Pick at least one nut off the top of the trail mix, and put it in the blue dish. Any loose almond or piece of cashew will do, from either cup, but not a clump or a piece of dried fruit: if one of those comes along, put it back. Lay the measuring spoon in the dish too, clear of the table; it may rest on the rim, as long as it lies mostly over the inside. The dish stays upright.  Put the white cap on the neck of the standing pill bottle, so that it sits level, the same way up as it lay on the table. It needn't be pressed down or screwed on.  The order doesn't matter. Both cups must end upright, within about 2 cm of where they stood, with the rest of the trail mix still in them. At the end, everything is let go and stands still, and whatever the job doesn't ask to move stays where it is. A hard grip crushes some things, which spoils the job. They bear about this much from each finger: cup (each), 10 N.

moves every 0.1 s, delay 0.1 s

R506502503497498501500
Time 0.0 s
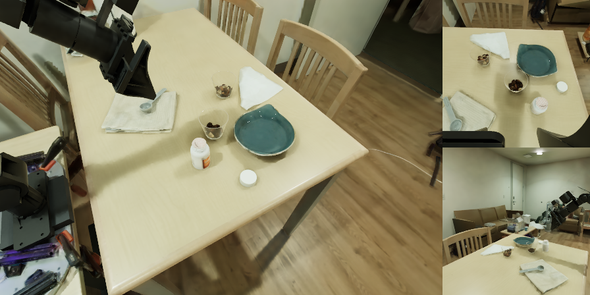C550 R464569352564568537551500414074

R512504505494496502500
R524511510488493504486
R532525513482490508486
R535540514476487512484
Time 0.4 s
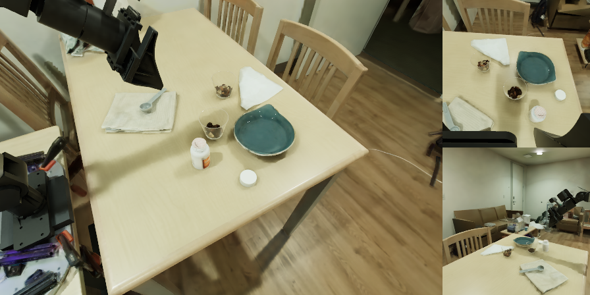C550 R471566355564567538553496416058

R534549512473484514500
R531555510472482514481
R529559509472481514500
R524561507474481514483
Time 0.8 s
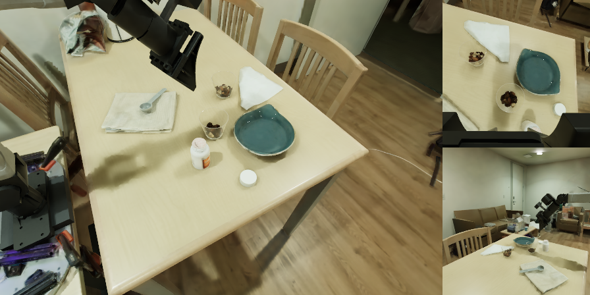C550 R486576362554578531565485426036

R520562506475481514500
R512558502477483514487
R507553500480485513500
R500543496483488511492
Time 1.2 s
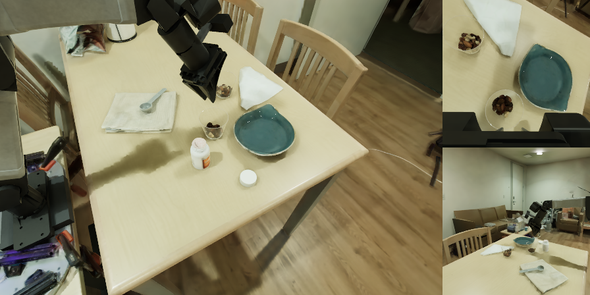C550 R497590367543587525578478441021

R496536495486491510500
R493527493489494508500
R492522494491496507500
R490520494492497507500
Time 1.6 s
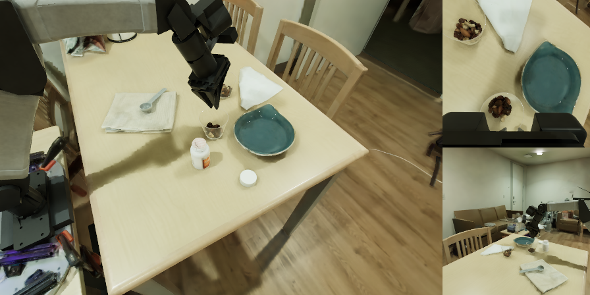C550 R499596367538590521582477448017

R490519494492498507500
R490520495492498507500
R490521495493498507500
R490520495494498506500
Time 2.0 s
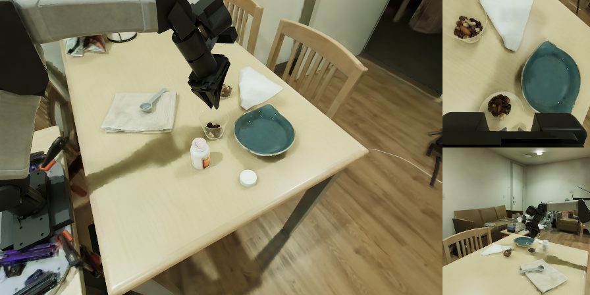C550 R499597367537591520583477450017

R492513495496499504500
R495506496497500502500
R497505497
R498504498
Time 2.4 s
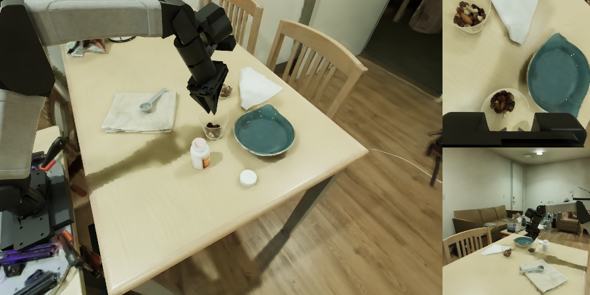C550 R497600366533593516585478452017

R498503499
R499503500
hold
hold
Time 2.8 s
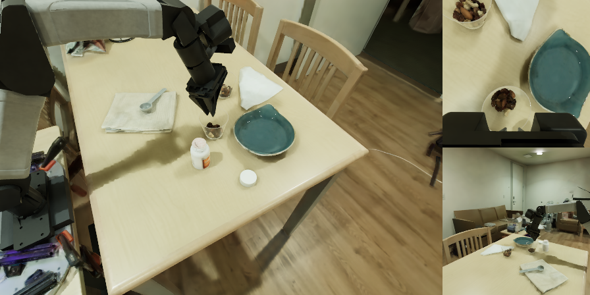C550 R496601365532593515585478452017

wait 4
R502507501500500501500
R503514501
R504522501498500502500
R505526501498500502500
R506525502499500502500
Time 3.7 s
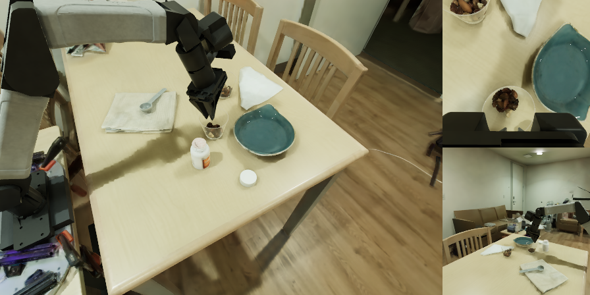C550 R496605365529595513586480452017

R506523502499500501500
R506518502499500500500
R506516502500500500500
R506514502500500500500
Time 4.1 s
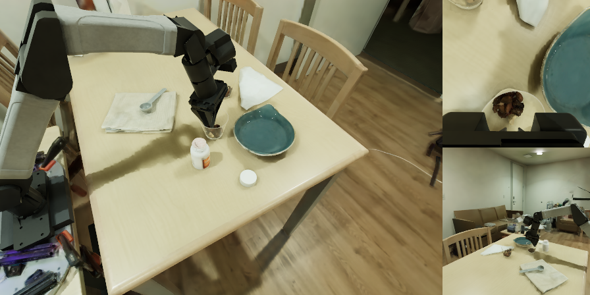C550 R495613365525596510587483453017

R505514502500500500500
R504513500499500500500
R504511500499500500500
R504509499
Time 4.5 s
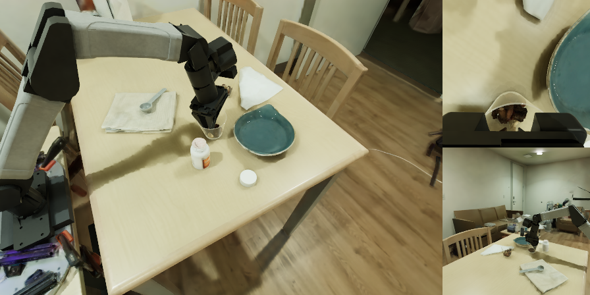C550 R495617364522597508587484453017

R504508499499501499500
R504506500
R505505500
R505504501
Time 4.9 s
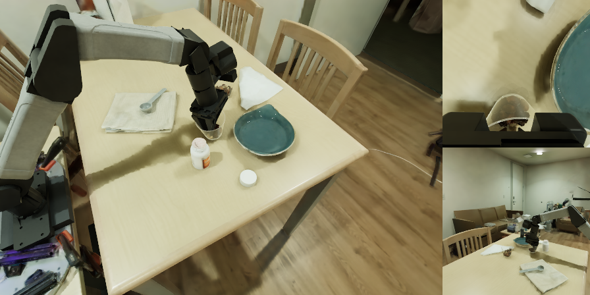C550 R494619363521598506587484453017

R505503501
R505503502
R505502502
R505503502
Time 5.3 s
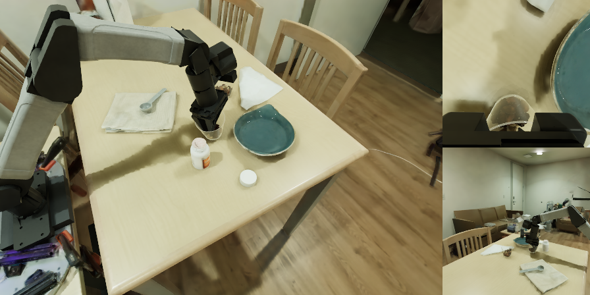C550 R494619363521598506587484453017

R504502502
R503501501
hold
hold
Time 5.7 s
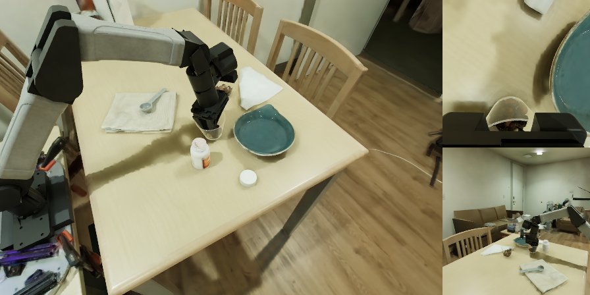C550 R495620364523597506587483453017

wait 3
R499500499499500501500
R499500498
R499500497499500501495
R499500497499500501495
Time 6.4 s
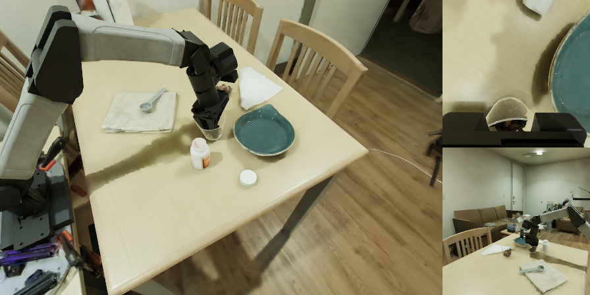C550 R496620364523597506587483453016

R499500498499500501495
R499499498499500501495
R499499498499500501495
R499499498499500501495
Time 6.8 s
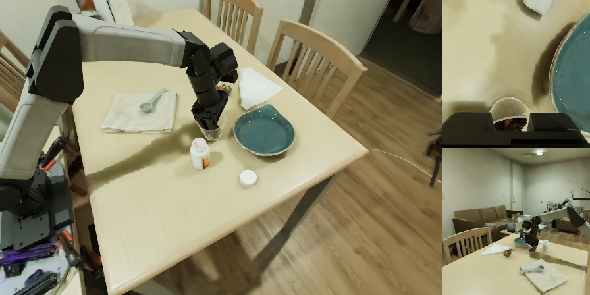C550 R496620364523597506587482453010

R499499498499500501495
R499499498499500501495
R499499498499500501508
R499499498
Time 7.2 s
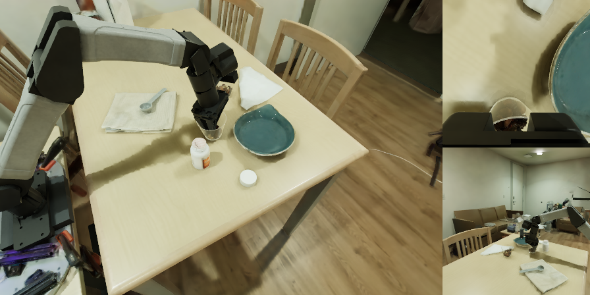C550 R496620364523597506587483453010

R499499498
R499499498
hold
hold
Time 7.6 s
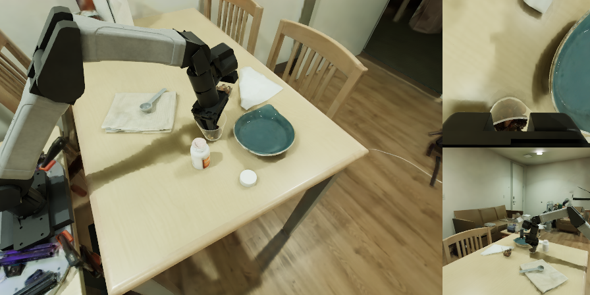C550 R496620363522597505587483453010

hold
R500497501
R500496501
R501493502501500498500
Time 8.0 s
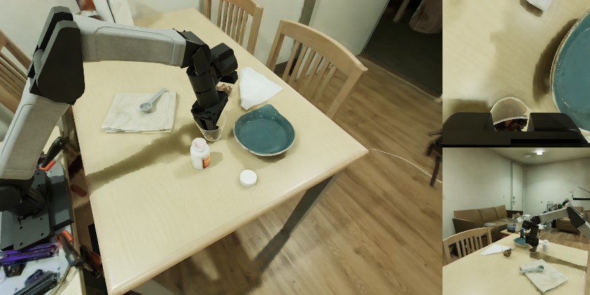C550 R495620363521598505587483453010

R503489502502500497500
R505482503503500495500
R506476504504500494500
R507465504506500492500
R508455505507500489500
R508444506508500487500
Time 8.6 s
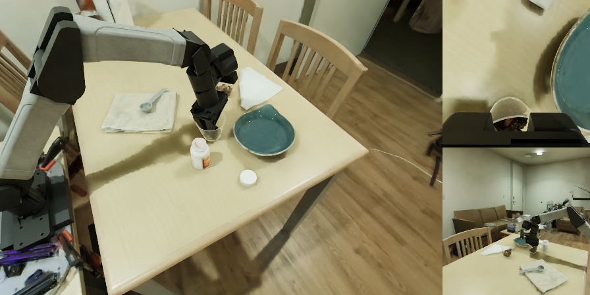C550 R495620363521598505587483453010

R508436507509500486500
R508439505509500486500
R506447504508500488500
R505457503507500490500
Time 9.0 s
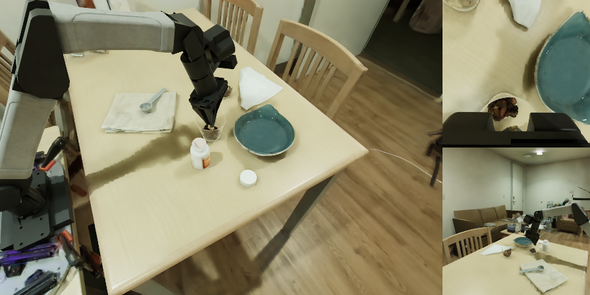C550 R496609364529595509585479452010

R504465503506500492500
R503470503505500493500
R503472503505500493500
R503472503505500493500
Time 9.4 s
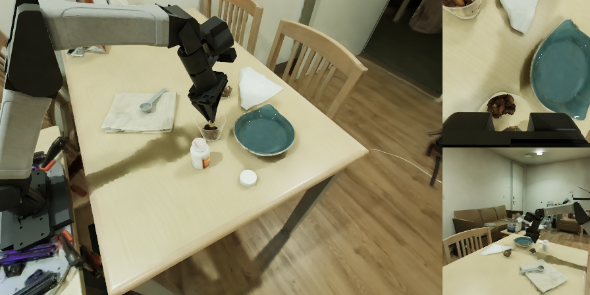C550 R497606364531595511585478452010

R503472503505500493500
R503472503505500493500
R503475502504500494500
R503482502503500495500
R502494502
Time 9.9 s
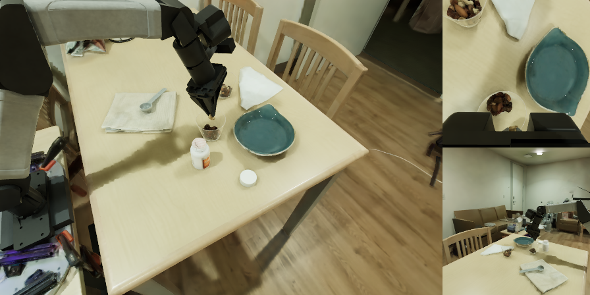C550 R497600364535593513584475451010

R502502502
R502505501
R502506501
R501505501
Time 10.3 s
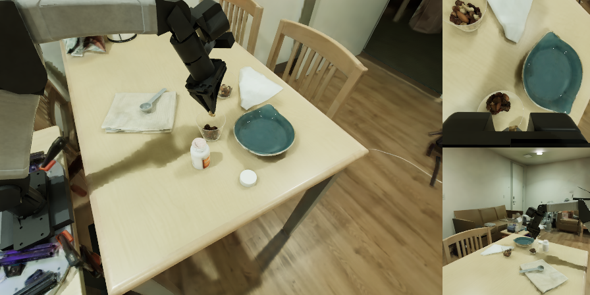C550 R497598365537592514583474451010

R501505500
R501504500
R500503500
R500504500
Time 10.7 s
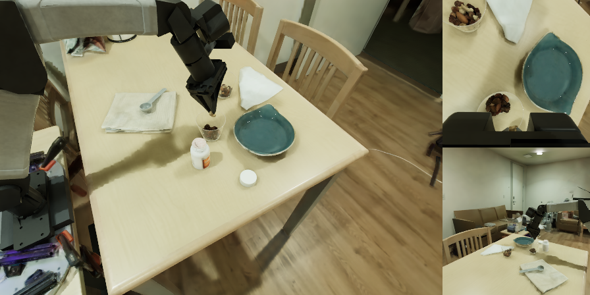C550 R498598365537592515583474451010

R500504500
R500503500
R510498503504505499500
R519492506508509496500
R534493511514516495500
R547496515518521494500
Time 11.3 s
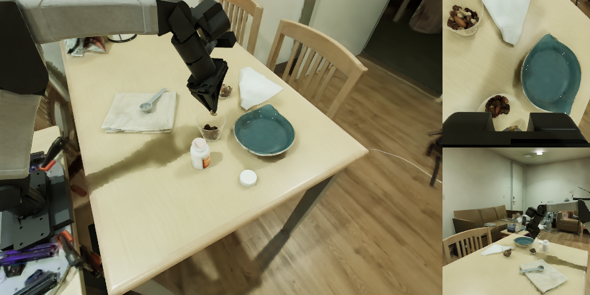C550 R499597366539591516581474447010

R556506515521525495500
R557515514523527496500
R550520513523525498500
R545520513523522499500
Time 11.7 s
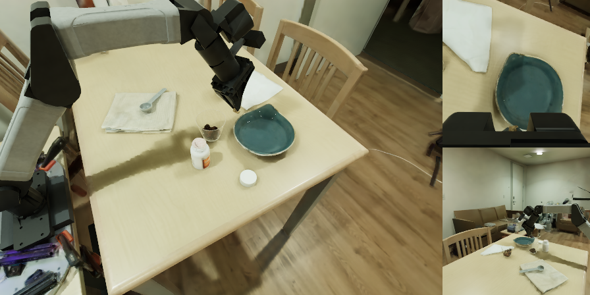C550 R516599368551584519563479425010

R538518513521518500500
R534517513519516500500
R523522511514511502500
R513528509510507504500
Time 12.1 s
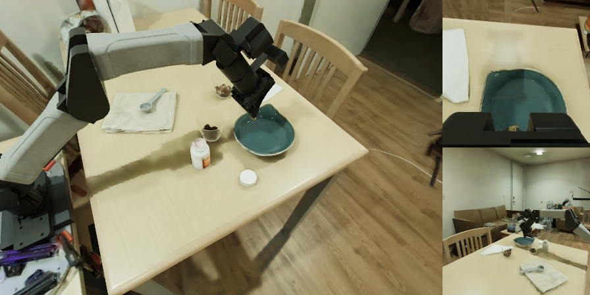C550 R528606369556580521546491412010

R504527507506503505500
R501524506504501505500
R501518506503500504500
R501516505503500503500
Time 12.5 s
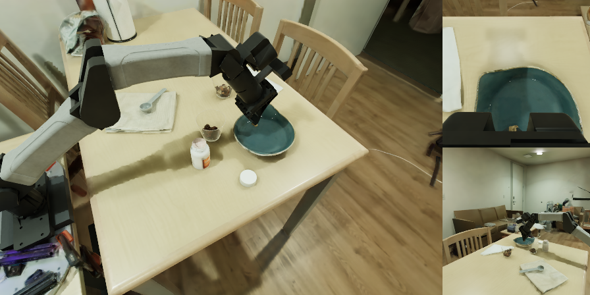C550 R529613370554582521542495409010

R501511505503500502500
R500508504503500502500
R500508504503499502500
R499508504503499502500
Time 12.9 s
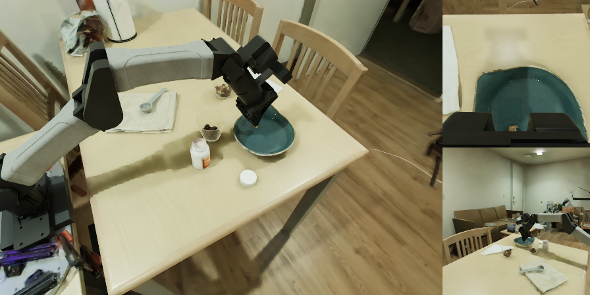C550 R530615370553582521542496409010

R499508504503499502500
R499508503503499503500
R499507503502499503500
R499506501
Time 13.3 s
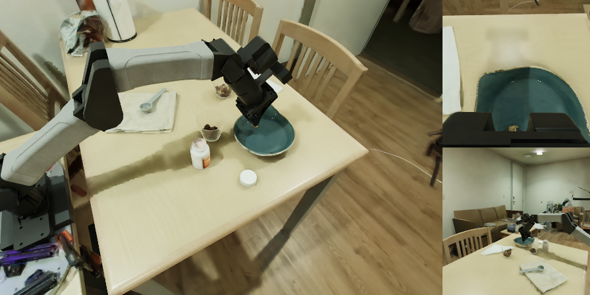C550 R530615371553582522542497409010

R499503500
R498499499
R498497499
R498498498
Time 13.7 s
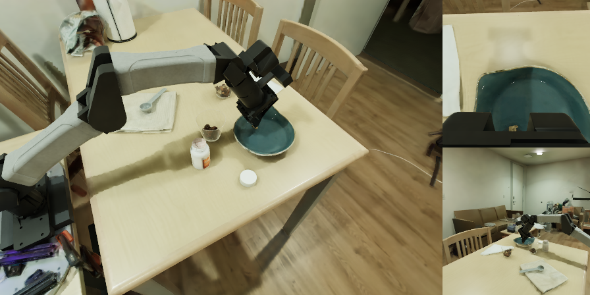C550 R530617371552582524543499410010

R497500498
R498500498
hold
hold
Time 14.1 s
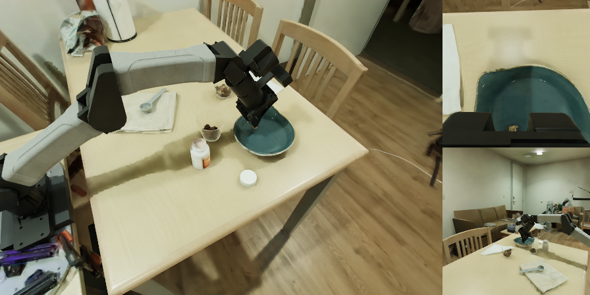C550 R529617371551583523543499410010

hold
R500499500500501499514
R500499500500500499512
R500499500500500499507
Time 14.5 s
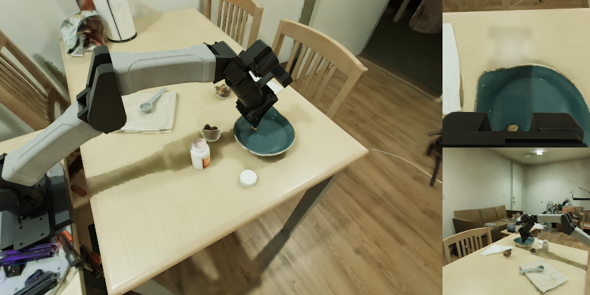C550 R529617371551583523543499410020

R501498500
R503495501
R504492502
R506489502501500496500
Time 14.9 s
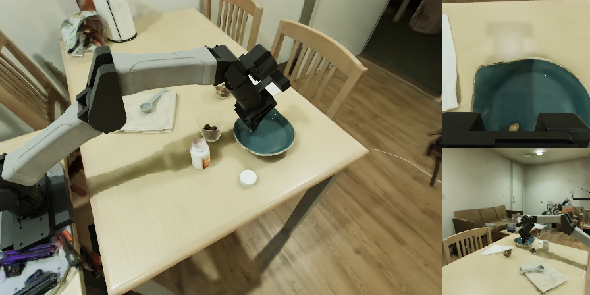C550 R528619370549584522543499410021

R505490502501500497500
R503490501
R503491501
R502491501
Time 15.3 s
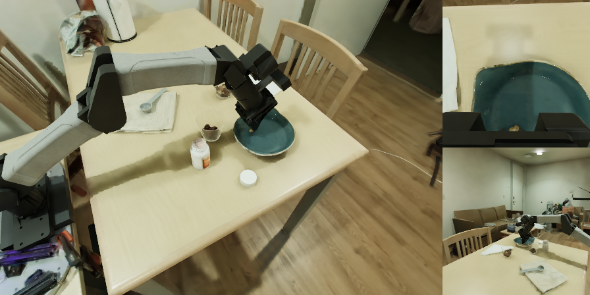C550 R529619371550584523543499410021

R502491501
R502492501
R502492501
R502492501
R501495500
R499497500
R497501499
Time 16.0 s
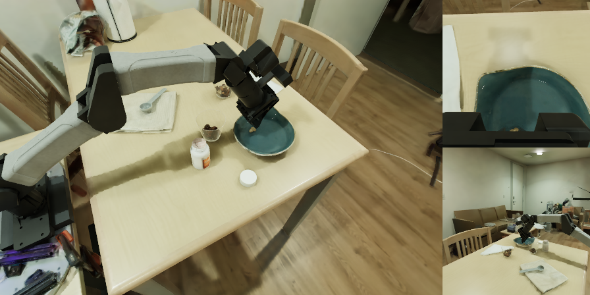C550 R530617371552582524543499410021

R497503499
R497504499
R497505499
R497505499
R497505499
R497505499
R497505499
R498504499
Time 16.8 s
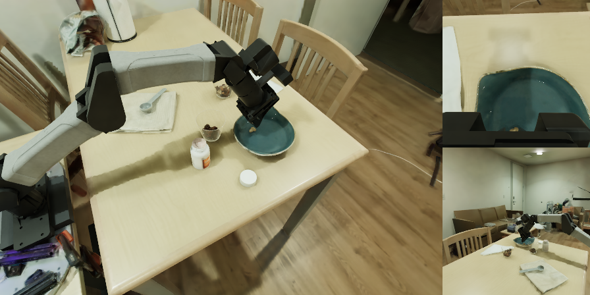C550 R530616371552582524543499410021

R498502499
R499502499
R499502500
hold
hold
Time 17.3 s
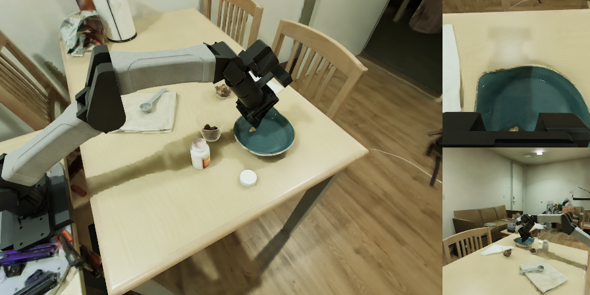C550 R530617371551582523543499410021

R500489496502504500500
R500477491504507499500
R499467480508515501508
R499459469511522503508
R498460460514528505511
R495467456515531508505
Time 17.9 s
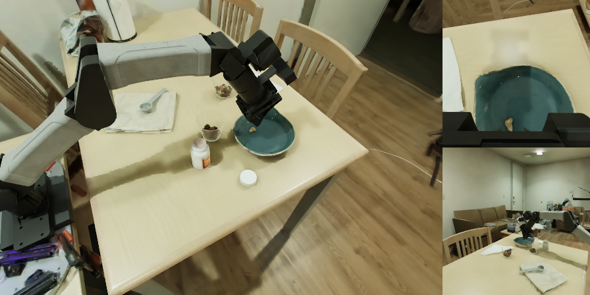C550 R529607366554581522530506405030

R489477457516533511510
R487482462516533511506
R483484465516533512511
R483482467517533511506
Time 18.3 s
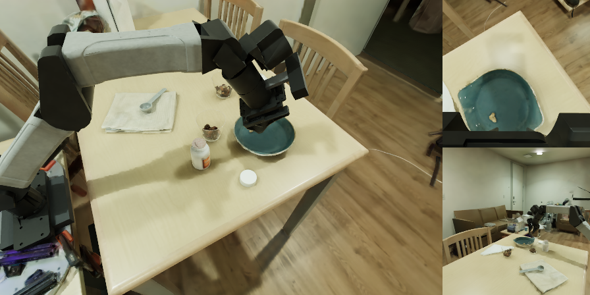C550 R528597350554582515497520402042

R484482467516533510511
R484485467516533510506
R485496470515531511509
R486507474514529513500
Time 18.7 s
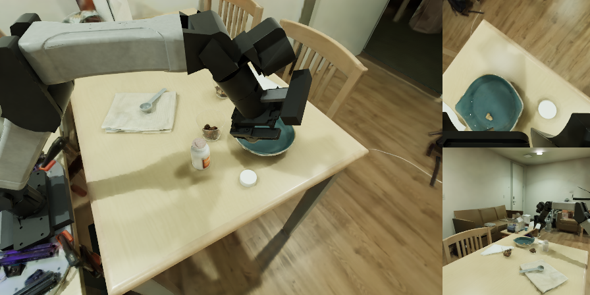C550 R524590339552585510464532412055

R487526479511526516500
R488541483509523518500
R489552489507517519500
R490561493505513519500
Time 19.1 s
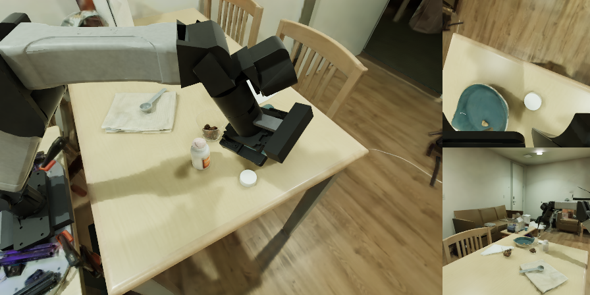C550 R521593330544589505440534428058

R492562496504510518500
R492561498503507517500
R493547499502505513500
R495535500502503509500
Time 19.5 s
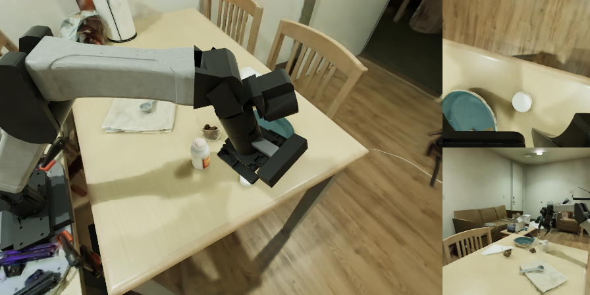C550 R519603328534594504430528434058

R497527500502502507500
R498525500502502506500
R498524500502501506500
R498524500502501506500
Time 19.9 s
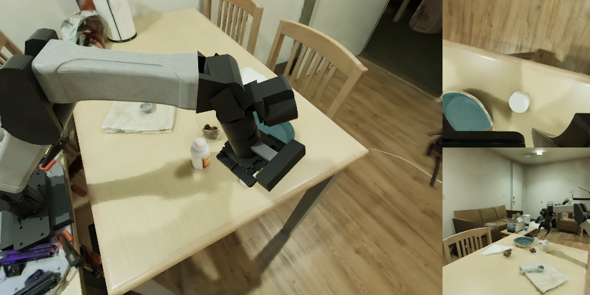C550 R518605328532595504429527435058

R498523501501501506500
R498517501501501504500
R499507501
R500498501
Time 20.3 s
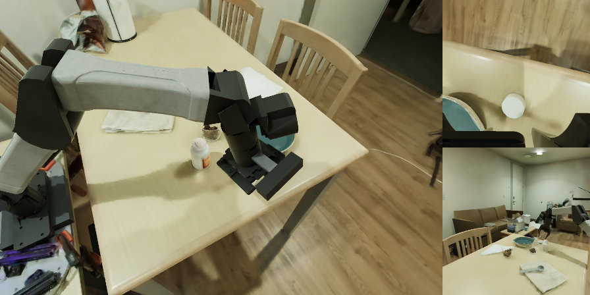C550 R517611328527596504426523436058

R502496501
R502496500
R502496500
R502496500
R502496500
R502496500
R501496500
R501496500
R501496500
R503500500497492498500
R504503500495484497500
R506507500492475497500
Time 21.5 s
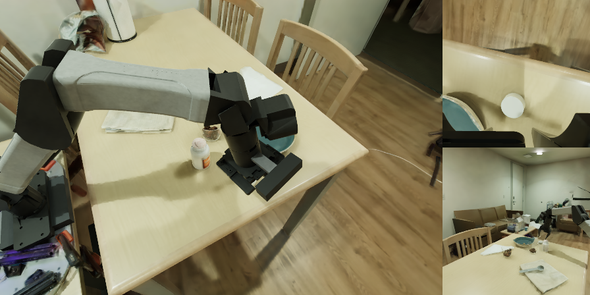C550 R517612328527596504428523435058

R508511499490470496500
R510516498489467496500
R506523498488465498500
R508525500488466498500
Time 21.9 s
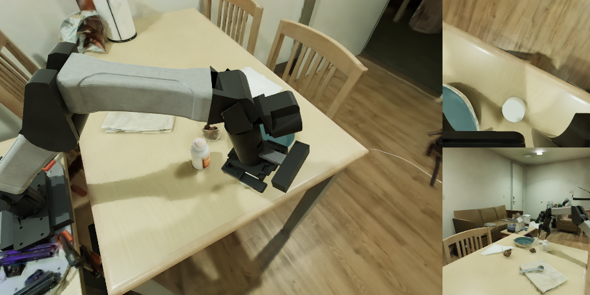C550 R519612327530595505447521418058

R510524501488467498500
R511522502490472497500
R510522502492477497500
R508522502494485498500
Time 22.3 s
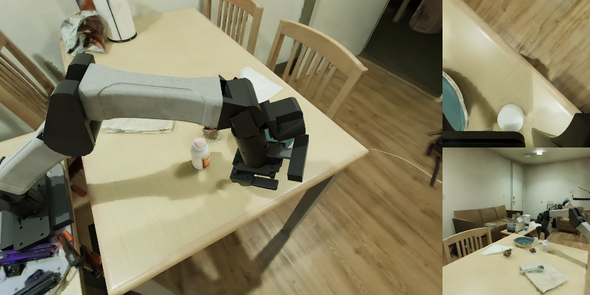C550 R520617326530595505471514405058

R508524502496490498500
R506523503497493500500
R504522503497495501500
R502519503497496501500
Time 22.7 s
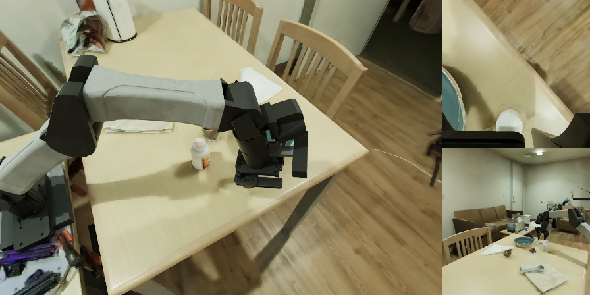C550 R522619326531595505479512403058

R503516504498496501500
R503513504498497500500
R503513504498497500500
R503511503498497500500
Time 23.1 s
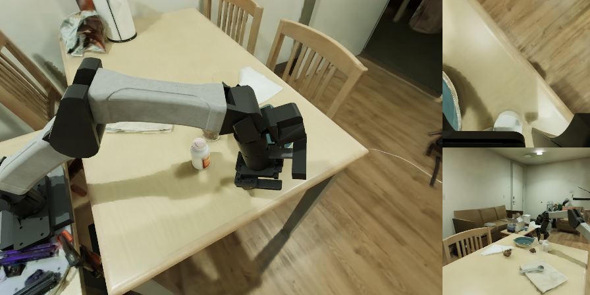C550 R522621326530595505480511403058

R502507502
R502503500
R503499499
R503498499
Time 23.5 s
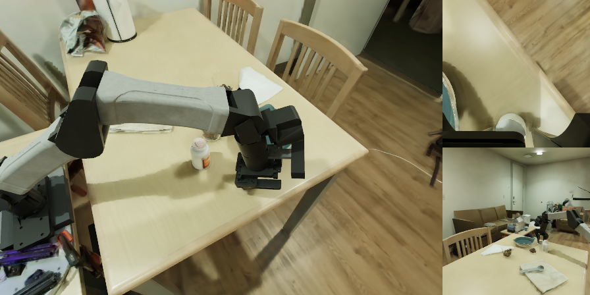C550 R521624327529595505483510402058

R503498499
R502499499
hold
hold
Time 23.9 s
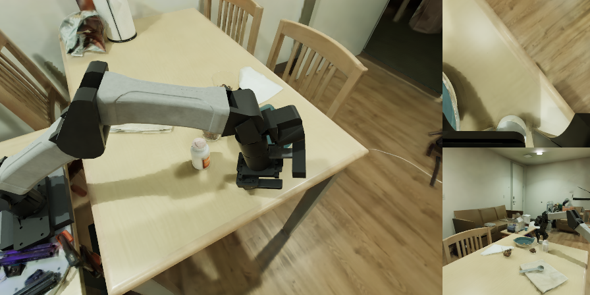C550 R522623327530595505483510402058

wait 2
R499499499500501500495
R499499499500501500495
R499500499500501500490
R499499499500501500490
R499499500500501500490
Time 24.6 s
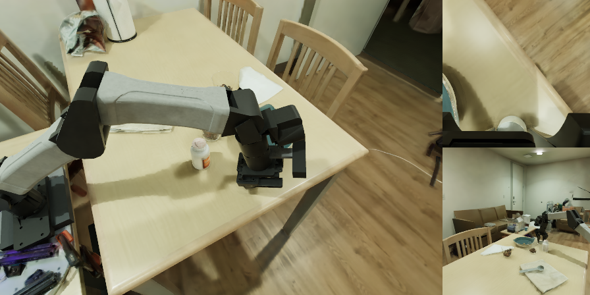C550 R522623327531595505483510402047

R498500500500500500490
R498500500500500500495
R498500500500500501495
R498499500500500501495
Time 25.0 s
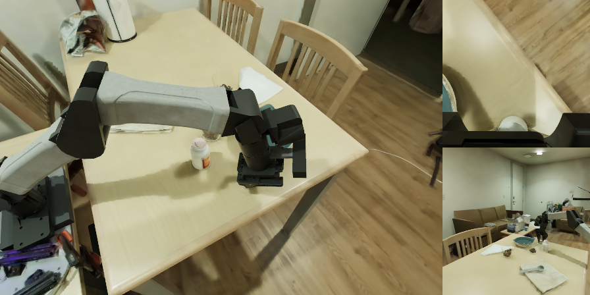C550 R523623327531595504483510402042

R498499500500500501505
R498500500
hold
R498500500
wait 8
R500488500501500498500
R502477501501500496500
R501461503501500492500
R499444505502499489500
R494428510502498486500
R491418514503497483500
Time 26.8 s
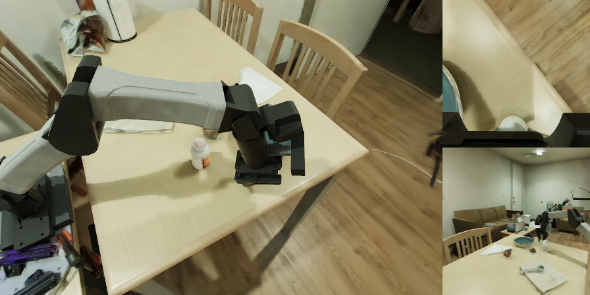C550 R521619327532595505483510402042

R482424518503495483500
R477436520503495484500
R474449519503495485500
R475457518503495485500
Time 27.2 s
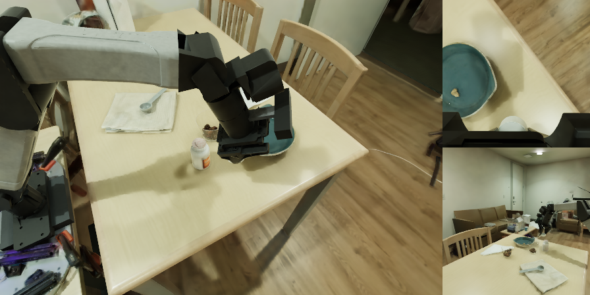C550 R512599331541591508489513401042

R473461516503495484500
R472462514503495484500
R472466513504495483500
R473470511504495484500
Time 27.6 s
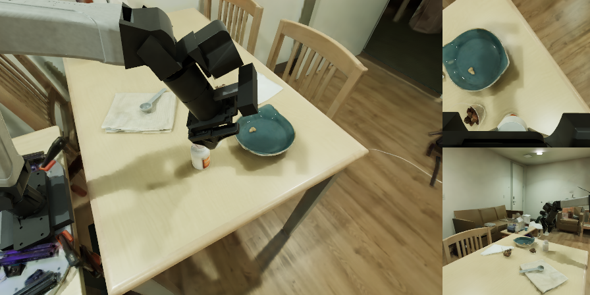C550 R498591335545589511495515401042

R476480509503495486500
R480488509503496488500
R483500509502496491500
R483508508502496494500
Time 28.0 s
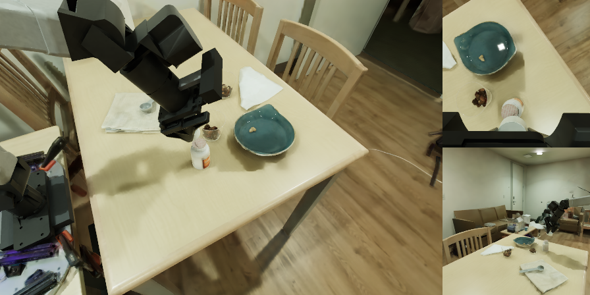C550 R486588337550586514500516401042

R490509506501497495500
R497507505501498495500
R505498505502498493500
R508492505502499491500
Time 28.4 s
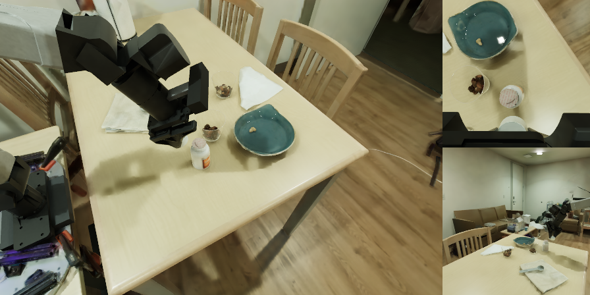C550 R479595337546588514502515401042

R509489505503499491500
R508489504502499492500
R508489504502499492500
R508489504502499492500
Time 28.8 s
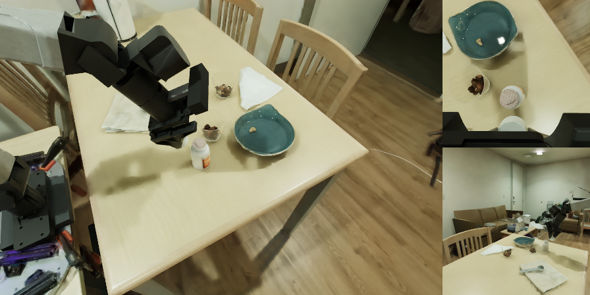C550 R479595338547587515503515401042

R507490503502499493500
R505493502501499495500
R503498501
hold
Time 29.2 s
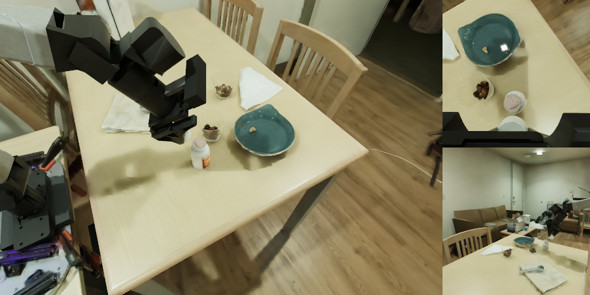C550 R481592339552584517504517402042

R499502500
R499502500
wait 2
R502504500
R504508501
R508511501
R511515502
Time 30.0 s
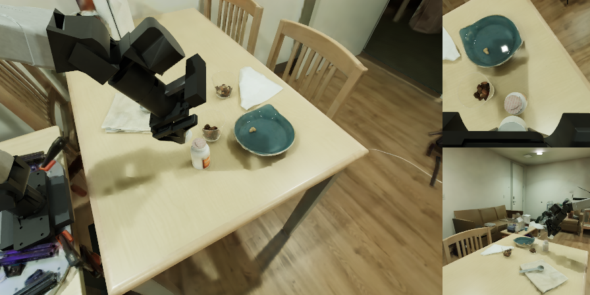C550 R482592339553583517505517402042

R512518502
R512521502
R511519502
R511516502
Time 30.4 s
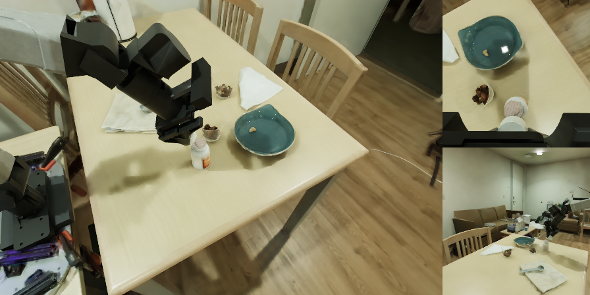C550 R484595340553583517505517402042

R511515502
R511515502
R511514502
R510513502
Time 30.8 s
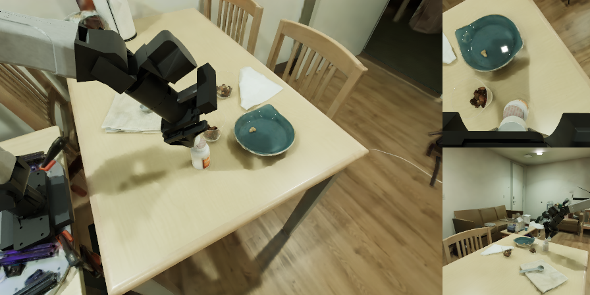C550 R486598340553583517505517402042

R510511502
R510510502
R510510502
R510510502
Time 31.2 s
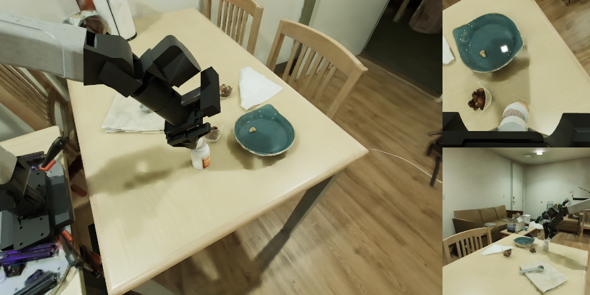C550 R487600340553583517505517402042

R511509502
R511509502
R511508502
R511507502
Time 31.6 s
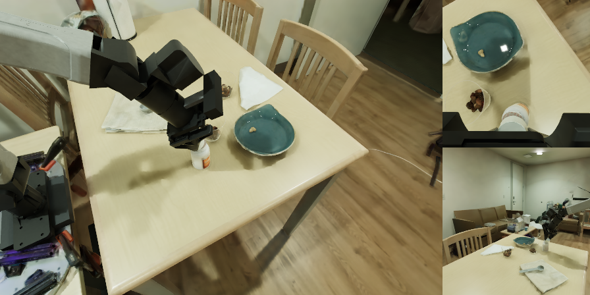C550 R488601341552584517505517402042

R510507502499501503500
R509508501498501506500
R507508501497501510500
R501509499496501514500
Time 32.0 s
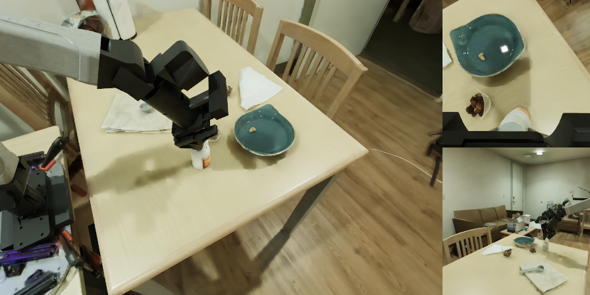C550 R491602342552584517505517402042

R497510497495501517500
R493512496495501518500
R490513495495501519500
R488514495494501520500
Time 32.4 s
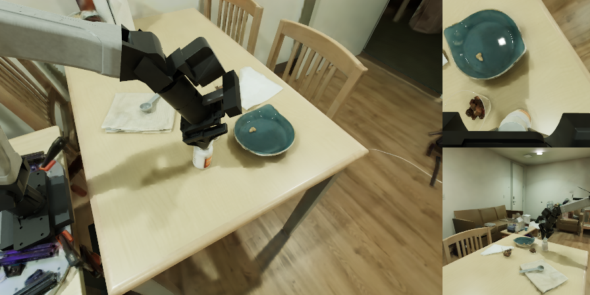C550 R494602342544588514504514401042

R488513495495501517500
R489513495497501513500
R488512495498501510500
R491511496498501508500
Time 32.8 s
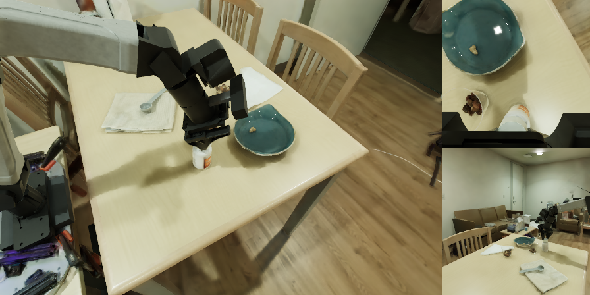C550 R492603342536593512502512401042

R494510497498501507500
R495509497499501506500
R497508497499501505500
R499504498
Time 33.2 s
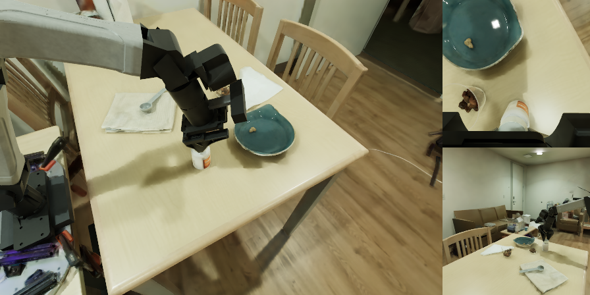C550 R491605342531594510502510401042

hold
hold
hold
R499501500500500501515
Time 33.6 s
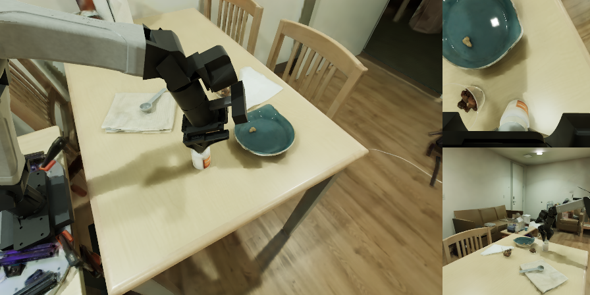C550 R491605341530595510502510401042

R499501500500500500515
R499501500500500500511
hold
hold
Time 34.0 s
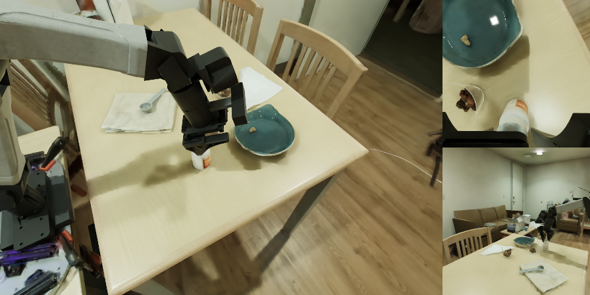C550 R490606341529595510502510400055

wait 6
R501487501501500496500
R503474501503500493500
R503455501504500488500
R502439501505500483500
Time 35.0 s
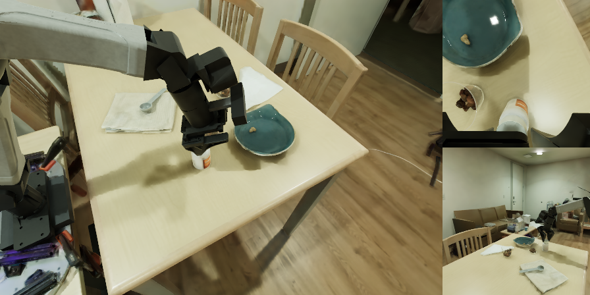C550 R490605341530595510502510400055

R496432508506496481500
R491434514505493481500
R482457529503484485496
R474477544500476488500
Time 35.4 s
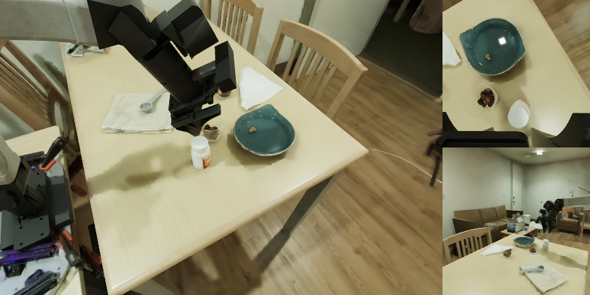C550 R489586343546587516506515401055

R467498554497469493493
R466508557497466494500
R466510555497465494494
R464508553498465493500
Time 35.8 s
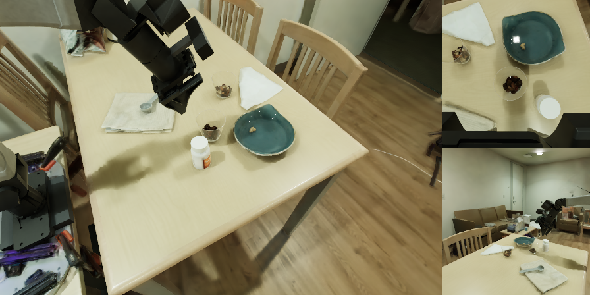C550 R477587359543587526535510407045

R462504552500464491494
R460502551501464491500
R458503547502464491494
R458504545502464491500
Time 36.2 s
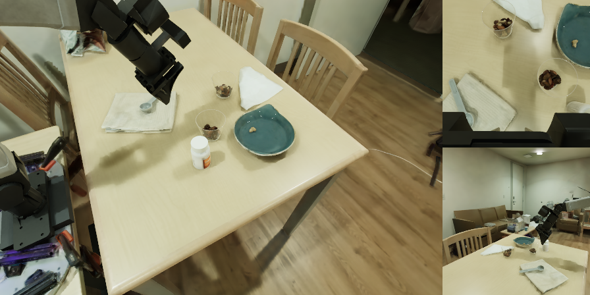C550 R462594374533587535566505425037

R460508539501467493500
R463510535501470494500
R469514529501474496500
R472519524499477498500
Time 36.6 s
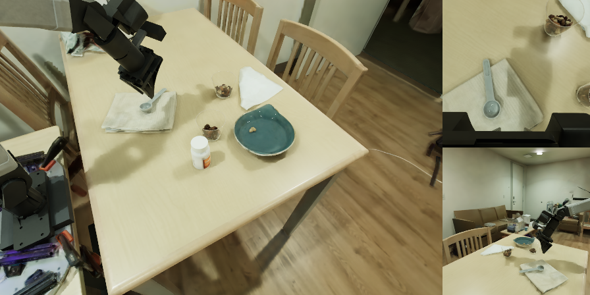C550 R448599384523588542587501450034

R479519518499482499500
R485519515499486500500
R492515511499491500500
R496510508500494500500
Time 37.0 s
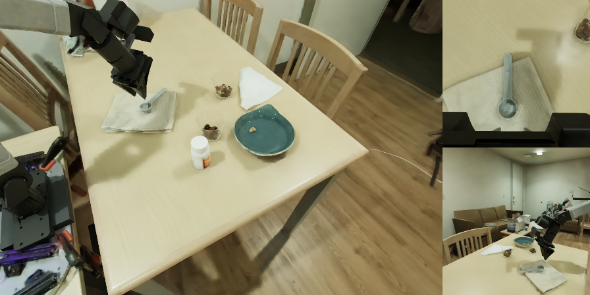C550 R441604388517589543593499464034

R498505508501496500500
R499504507501496500500
R498504507501496500500
R498504507501497500500
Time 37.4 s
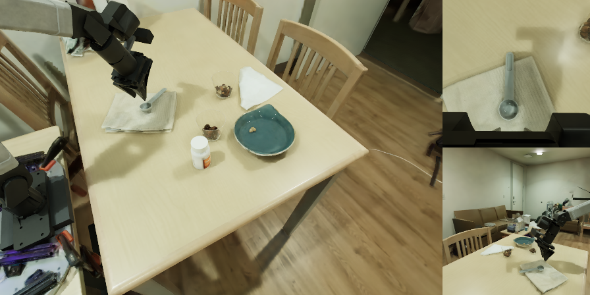C550 R441605388517589543594499466034

R498504506501497501500
R498502504
R500501502
hold
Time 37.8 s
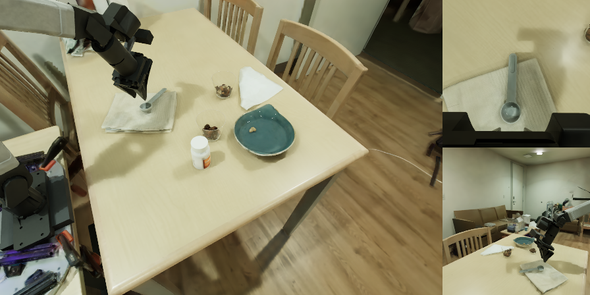C550 R440606389515589543595500468034

hold
hold
hold
R504503508
R506508516
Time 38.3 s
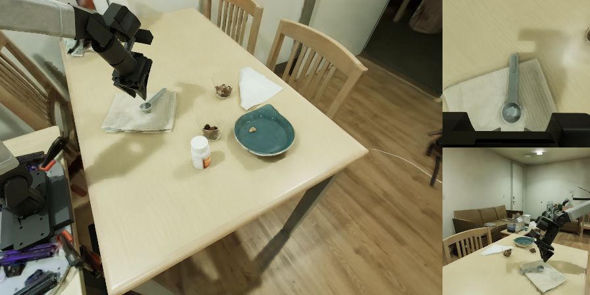C550 R440606390514589544595500469034

R509512526501502499500
R510511533502502498500
R510509534503503497500
R511508532503504497500
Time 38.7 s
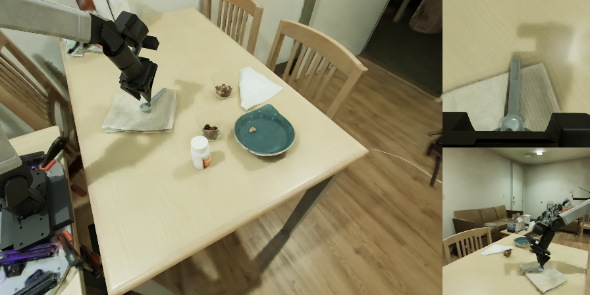C550 R441613395512590542595501470034

R511507524503504497500
R510507518502504497500
R509506512502504497500
R508506510502504497500
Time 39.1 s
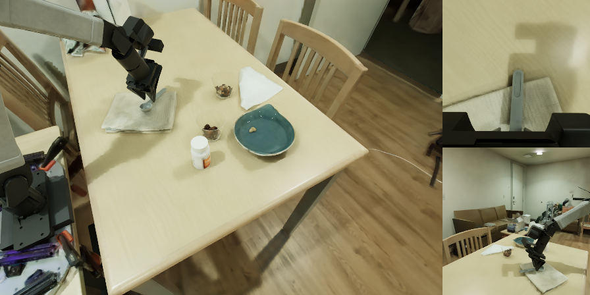C550 R442618401512590543595502470034

R507503508502504497500
R506503506501504497500
R505502503501504498500
R504501501500503498500
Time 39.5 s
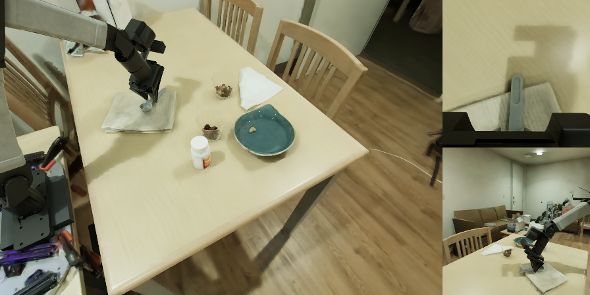C550 R443620404513589545595502470034

R503501500499503498500
R502501499499503499500
R502501498499503499500
R502501498499503499500
R502501498499503499500
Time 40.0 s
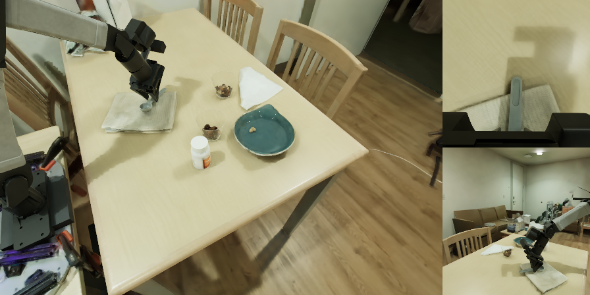C550 R444620404513588545595501469034

R502501499499503499500
R501501499
hold
hold
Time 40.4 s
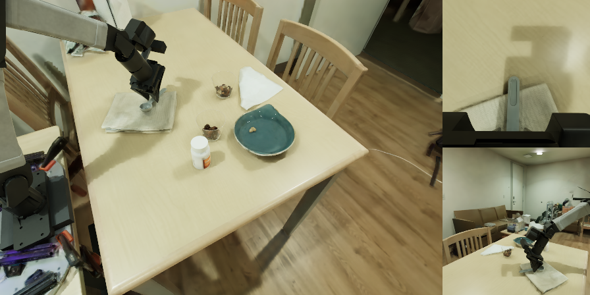C550 R444620404515588544594500467034

hold
hold
R500501500500499500495
R500501500500499500495
R500500500500499500492
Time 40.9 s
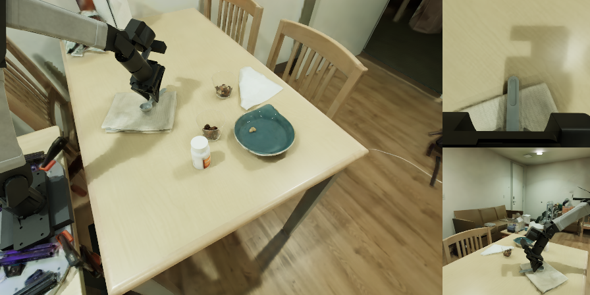C550 R444620404516588544594500466029

R499500500500499500492
R499500500500499500492
R499500500500499500492
R499500499500500500495
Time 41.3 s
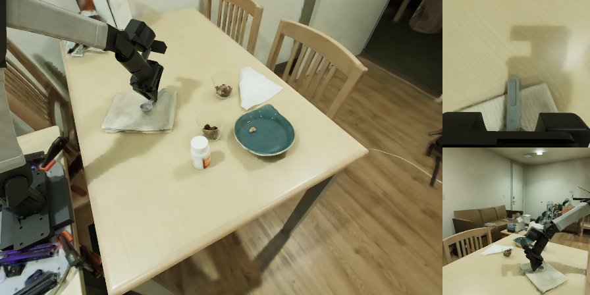C550 R444620404516588544594500466020

R499500500500500500495
R499500500500500500495
R500500500500500500506
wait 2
R504488502502501498500
R509477504505501497500
R528465506508506495500
R546454508510510494500
R569447508512515492500
R585448503511520493500
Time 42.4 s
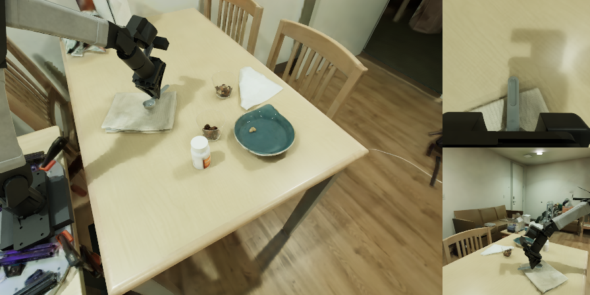C550 R450615406520586548593499463019

R587462490507522495500
R582478480503522499500
R575488470500522501500
R572487465501522501500
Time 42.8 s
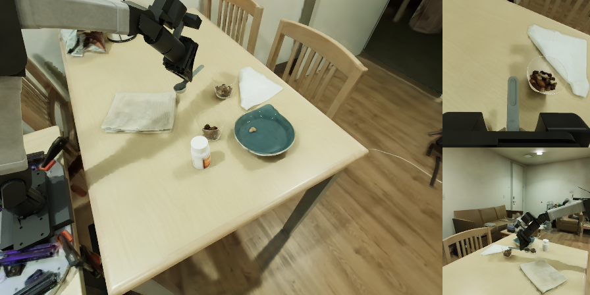C550 R480602407538576552583497444019

R571483460502522500500
R571479456503522500500
R569479451503522499500
R566481446503521499500
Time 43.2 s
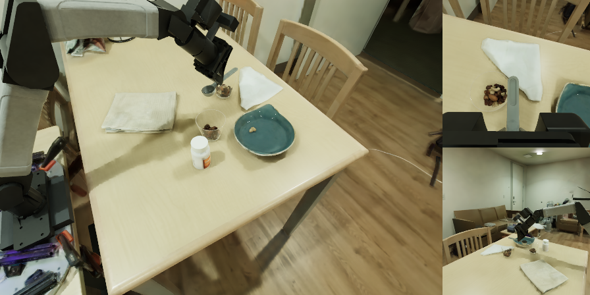C550 R505596397551572546569497428019

R557491443501520501500
R552498443501519502500
R540511448499517505500
R531520453499515507500
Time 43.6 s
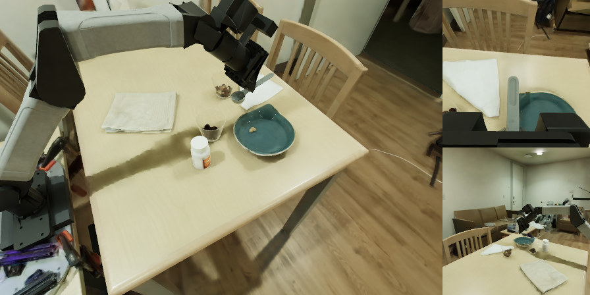C550 R527592381563568538553498415019

R521529460498512508500
R515534464498511509500
R509529471498509508500
R508521477498507506500
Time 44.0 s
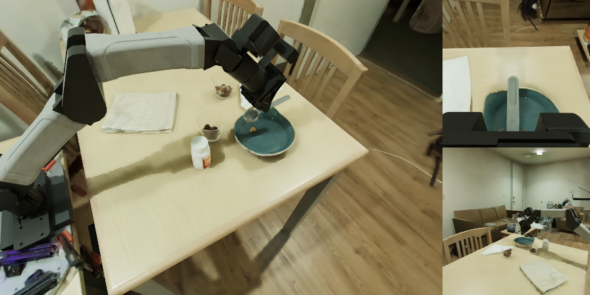C550 R535602370563572530543499410019

R504509484499505504500
R502499489500504502500
R500494491500503502500
R500494491500503501500
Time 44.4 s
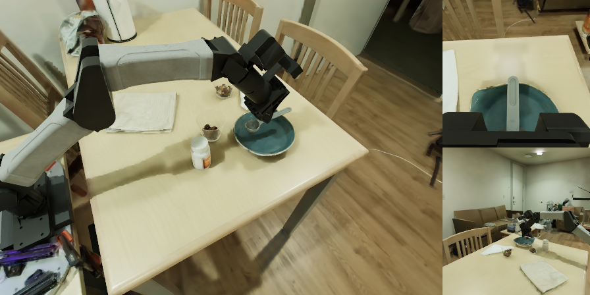C550 R536607367561574527541499409019

R500494491500503501500
R500496491500503502500
R500496491500503502500
R500496493
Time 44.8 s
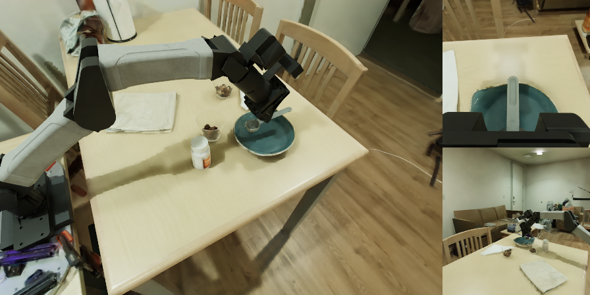C550 R536606367561574527540500408019

R500501495
R498504498
R498504501
R499502502
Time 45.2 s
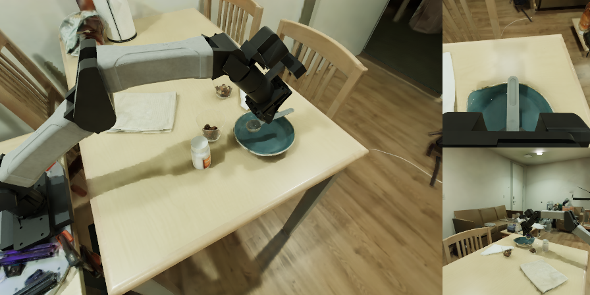C550 R537605365561575525538500407019

R500501502
R500501502
R501501502
R501501502
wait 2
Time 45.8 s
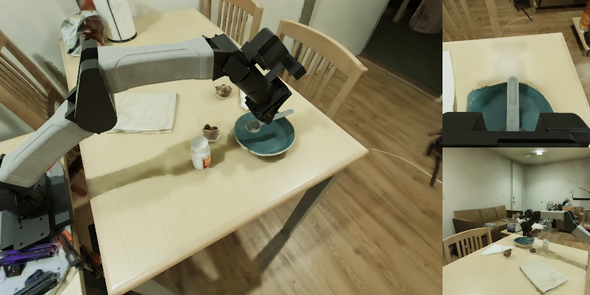C550 R537606365561575525538500407019

R500497500
R501497500
R501497500
R500505500499500500500
R499513500499500502500
R499521500498500503500
R498528499498500504500
R498528499498500504500
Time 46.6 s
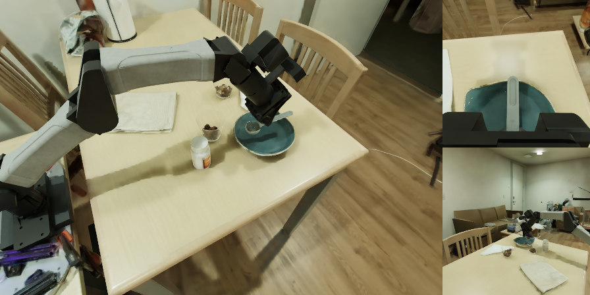C550 R536608365560576524538500407019

R499524498498500504500
R499521498498500503500
R499519499499500503500
R499512499
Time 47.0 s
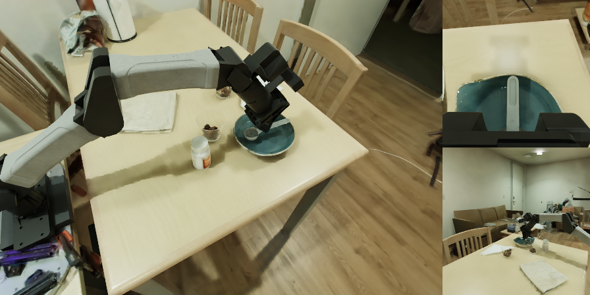C550 R536615364557579523538500407019

R499507500
R499505500
R499505500
R499505500
R499505500
R499505500
R499505500
R499504500
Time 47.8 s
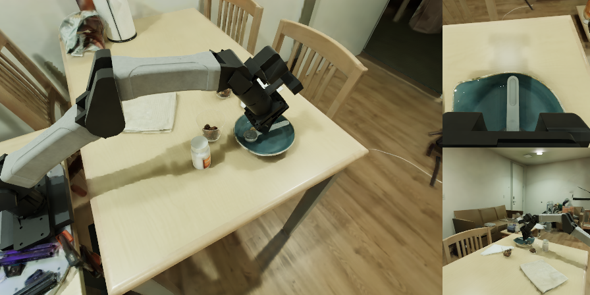C550 R536616364556579523538500407019

R500503500
hold
R502499501
R502499501
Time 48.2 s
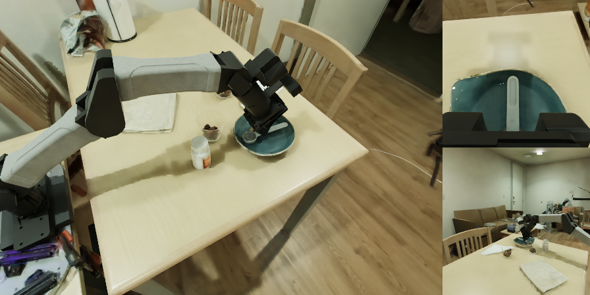C550 R535617364555580522538500407019

R502499501
R501499501
hold
hold
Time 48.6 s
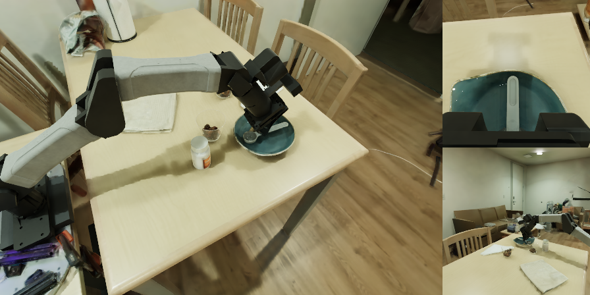C550 R535617364556580523538500407019

R500499500500500500516
R500499500500500500516
R500499500500500500511
hold
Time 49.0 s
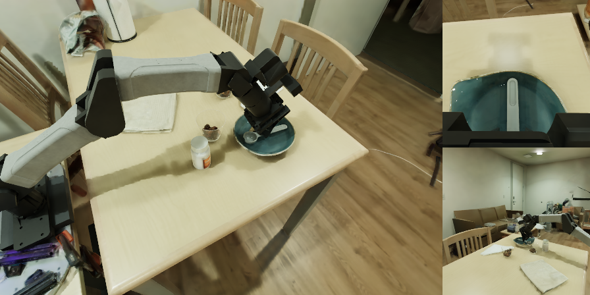C550 R536617364556580523538500407036

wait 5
R501490501500500498500
R502482501501500497500
R503470501502500495500
R504458500502500493500
R504441501504500490500
R505424502505500487500
R504414501505500485500
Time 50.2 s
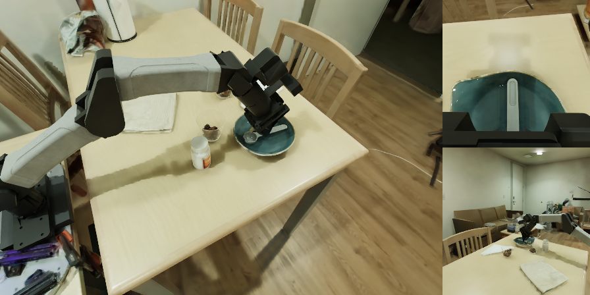C550 R536616364557579523538500407033

R503412501506500485500
R501424500505500487500
R500440500504500490500
R499457500502500493500
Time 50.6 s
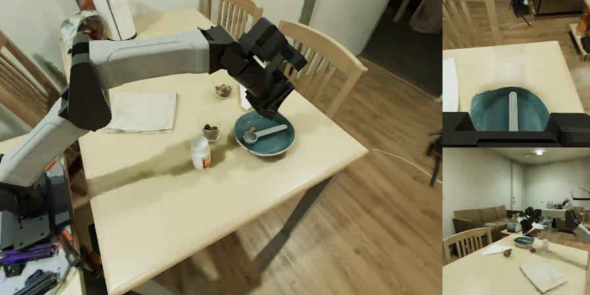C550 R537599365564572526538500407033

R499466500502500494500
R498469499502500495500
R498470498501500495500
R498470499501500495500
R498470499501500495500
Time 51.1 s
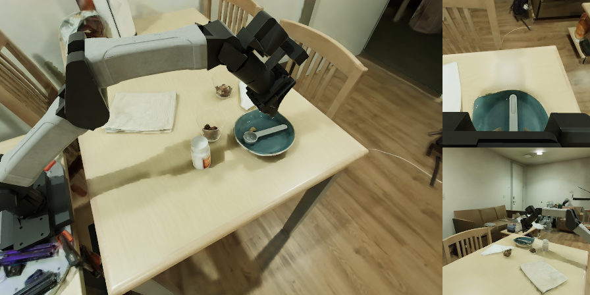C550 R538597365566571527538500407033

R498472498501500496500
R498478498501500497500
R498489498
hold
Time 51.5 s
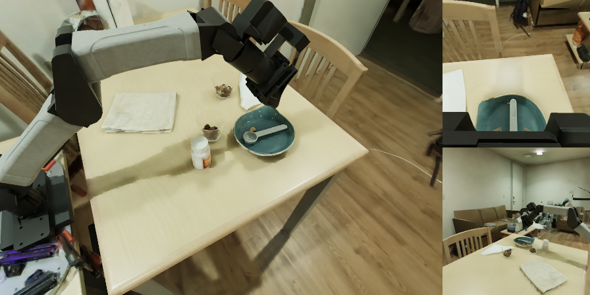C550 R537589365569567528538500407033

R499507499
R499507499
R499507500
R499507500
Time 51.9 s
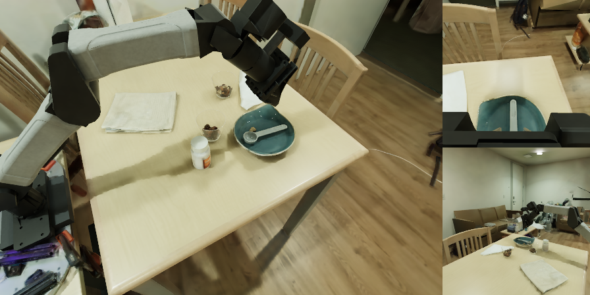C550 R537588365569567528538500407033

R500506500
R501505500
R501505500
R501505501
R501507501
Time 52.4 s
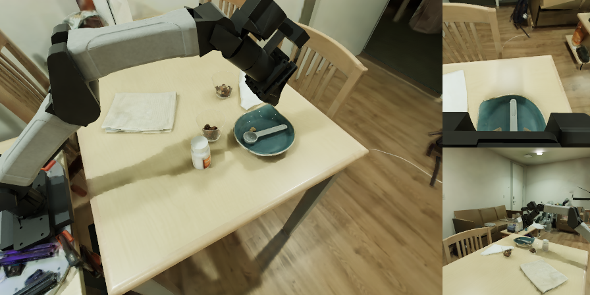C550 R537587365569567528538500407033

R500509501
R500509500
R500508500
R500509500
R500508500
R500508500
R500507500
R500506500
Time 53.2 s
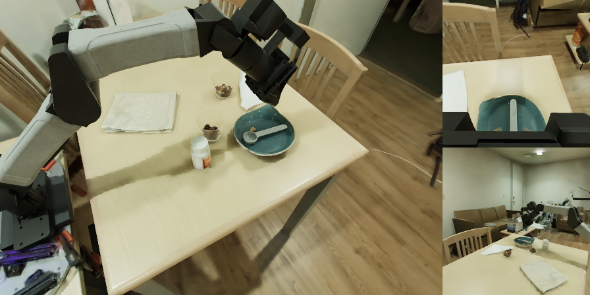C550 R537588365569567528538500407033

R500504500
hold
hold
hold
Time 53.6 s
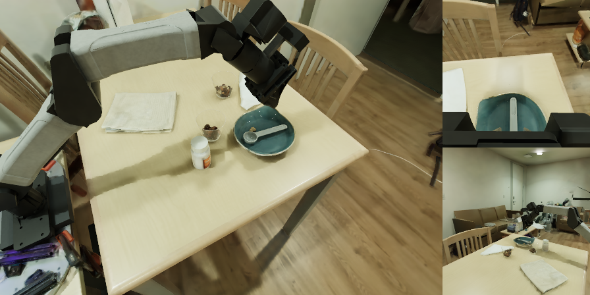C550 R537589365568568527538500407033

done
